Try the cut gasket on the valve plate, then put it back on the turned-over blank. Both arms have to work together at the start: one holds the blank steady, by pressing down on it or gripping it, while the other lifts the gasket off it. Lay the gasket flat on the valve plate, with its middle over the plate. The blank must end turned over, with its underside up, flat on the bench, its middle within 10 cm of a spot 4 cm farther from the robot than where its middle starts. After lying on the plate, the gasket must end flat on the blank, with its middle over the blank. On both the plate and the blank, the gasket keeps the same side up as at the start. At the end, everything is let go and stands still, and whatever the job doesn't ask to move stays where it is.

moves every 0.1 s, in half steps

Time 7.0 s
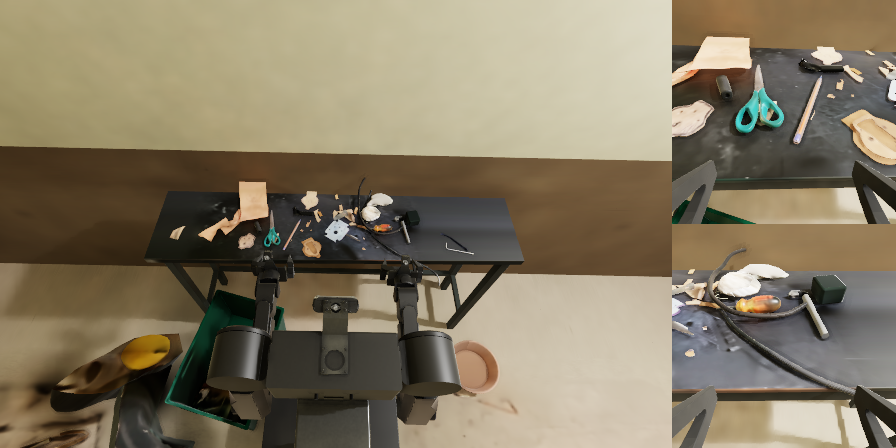C555 R563789412503535594600499498099e570787291 L450789416504535594600497497099e434788296

L503500502e501500506
R501504498 L509500514493498500500e498500523
R501504498 L526504526486496499500e497500545
L545498543486498499500e497498572
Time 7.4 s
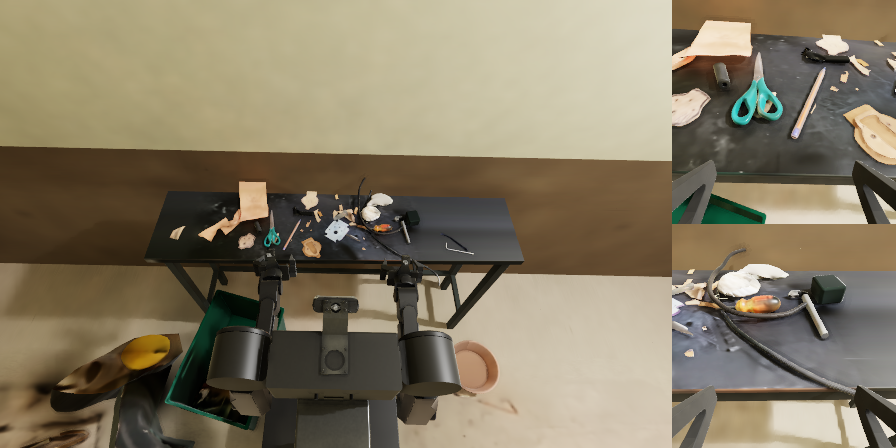C555 R563789412503535594600499497099e570787291 L452791417501542591600495501099e435788301

L553496549482498501500e497496589
L556500546476496502500e494490600
L559498541473494503500e491482607
L557492537474494506500e492474613
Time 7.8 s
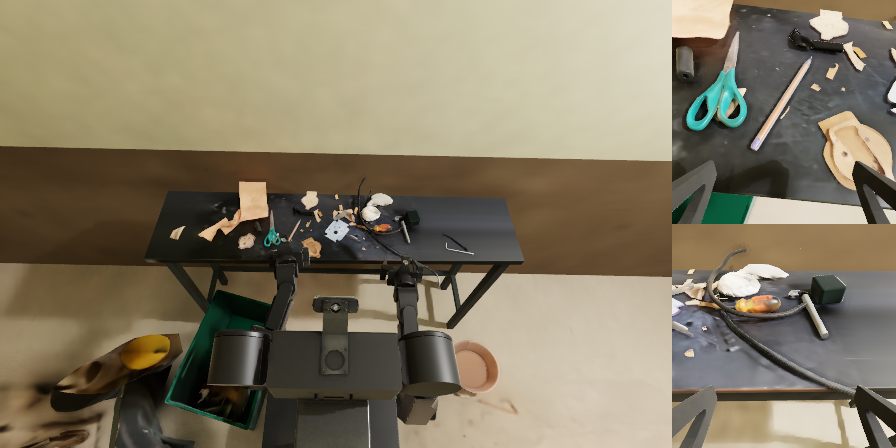C555 R563789412503535594600499497099e570787291 L463791424496560580599494509099e435786319

L556488531476492505500e493468611
L551486522478490506500e495462608
L545486516478492506500e494456602
L536484512481492506500e495456591
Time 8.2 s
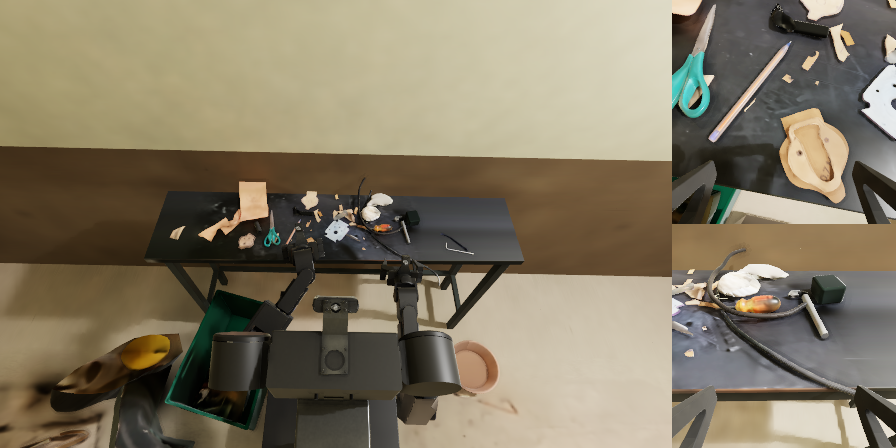C555 R563789412503535594600499497099e570787291 L475789426490573567598496518099e435779339

L525484511485490507500e495456578
L516486509491492506500e496460564
L507490508494494505500e493468547
L495496506496496505500e492480529
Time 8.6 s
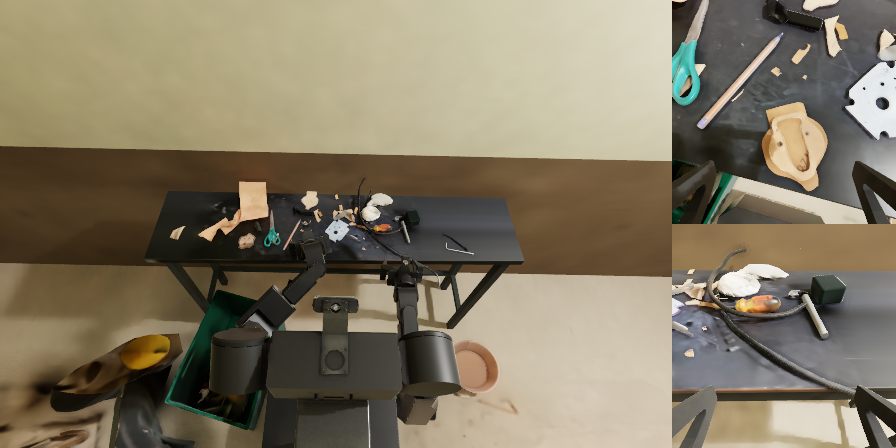C555 R563789412503535594600499497099e570787291 L480786426487578561597498524099e435773351

L491498509e492488514
L490500507
L490500507
L490498507
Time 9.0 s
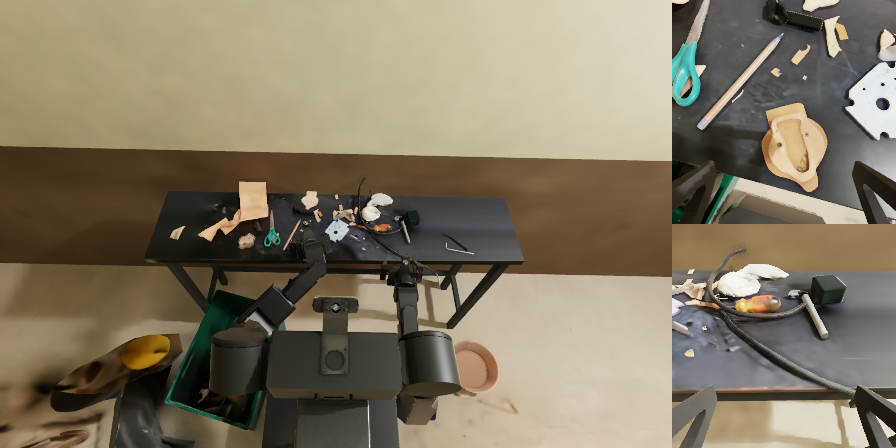C555 R563789412503535594600499497099e570787291 L480786426486578561597499524099e435772352

L490498507
L491498506
L496500502
hold
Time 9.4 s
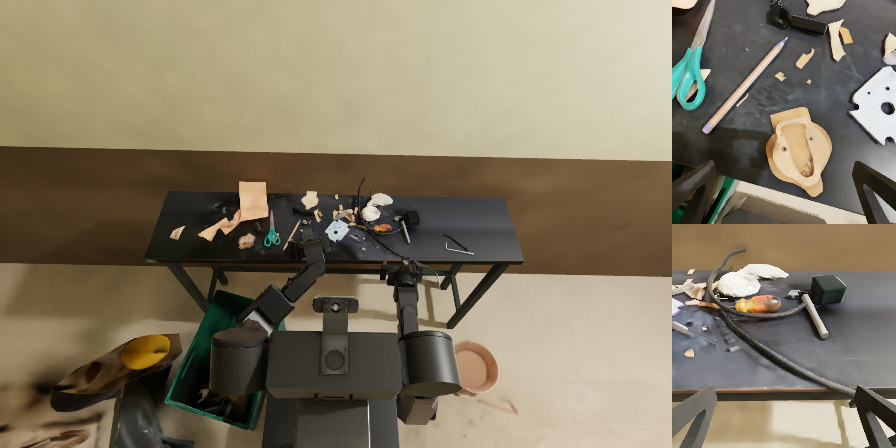C555 R563789412503535594600499497099e570787291 L478786427485578561597500525099e434771352

hold
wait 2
R472500502500490500460 L499502502498498499460
R439500505500480500460 L499506502496498499460
R426500506498476499460 L500506503496498499460
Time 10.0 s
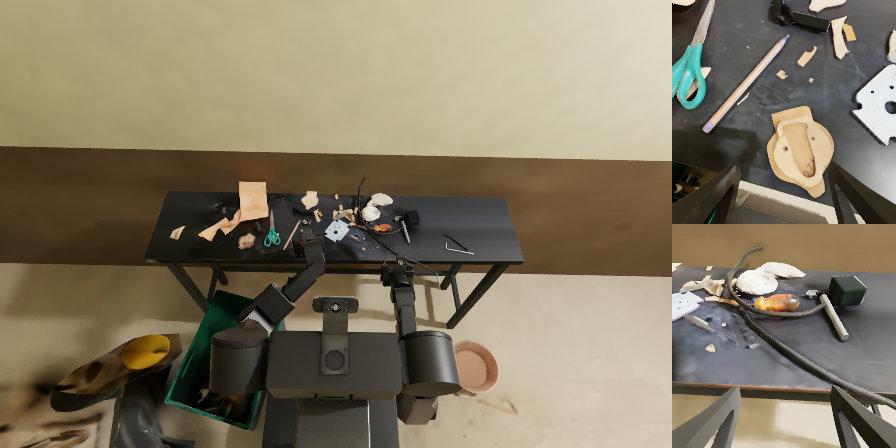C555 R555789412495536593600498506056e570787292 L478787427484579559597501525056e434771353

R425500505497476500474 L500506503497498498473
R426494510500476500490 L502506501495498496489
R427492511502476501500 L503506502495498496500
R429498510499476502500 L505504504495498496500
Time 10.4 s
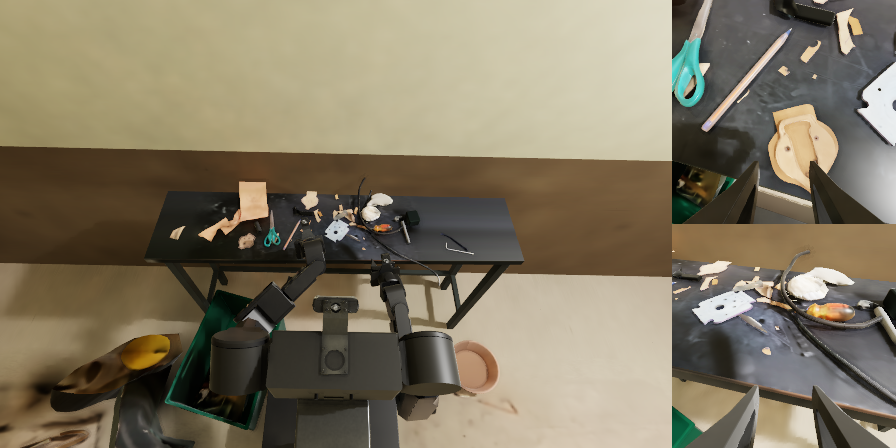C555 R542788413481535592598499521038e570788295 L478789427484580557597501526036e434771353

R427506508497476500500 L502504504495498496500
R430506508497478500500 L503504502496498495500
R429504510497478500500 L503504502495496494500
R424504509497476500500 L505506504494496495500
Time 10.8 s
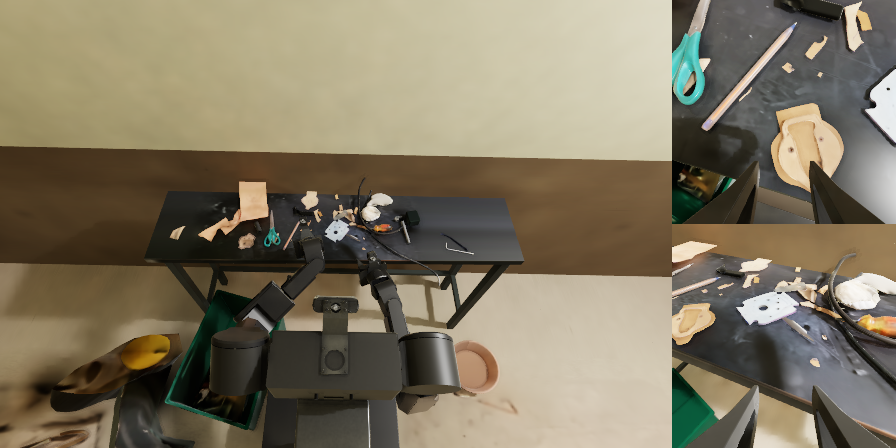C555 R529788413467537587593498536038e570788300 L477790428484582555596501527036e434771353

R427504508497476500500 L506504505495498496500
R427504508497476500500 L510504503496498495500
R422504508497476500500 L513504499495498494500
R422504508499476502500 L514504501495498494500
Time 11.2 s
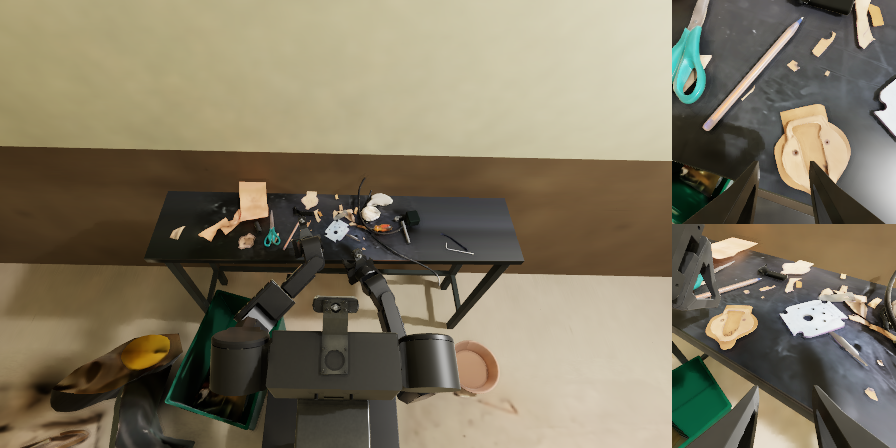C555 R513788415451538579584498554038e569787308 L476791428483584551596502529036e434770354

R421508509498478503500 L513502502495498494500
R430514511496480502500 L513502502495498494500
R436512510496482502500 L512502504496500495500
R457508508497488500500 L513502502496500495500
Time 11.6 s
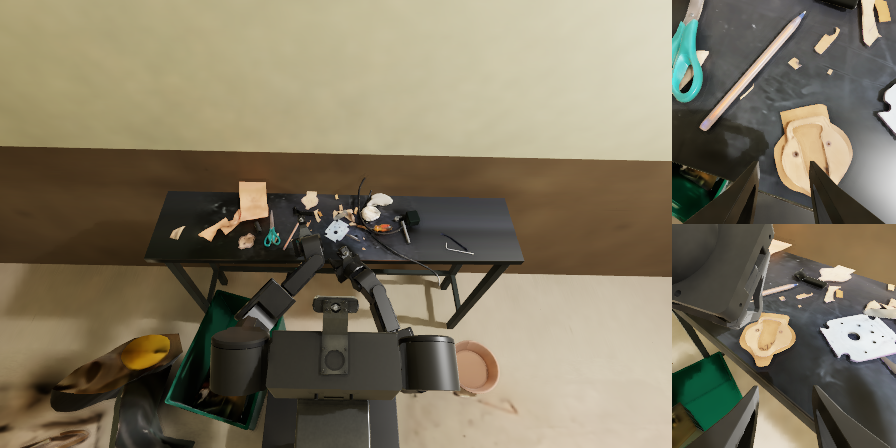C555 R501790416441539571577498564038e567787315 L475793429483586549595502530036e435770355

R469514509497492500500 L513500499
R470518510499494502500 L514500501498498493500e502492511
R470520510 L514500501498500493500e503490512
R472516507497494500500 L509496504
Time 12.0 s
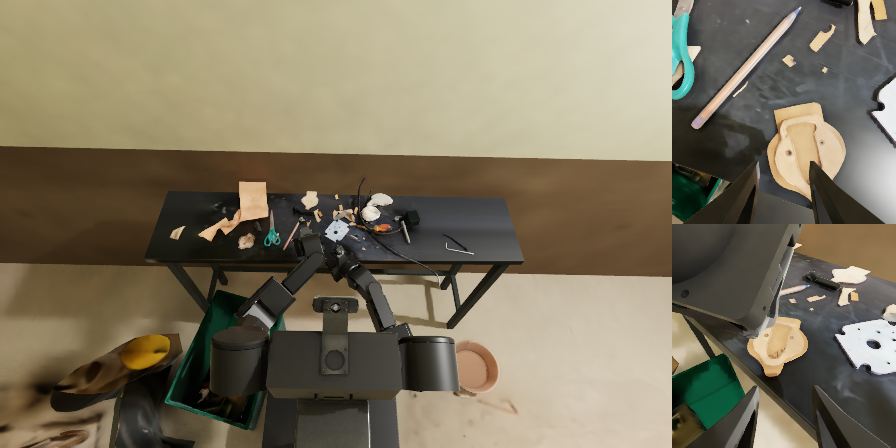C555 R497792417438538569574500567038e565786318 L477792429485587547595500530036e435769356

R478514506
R481510509 L502504497497500500500
R480510507500496500500 L501504498
R478510506e499496519 L502504501498498499500
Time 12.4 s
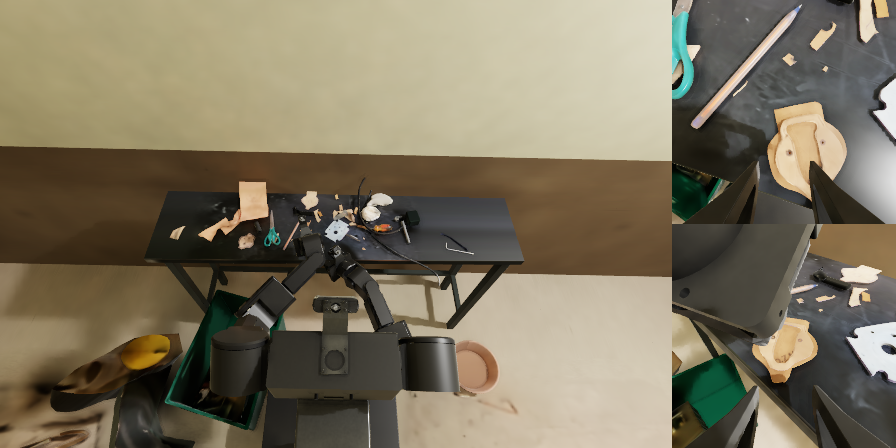C555 R494794418437538568573500568038e564786320 L477793429485587547595500530036e435768357

R482512507
R489508505 Le495490511
R496508502 L504498501e495490511
R496504502 L498494503
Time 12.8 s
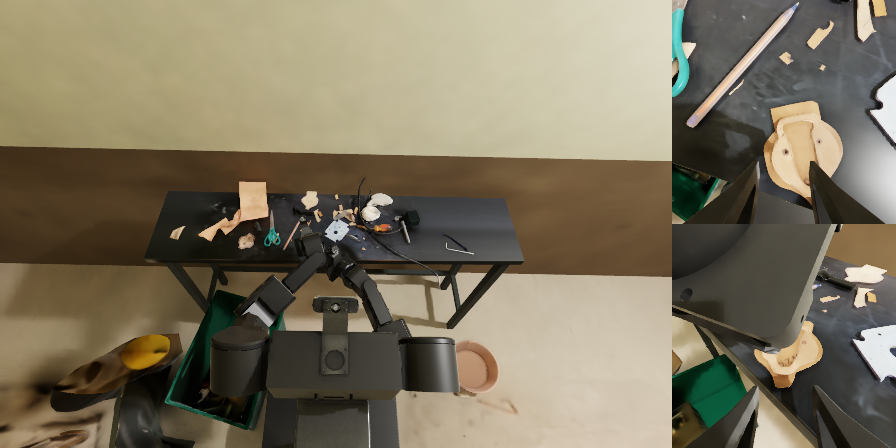C555 R492795419436538567573500569038e564785322 L478793429486588546595500531036e435767358

R496504502 L496500499
R496504502 L500504497
L500504497
hold
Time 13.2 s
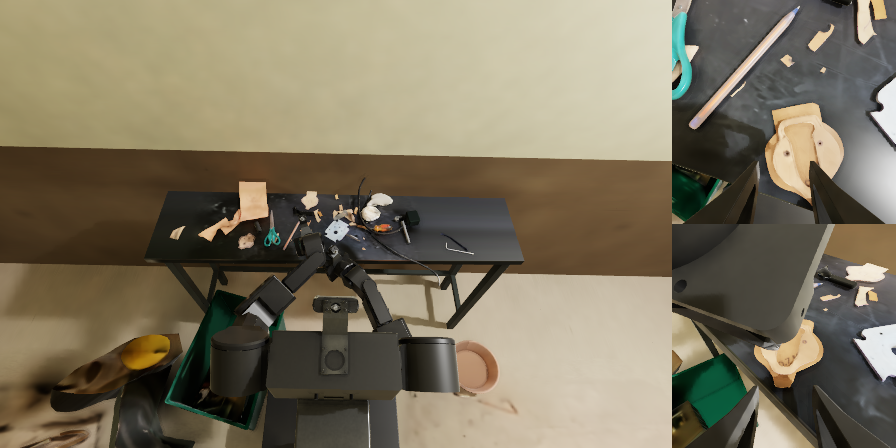C555 R492795419437538567573500569038e564785322 L477793429485587546595500531036e435767358

hold
hold
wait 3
R492506507500498500500 L500514503494500498500
R486514512 L499526504492500497500
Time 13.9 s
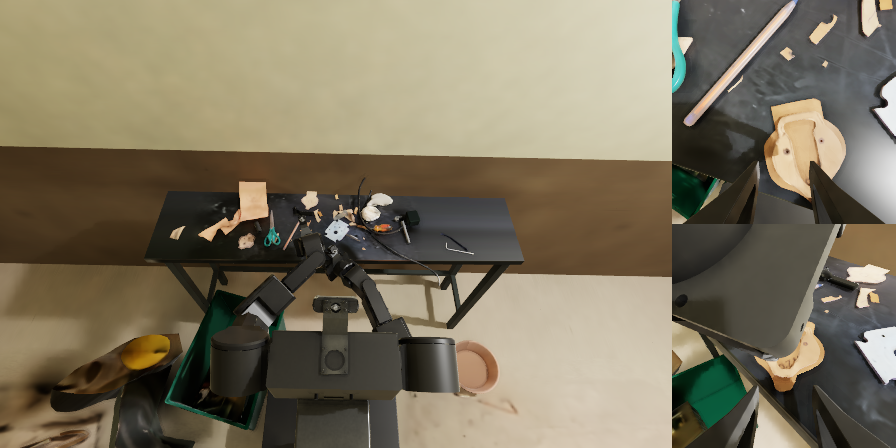C555 R491796420436538567572499569038e564785323 L477795429486589544595500531036e434767358

R486516512 L495522506494498498500
R487516508 L500518503495496496500
R491516506 L504516505495498496500e500492510
R492514507 L509516501495500496500e501490513
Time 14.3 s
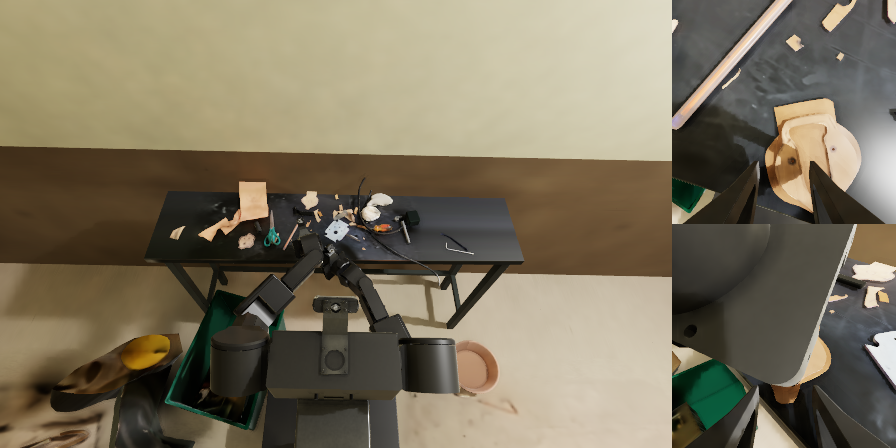C555 R489798422436538567572500570038e562785326 L477800429488591540595499532036e434767358

R494510505 L504504508
R495510504e508494513 L499504509
R496512502e511494513 L498510506
R497512500 L500510503
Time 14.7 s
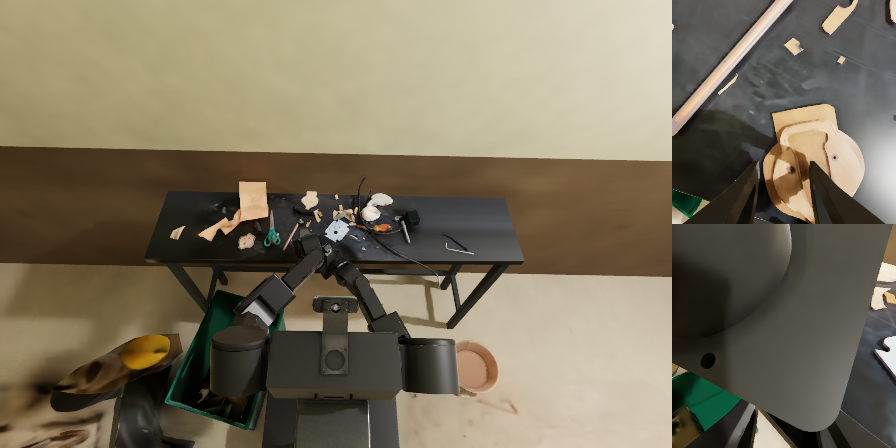C555 R486799423436538567572500569038e562784327 L476801430487590541595500532036e434767359

R504510501 L503508500e497492508
R504508498 L504506501e499492509
R507504498 L501506498
R507504498 L504504498
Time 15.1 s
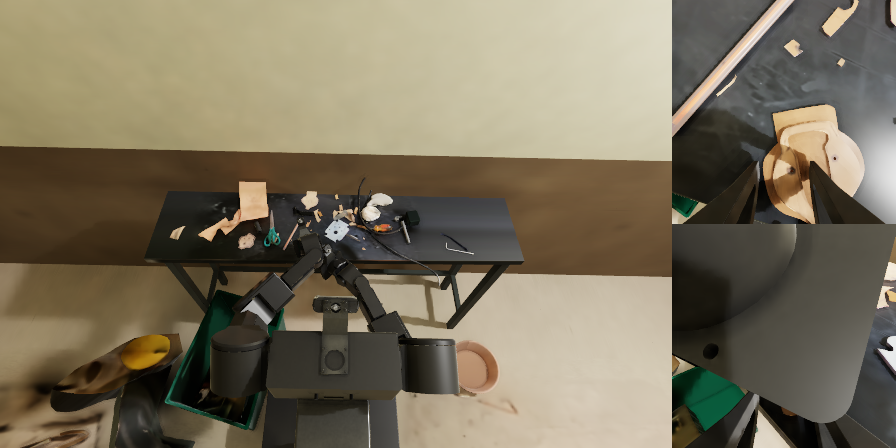C555 R486800423436538567572499570038e562784328 L476801431488591541595498532036e434765360

R507502498 L503504500
R507504498 L503504500
R506502499 L504502498
R506502499 L504502498
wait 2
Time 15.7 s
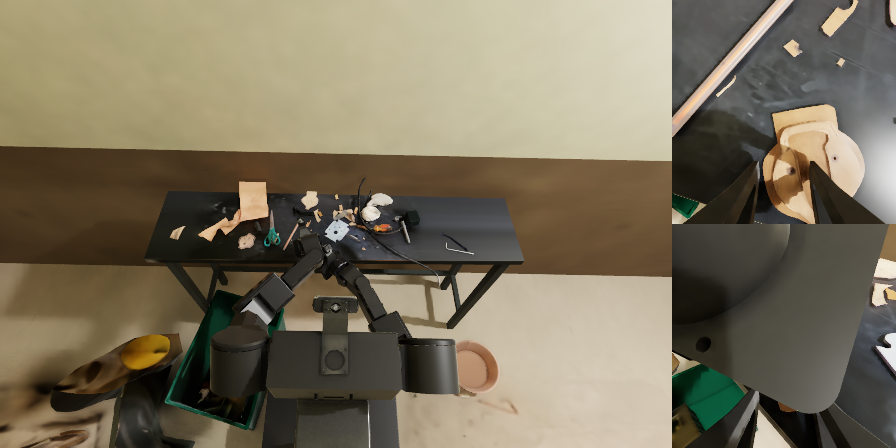C555 R487800423436538567572499570038e562784328 L476801431487590541595499532036e434765360

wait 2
R500500500500498500495 L500500500498500499495
R500502500500498500495 L500498500498500499495
R502502501500500500495 L498500499500498500495
R500502500498500499495 L498500499500498500495
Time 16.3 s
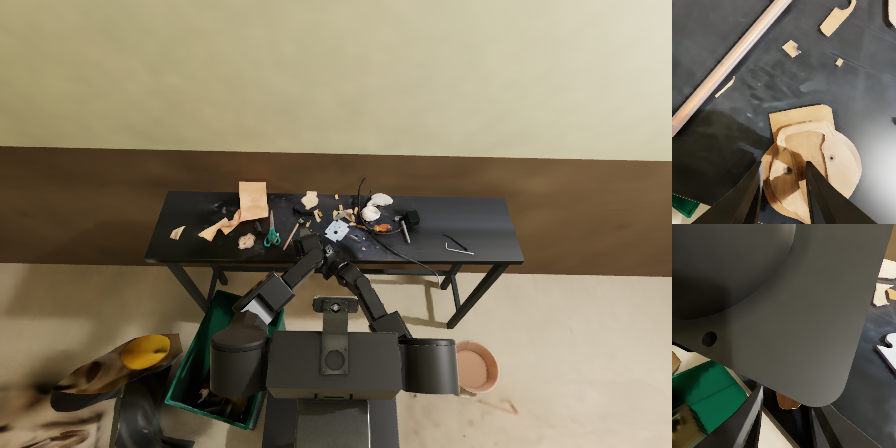C555 R487800423435538566571500570031e563784328 L476801431487590541595499532029e434765360

R500502500498500499495 L500500500500500500495
R500502503500500500495 L500500500500500500495
R503502502500500500495 L500500500500500500495
R503502502500500500495 L500500500500500500495
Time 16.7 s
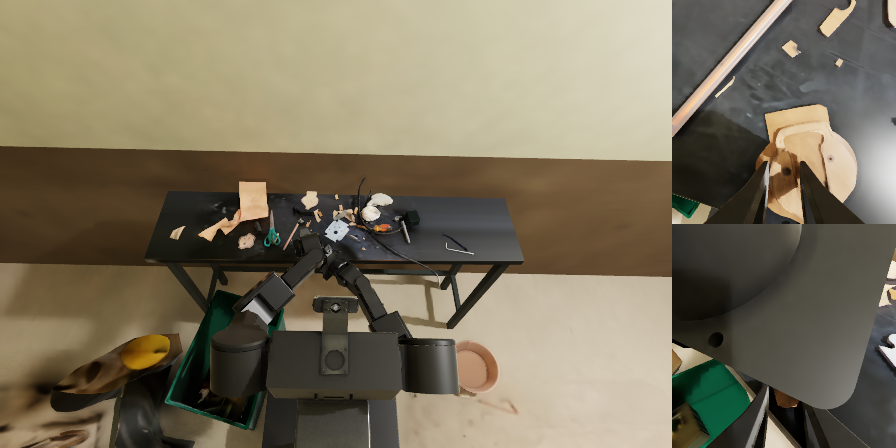C555 R486800423435538566571500570023e563784328 L476801431487590541595499532021e434765360

R503502502500502500495 L500500500500500500495
R503502502500502500495 L500500500500500500495
R500502500500500500495 L500500500500500500495
R500502500498500499495 L500500500500500500495
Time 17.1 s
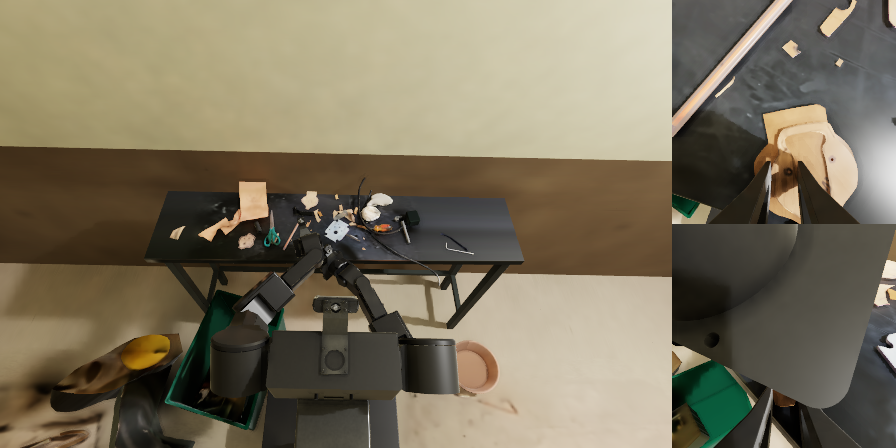C555 R487800423435538566571500570018e563784328 L476801431487590541595499532019e434765360

R500502500498500499495 L500500500500500500495
R498502499500500500495 L493478512500500500508
R500502500500500500508 L489456525
L508446540501516498500
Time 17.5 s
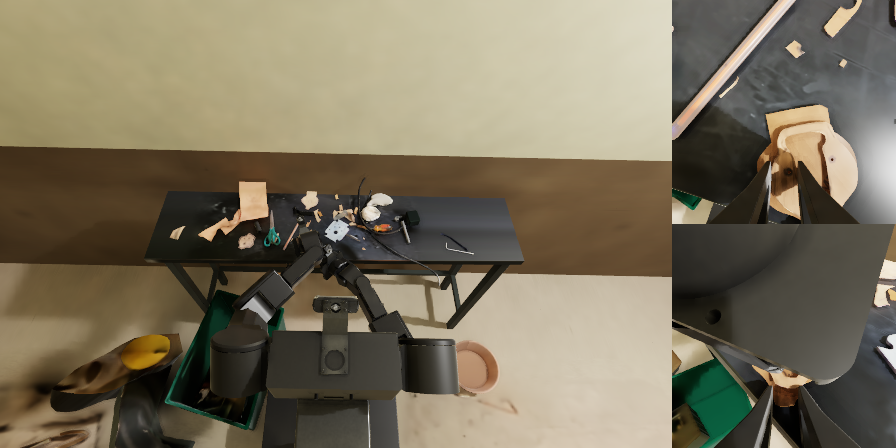C555 R487800423435538566571500570018e563784328 L477799432488592538596500530019e433763362

L526438559507532498500e487450545
L537456557506534499500e494452542
L533472554506536505500
L541490542502534501500
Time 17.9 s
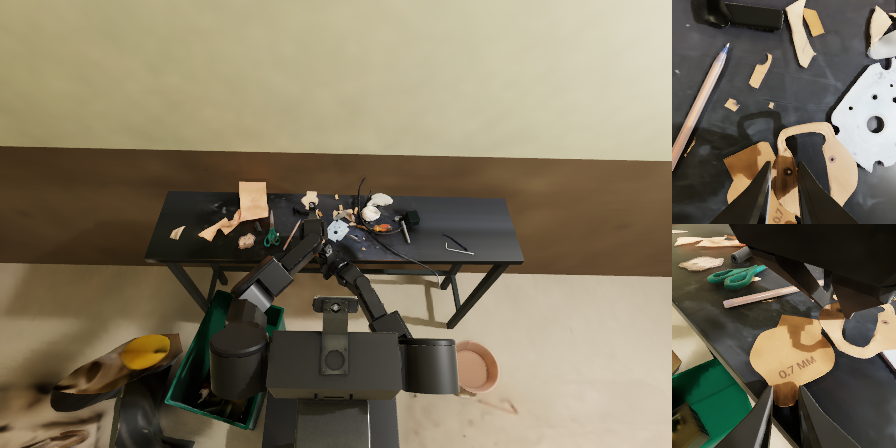C555 R487800423435538566571500570018e563784328 L484793442499591541600499503019e433755369

L548494540503534500500
L561490542501536498500
L565488540501536498500
L542486528503520500500
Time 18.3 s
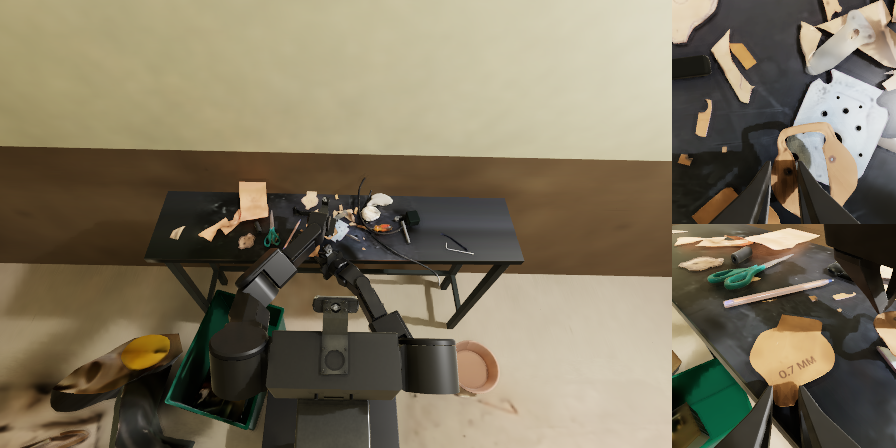C555 R487800423435538566571500570018e563784328 L494794449509591540598500479019e437751374

L531494522501514498500
L535502523501520498500e517474520
L537498524501518498500
L529494521504514501500
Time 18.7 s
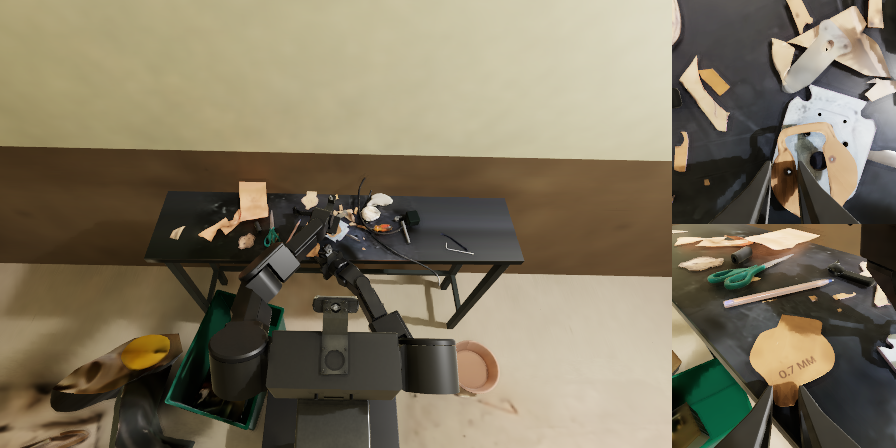C555 R487800423435538566571500570018e563784328 L498796452513591538595499468019e440748376

L523500512501508498500
L521506505
L521502508502504497500
L521492508504506498500
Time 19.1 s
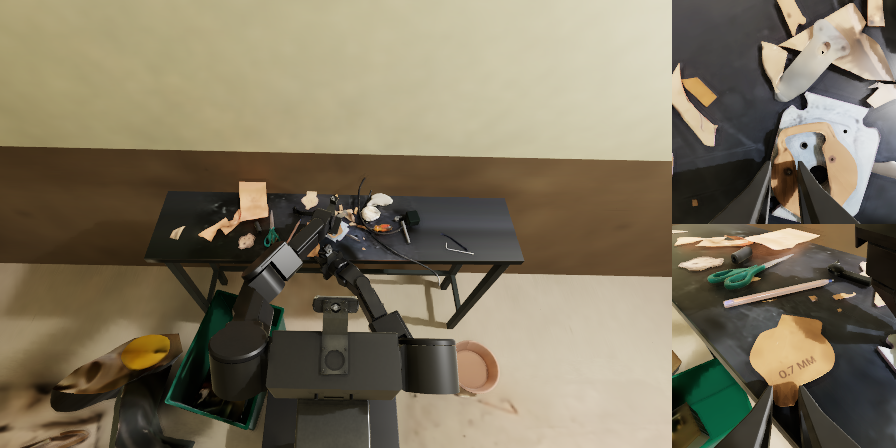C555 R487800423435538566571500570018e563784328 L500800454514591538594500465019e442747377

L519492504
L516494505
L519498504
L518496503
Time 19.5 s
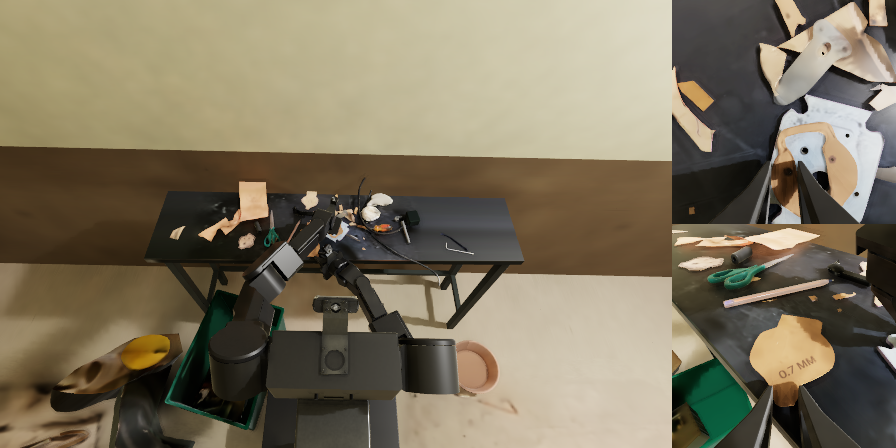C555 R487800423435538566571500570018e563784328 L500800455514591539594500465019e443747377

L517496500
L516496499
L516496499
L516494499
L514496498
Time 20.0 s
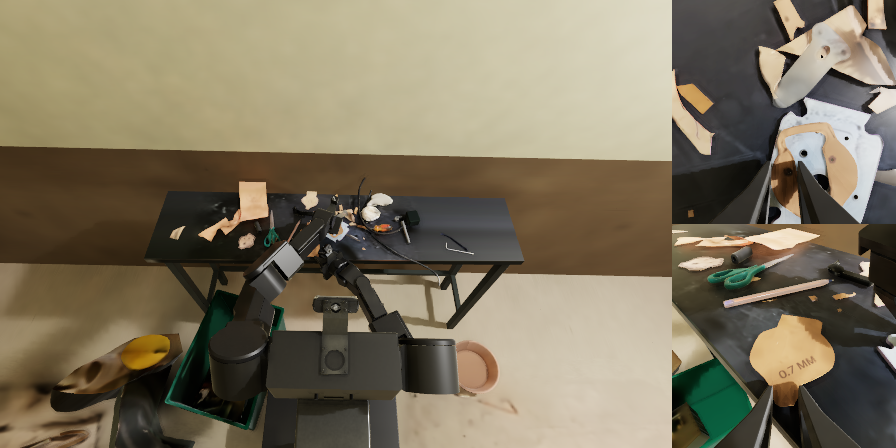C555 R487800423435538566571500570018e563784328 L500800455515591539594500465019e443747378

L514496498
L510496497
hold
L493496502
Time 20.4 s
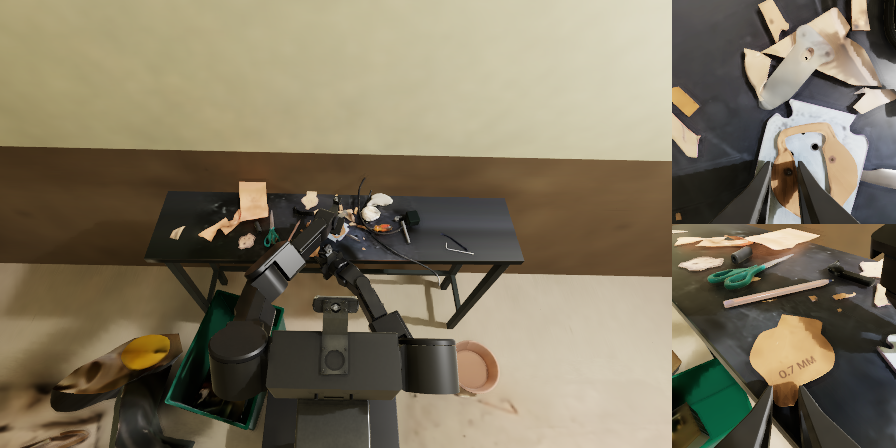C555 R487800423435538566571500570018e563784328 L503800454516591539593499463019e444747378

L495496504
L496498502
L497498500
L497498500
L496498502
L496498502
L496498502
L496498502
R500500500500500500515 L497498500500498500518
R498502499500500500515 L500500500500500500518
R496500502500500500510 L503500500500500500511
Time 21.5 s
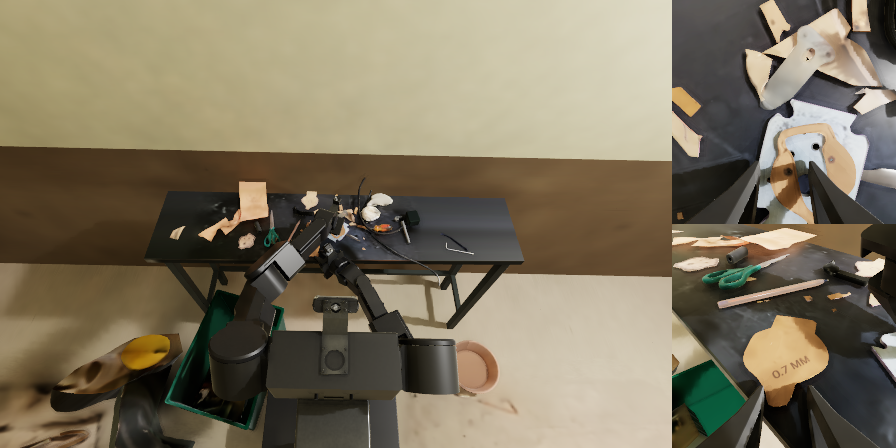C555 R487800424436538567572500570031e563784329 L502800454516591539593499464035e444747378

R490496503
R492498501
R496502499
R494502498
R494502498
R494502498
R494502498
R494502498
R494502498
R494502498
R494502498
R494502498
R494502498
R494502498
R494496498
R494490498
R494496498
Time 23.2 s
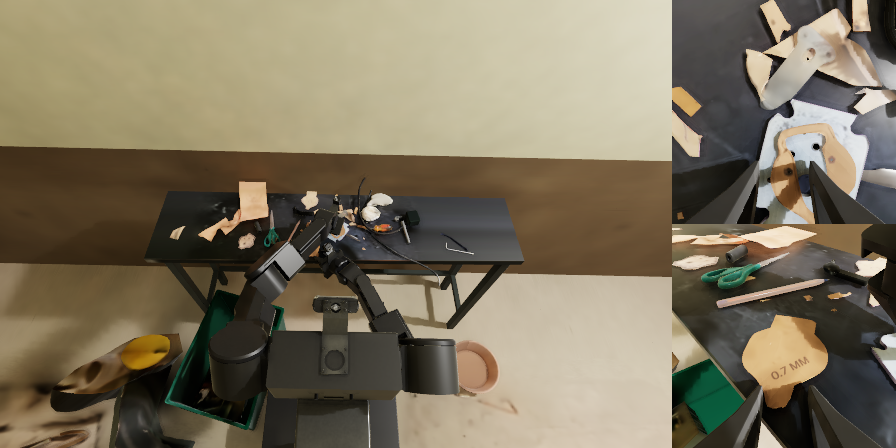C555 R487800424436539566572499570032e563783329 L502800454516591539593499464036e444747378

R494500501
R494500501
R494500498
R495500496
R494500498
R494498498
R494500498
R494500498
R494500498
R494500498
R495500496
R495500496
R494500498
R494498498
R491500499500498500495
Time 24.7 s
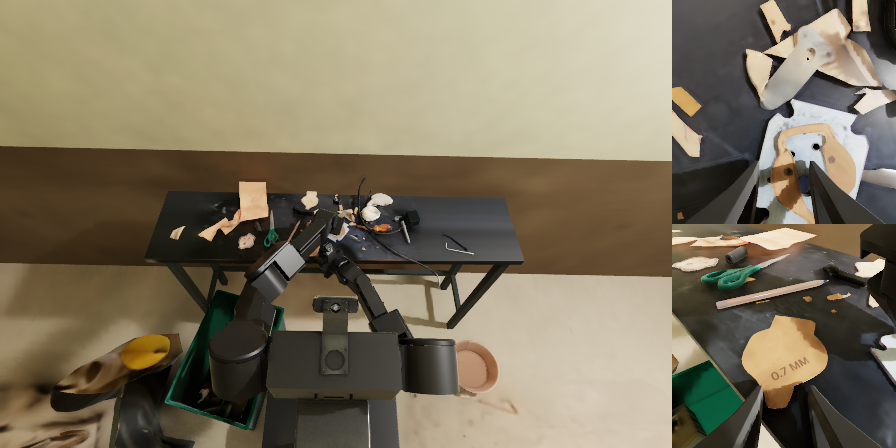C555 R487800424436538566572499570031e563783329 L502800454516591539593499464036e444747378

R490500497500498500495
R490500497500500500495
R492502497500500500495
R494500498500500500495
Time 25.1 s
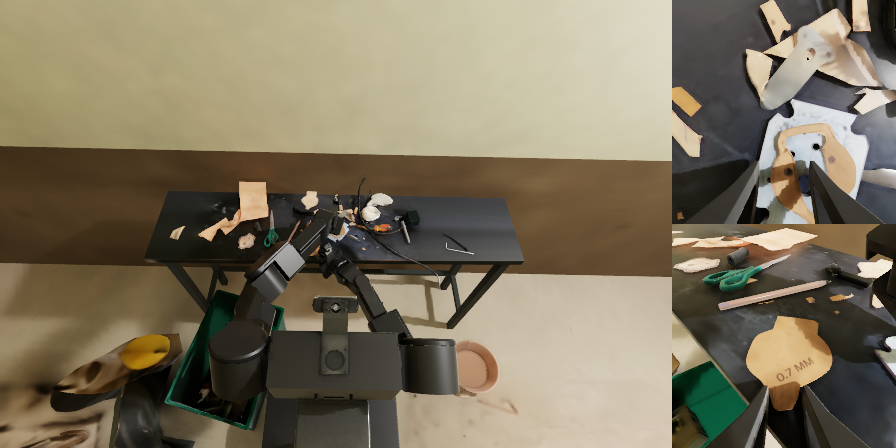C555 R486800424436538566572500570023e562783329 L502800454516591539593499464036e444747378

R496500499500500500495
R497498500500500500495
R498498499500500500495
R498498499500498500495
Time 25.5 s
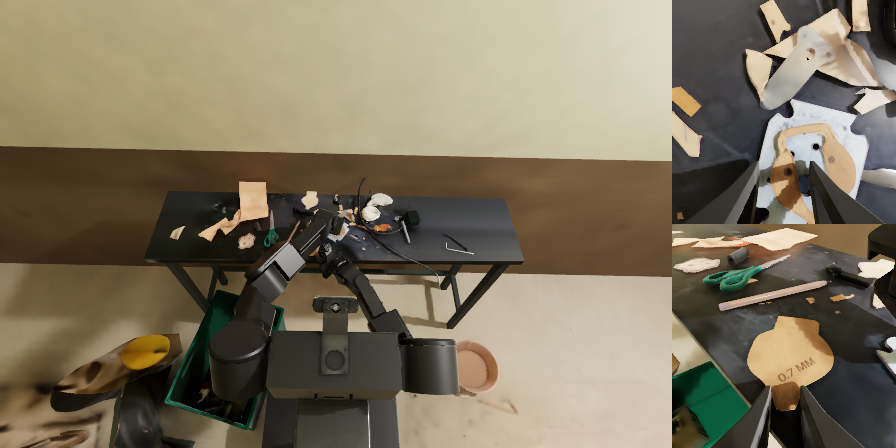C555 R486800424436538566572500570020e562783329 L502800454516591539593499464036e444747378

R497498500500500500495
R495476494512504504506
R491454486523510509500
R483450475529510514500
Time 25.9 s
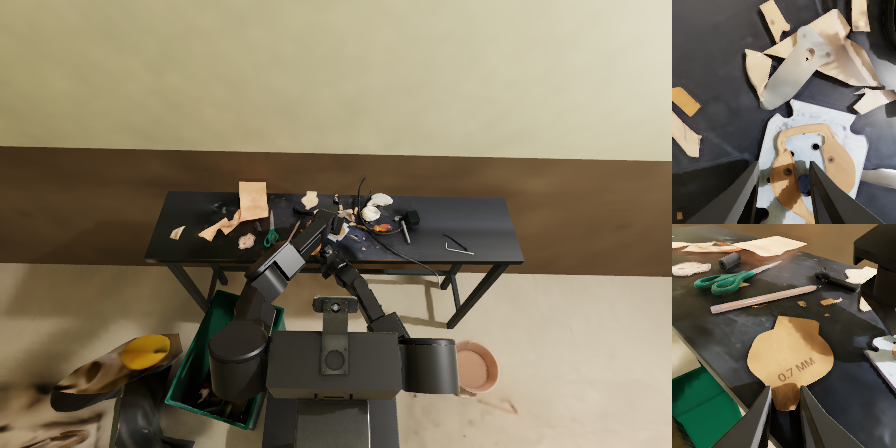C555 R487799424439532573576495565020e561784326 L502800454516591539593499464036e444747378

R476446472533508516500
R477448478531508515500
R483452480531510515500
R483458475531510515500e492506477
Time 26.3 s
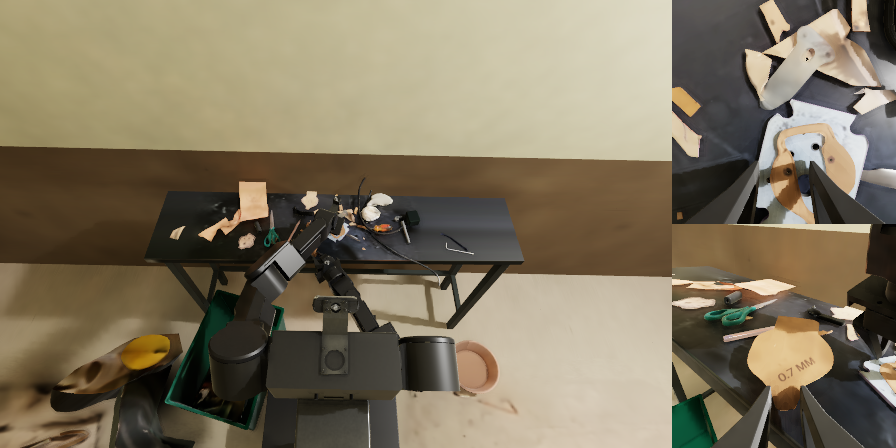C555 R484794421443513581581489558020e558787320 L502800454516591539593499464036e444747378

R482462474531510515500e491506481
R486476482544502467500
R496488492554500423500
R496488495558496414500
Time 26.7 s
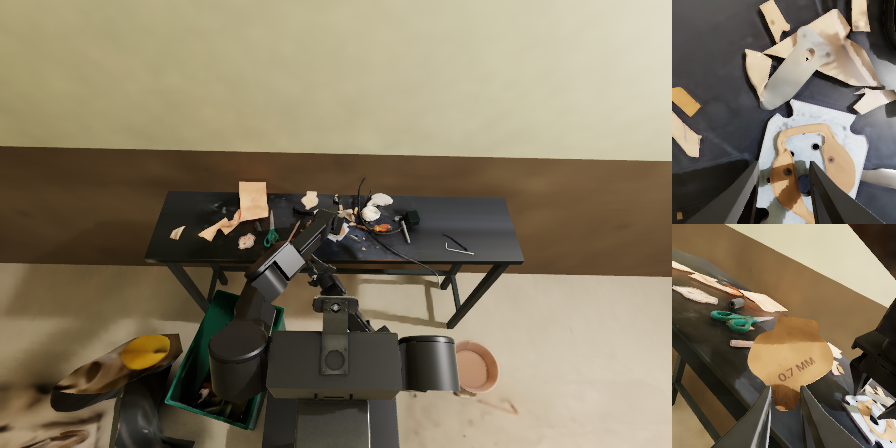C555 R480790417447499585571445544020e559786321 L502800454516591539593499464036e444747378

R512484507562498412500
R506486505561500410500
R498488499559498412500
R498488499558496411500
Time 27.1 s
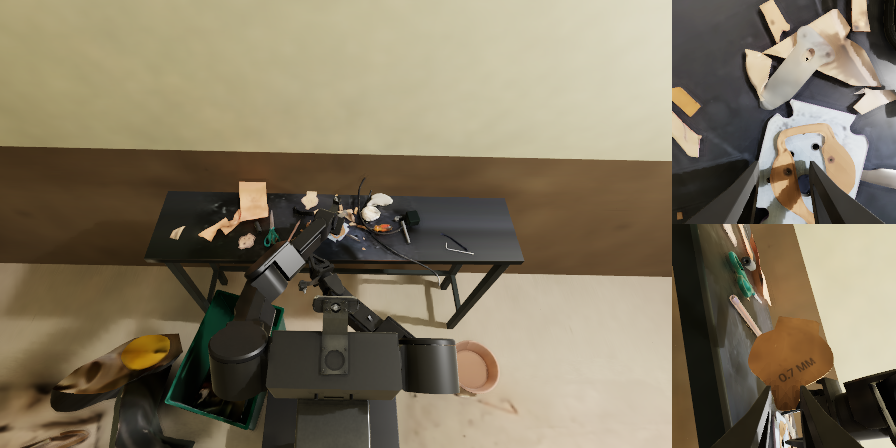C555 R481790417447498585523403512020e568782330 L502800454516591539593499464036e444747378

R503488502559498409500
R503482502559498412500
R497478498558496414500
R492470494560494415500
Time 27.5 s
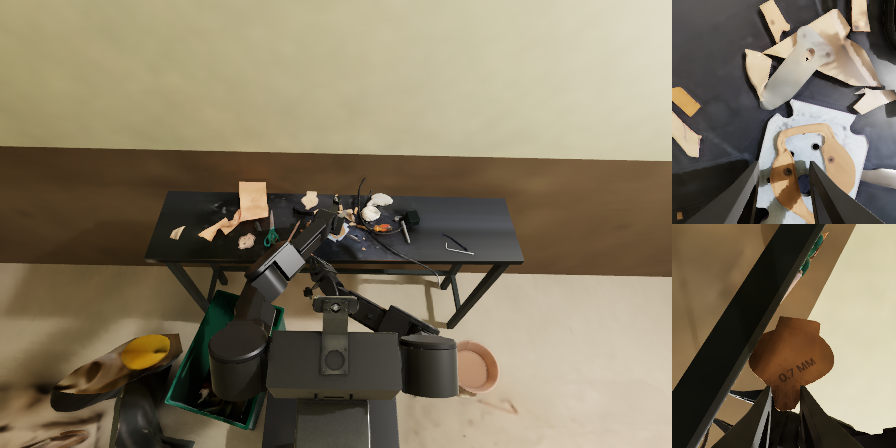C555 R482793418448501586445423468020e574774343 L502800454516591539593499464036e444747378

R492470494560494415500
R489472492560494415500
R487474488558494414500
R489488487543506455500
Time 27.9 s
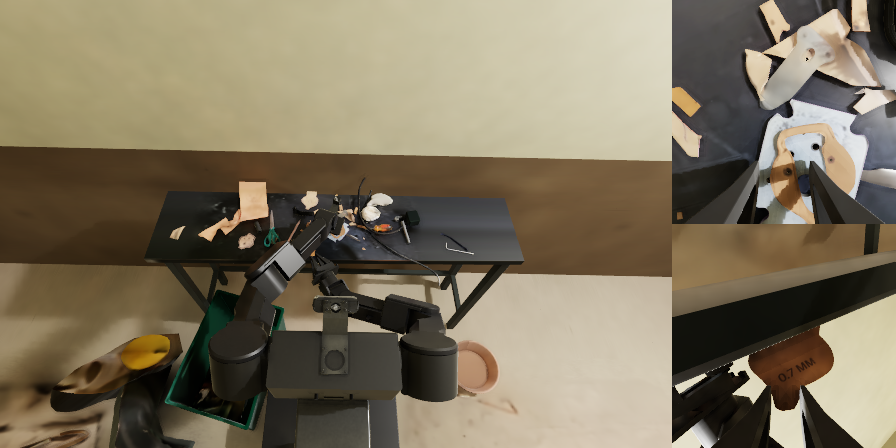C555 R483791419449496586415489449020e573766355 L502800454516591539593499464036e444747378

R495500489530514497500e464498516
R503528490522522504500e448516499
R492536487523520499500
R501532496525524503500
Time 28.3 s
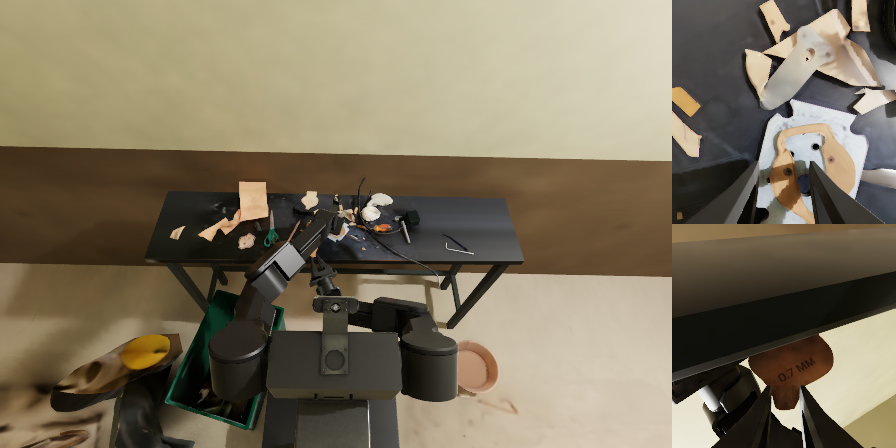C555 R484792418462475589408498460020e565768355 L502800454516591539593499464036e444747378

R507538498522526504500e435524484
R508528503509518501500e458502504
R502518504507508498500 L500502500
R504502505510506503500 L500504500
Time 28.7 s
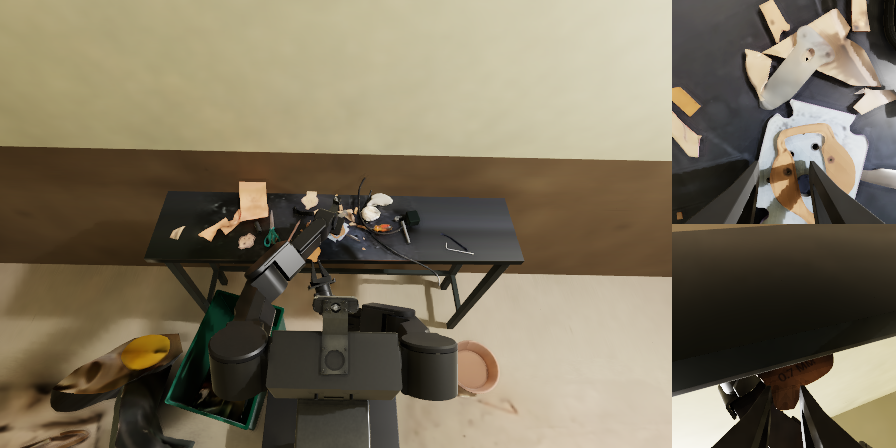C555 R485798417472465589404501471020e556771353 L503800454516591539593499464036e444747378

R502512507506508502500 L498506499
R499506504502506504500 L497504500
R501512498498504503500e488496506 L499504502
R504514495e494496505 L497506500
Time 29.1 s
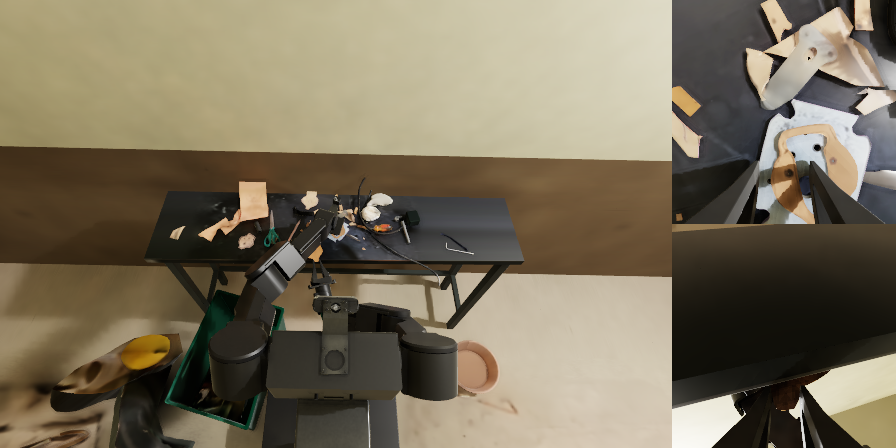C555 R486801417477463590403500475020e553771353 L502800455515591539593500464036e444747378

R496512495 L498506499
L499504502
R496498499
R493494500 L497504500
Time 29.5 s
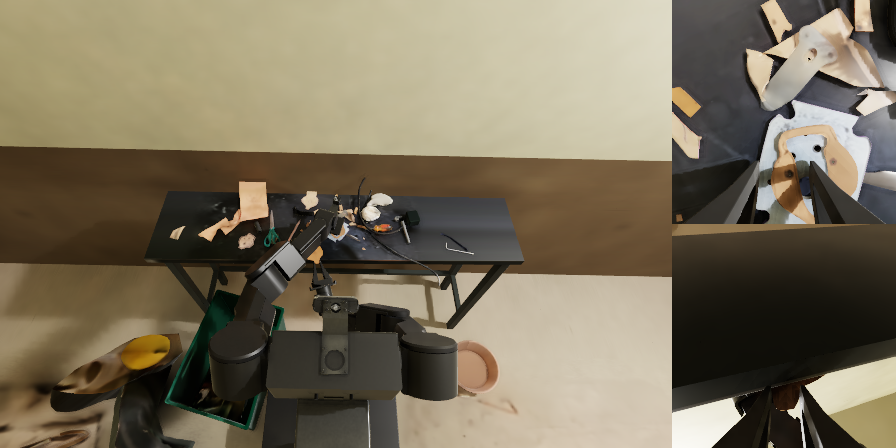C555 R487802417476463590403501474020e552771353 L502800455515591539593500464036e444747378

R493494500 L497506500
R494494498
R497496498 L497504500
hold
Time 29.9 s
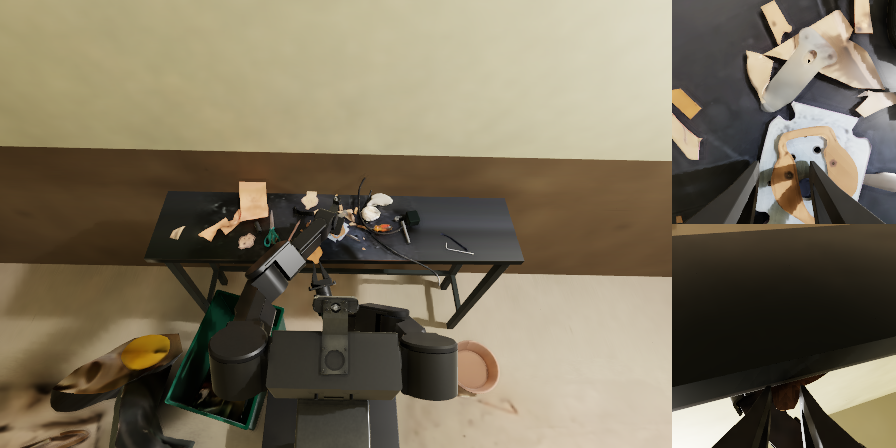C555 R486802417476463590403501474020e552771353 L502800455516591539593500464036e445746378

hold
R500500500499500502519 L498500499500500500495
R500500500500500500519 L500500500500500500495
R500498500500500500512 L501500498500500500495
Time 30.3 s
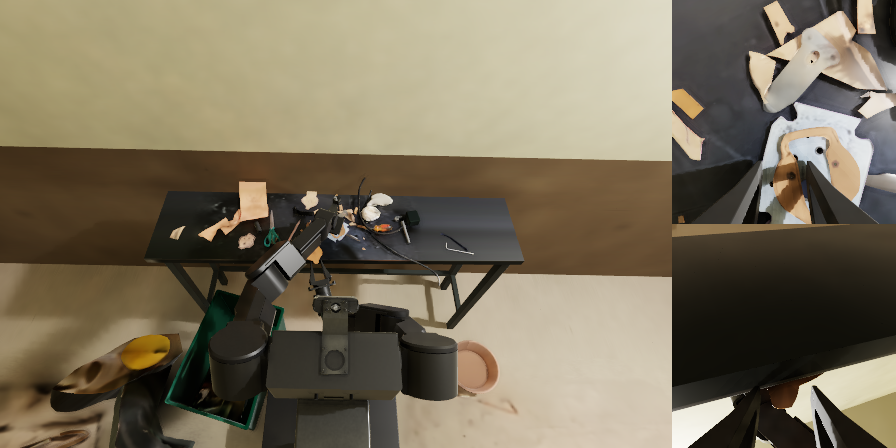C555 R486802417476463590403500474036e552771353 L502800455515591539593500464031e445746378

L502500497500500500495
L504498498500502500495
L504500498498502499495
L504498498501500498495
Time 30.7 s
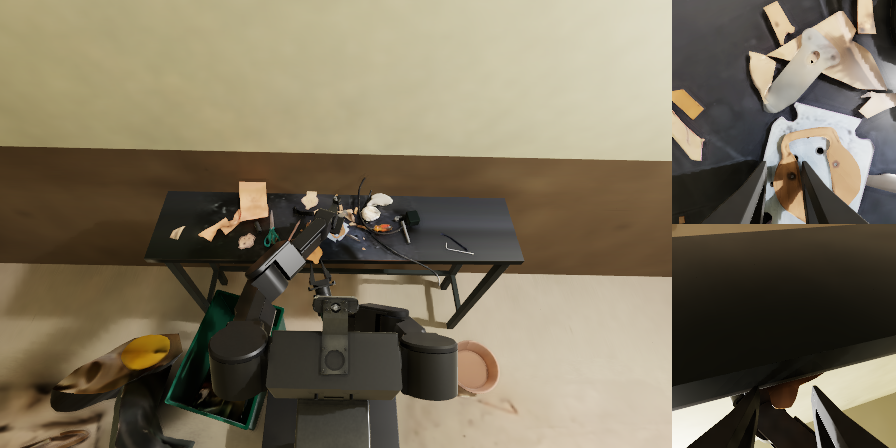C555 R486802417476463590403501474037e552771353 L502800455515591539593500464023e445746378

L504498498501500498495
L505500496498502499495
L502500497498500499495
L501498498501500498495
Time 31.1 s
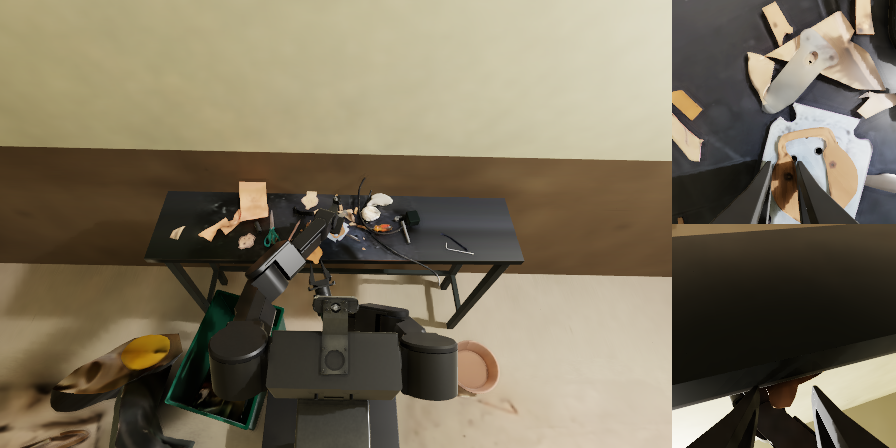C555 R486802417476463590403500474037e552771353 L502800455516591539593500464018e445746378

L504500498500502500495
L502500497500500500495
L500500500500500500508
hold
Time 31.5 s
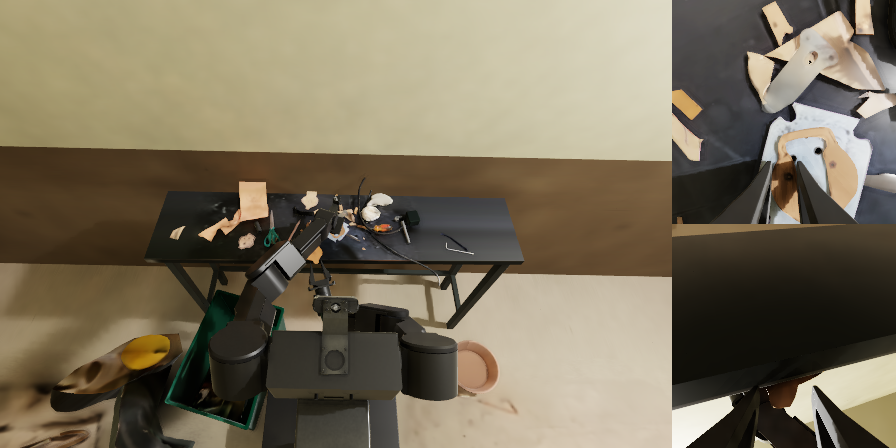C555 R486802417476463590403500474037e552771353 L502800455516591539593500464018e445746378

hold
R507500480 L495474494500498500500
R512500459497498500500 L489446487
R524502453486488505500 L479438482506492499500
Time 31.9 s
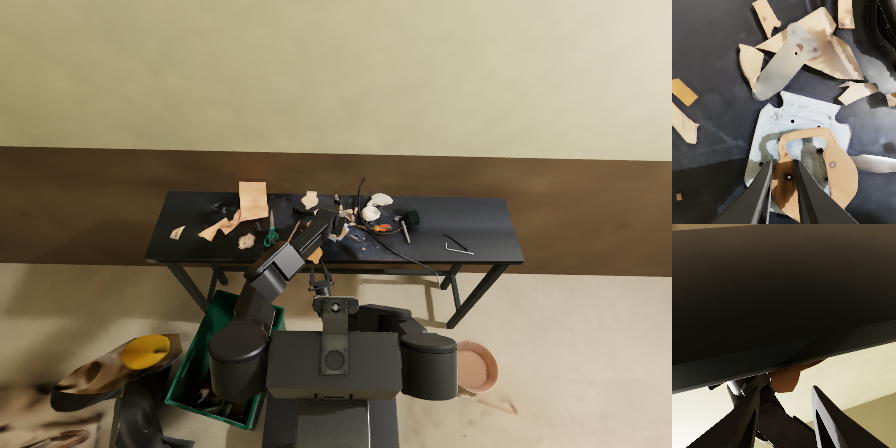C555 R487800414476465590404498474037e556771352 L503795452515591538594499466018e443747377

R535508449477478508500 L459448482507484500500
R543498452476474509500 L452478465503478500500
R540490455475474511500 L447492454503470500500
R518490469485484507500 L449496448503470500500
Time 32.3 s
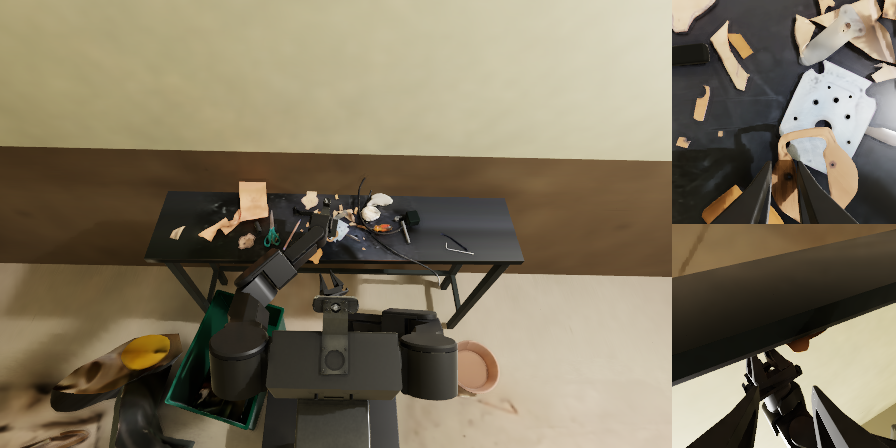C555 R495802406464479591408488461037e573770350 L495792445508591540598500482018e436751373

R503486490498494503500 L448496449503470500500
R490492500 L467492474504482498500
R488494499 L466494472503482500500
R491498499 L454494464503474502500e468494494
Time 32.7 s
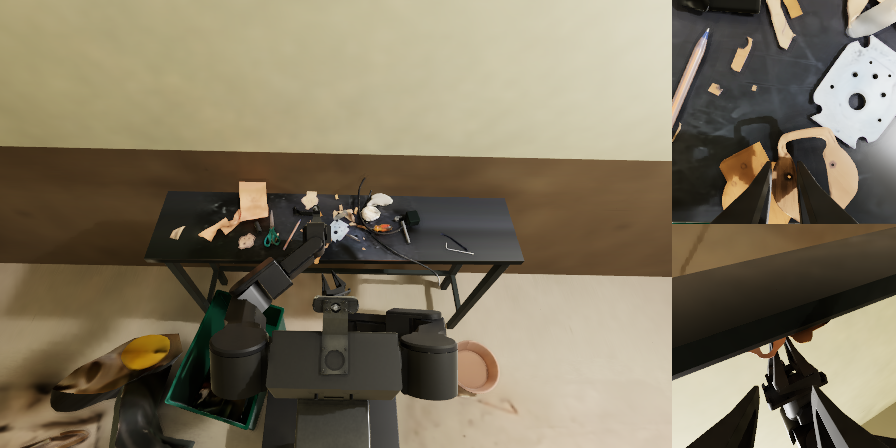C555 R496801405463480591409487460037e576769350 L487792436500591541600498505018e431756368

R491498499 L463498473503484502500e466486500
R493498500 L465506480504490505500
L471504482502486501500
L474510478502488501500
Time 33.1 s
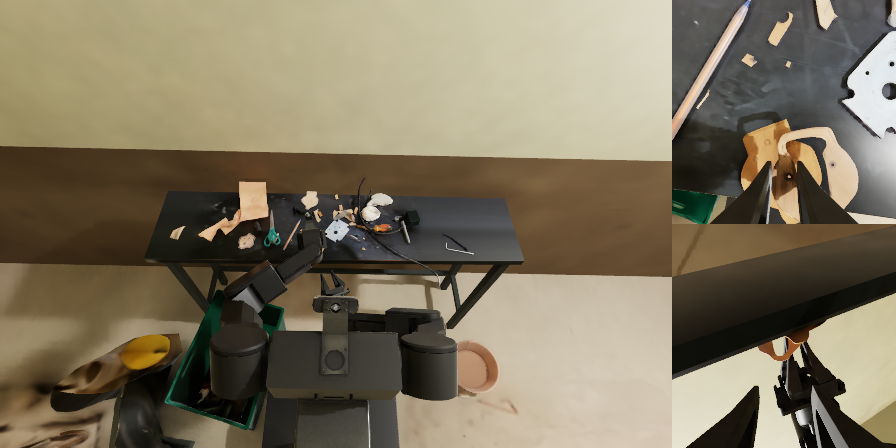C555 R496801405463479590410487460037e576769350 L482794430496591541599498515018e427756367

L478510486500494503500
L480510493502496504500e482484507
L483508500503496502500e483480510
L479504505505500506500
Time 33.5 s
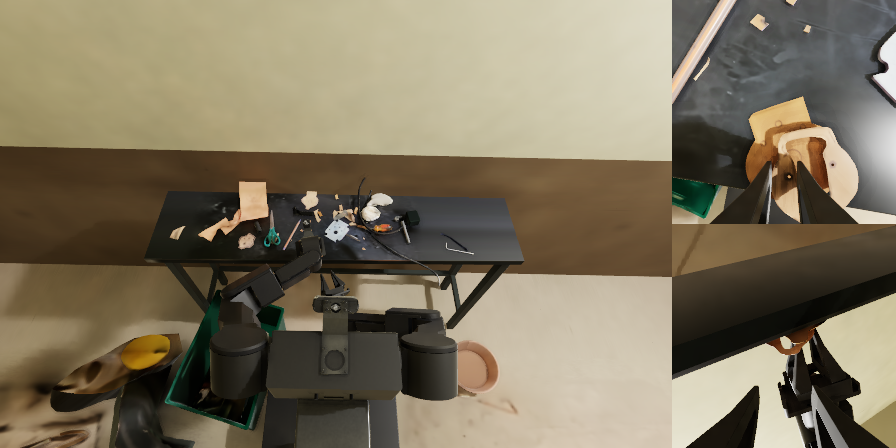C555 R495801405462480590410487459037e576769350 L480799426494592539598499517018e426757366

L482494511506496502500
L485496507
L487498508
L487504508e492492504
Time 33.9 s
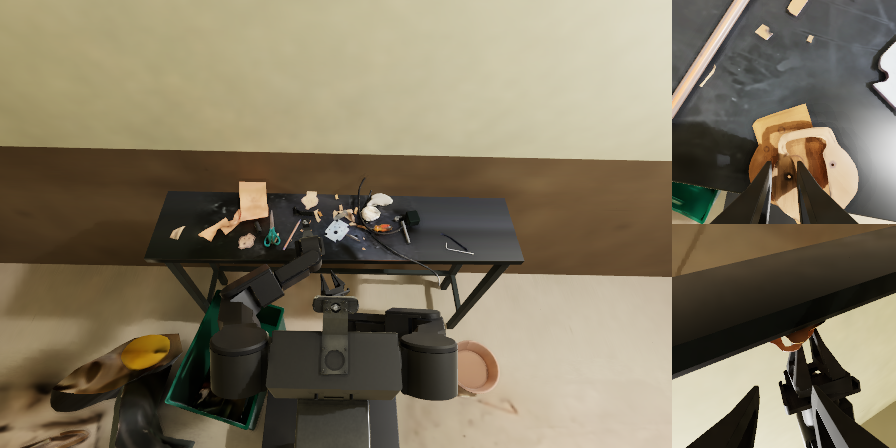C555 R495801405462480590410487459037e576769350 L480799427494591541598498518018e426756366

L486510505e492492504
L482502507
L481498509
L483496510
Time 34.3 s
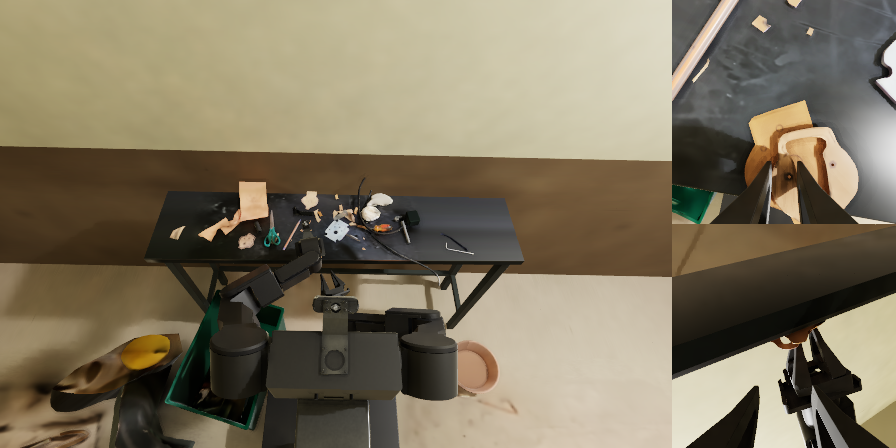C555 R495801405462480590410487459037e576769350 L480800427495591541598497518018e425756366

L483496510
L484498508
L484496508
L486498505
L491498506
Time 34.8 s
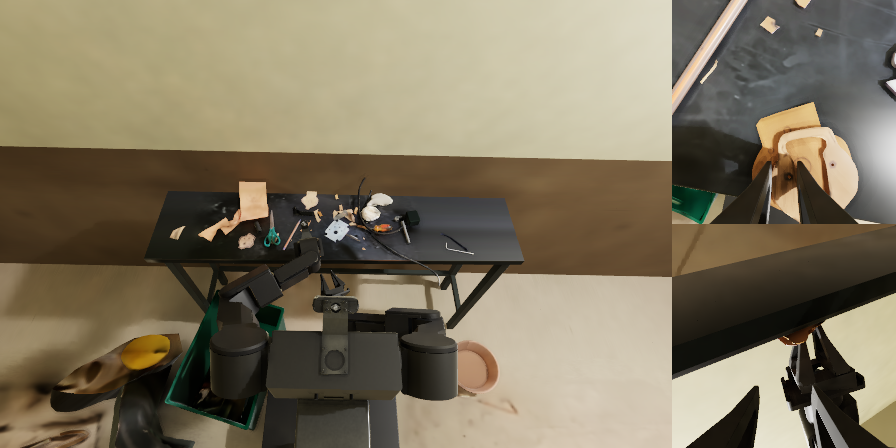C555 R495801405462480590410487459037e576769350 L478801427494591541598498519018e425756366

L496498505
L496498505
L496498505
L496498505
hold
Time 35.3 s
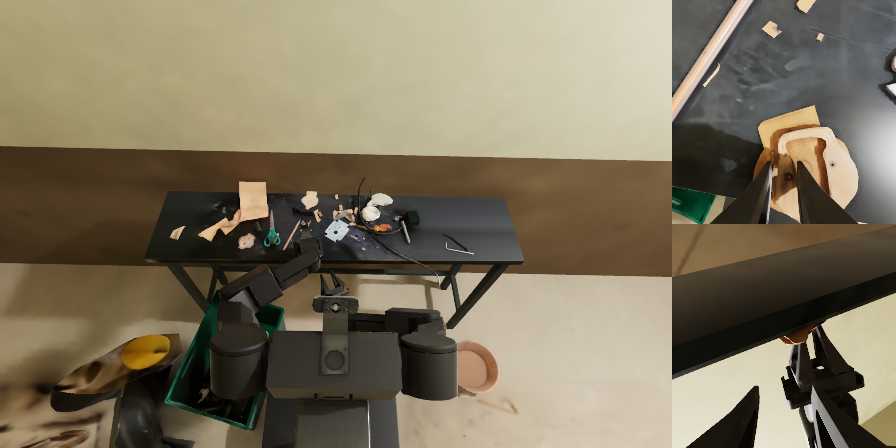C555 R495801405462480590410487459037e576769350 L478800427493591541598499519018e425756366

hold
hold
hold
L500500500500500500519
L500500500500500500519
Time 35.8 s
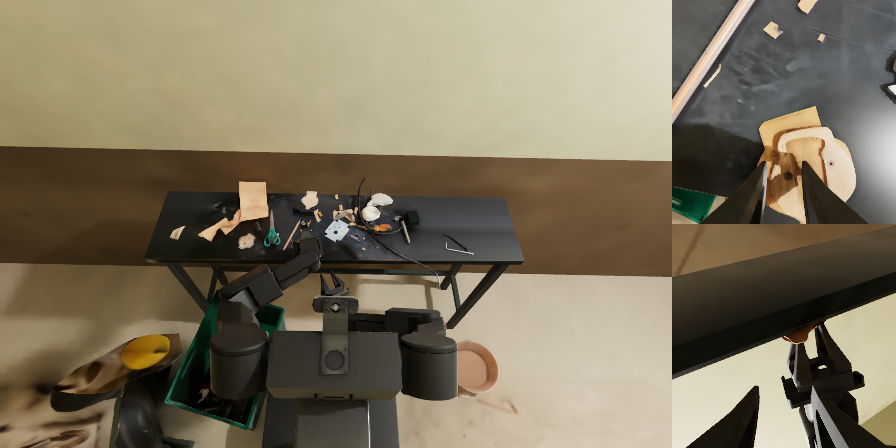C555 R495801405462480590410487459037e576769350 L478800427493591541598499519030e425756366

L500500500500500500511
hold
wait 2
L500476500509498504500
L497452500518496506500
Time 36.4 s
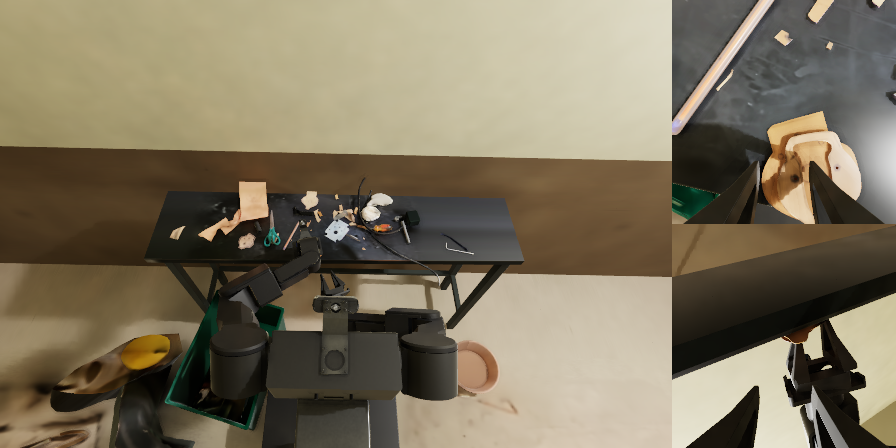C555 R495801405462480590410487459037e576769350 L476798428489589545597501522035e424755367

L501420486526502504500
L500400470532506504500
L507436473520510500500
L516476485507510498500
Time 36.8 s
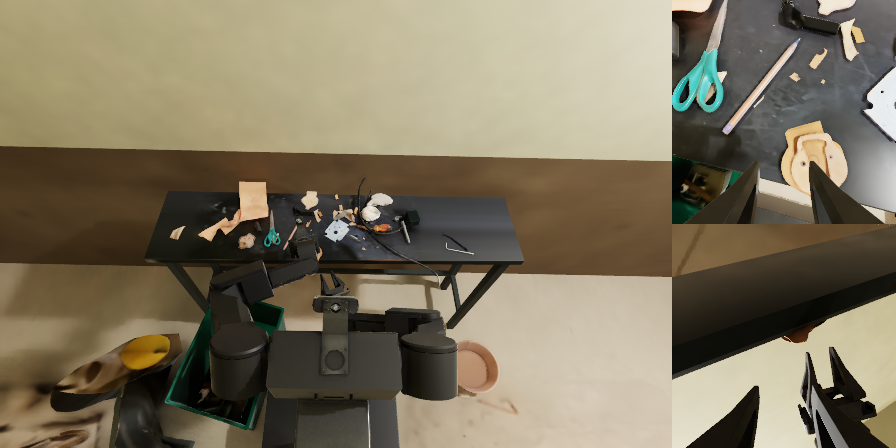C555 R495801405462480590410487459037e576769350 L473784426486579559597501523035e419749370

L517500487
L515502489
L515502489
L515502489
L511502491
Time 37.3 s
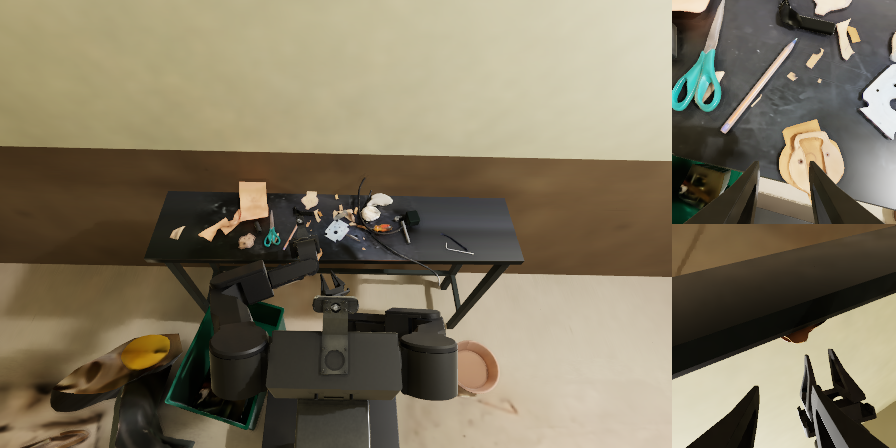C555 R495801405462480590410487459037e576769350 L474784426487579559598500522035e419749370

L508502493
L506504495
L504504495
L504504495
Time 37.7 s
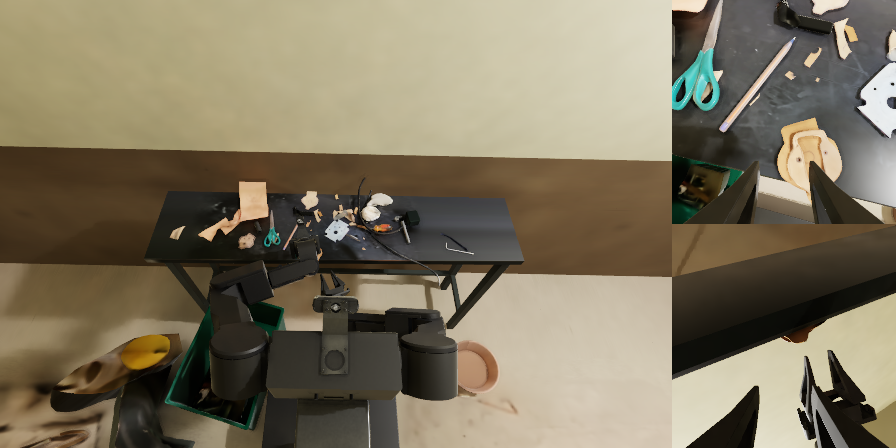C555 R495801405462480590410487459037e576769350 L475784425487580559598500521035e419749370

L502504497
hold
hold
hold
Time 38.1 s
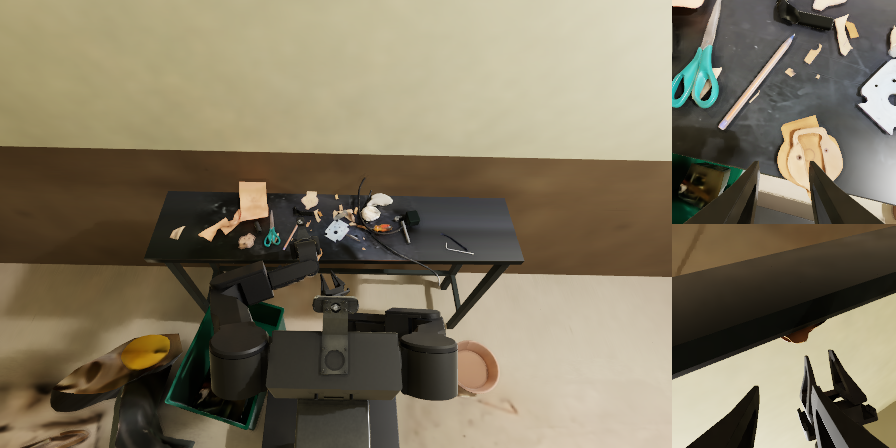C555 R495801405462480590410487459037e576769350 L475784425487580559598500521035e419749369

hold
hold
hold
hold
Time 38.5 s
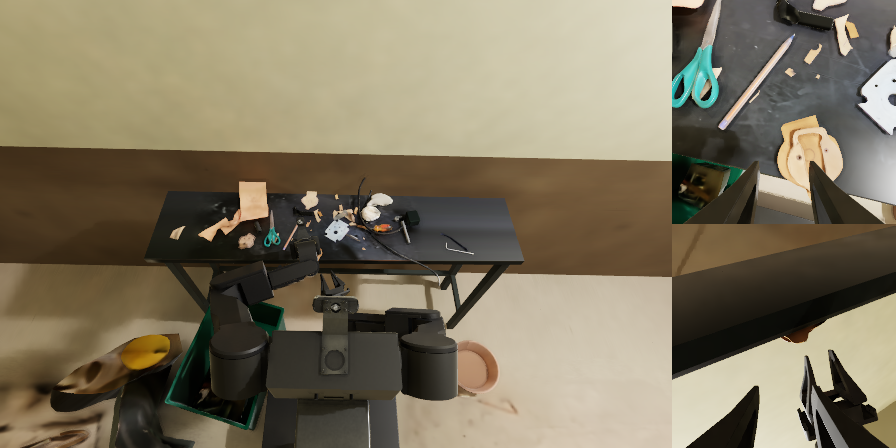C555 R495801405462480590410487459037e576769350 L475784425487580559598500521035e419749369

hold
hold
hold
hold
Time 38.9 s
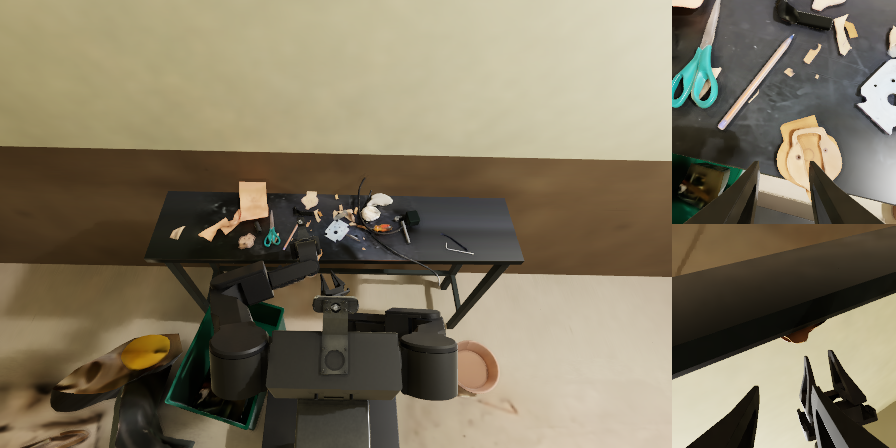C555 R495801405462480590410487459037e576769350 L475784425488580559598500521035e419749369

hold
hold
hold
hold
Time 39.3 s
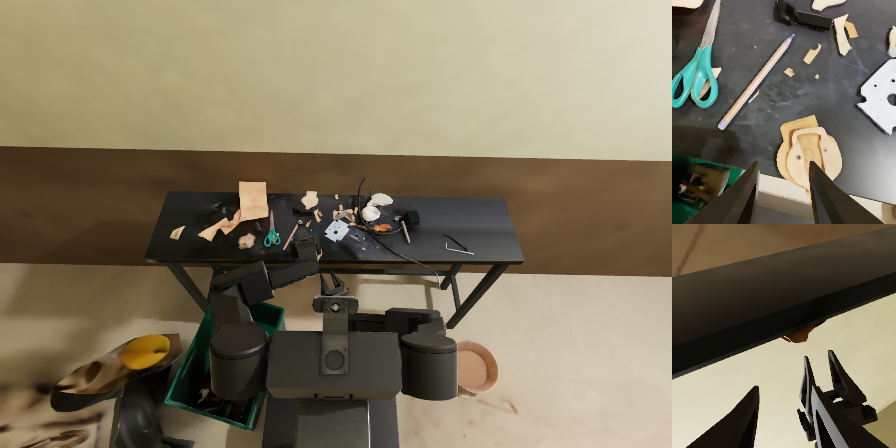C555 R495801405462480590410487459037e576769350 L475784425488580559598500521035e419749369

done
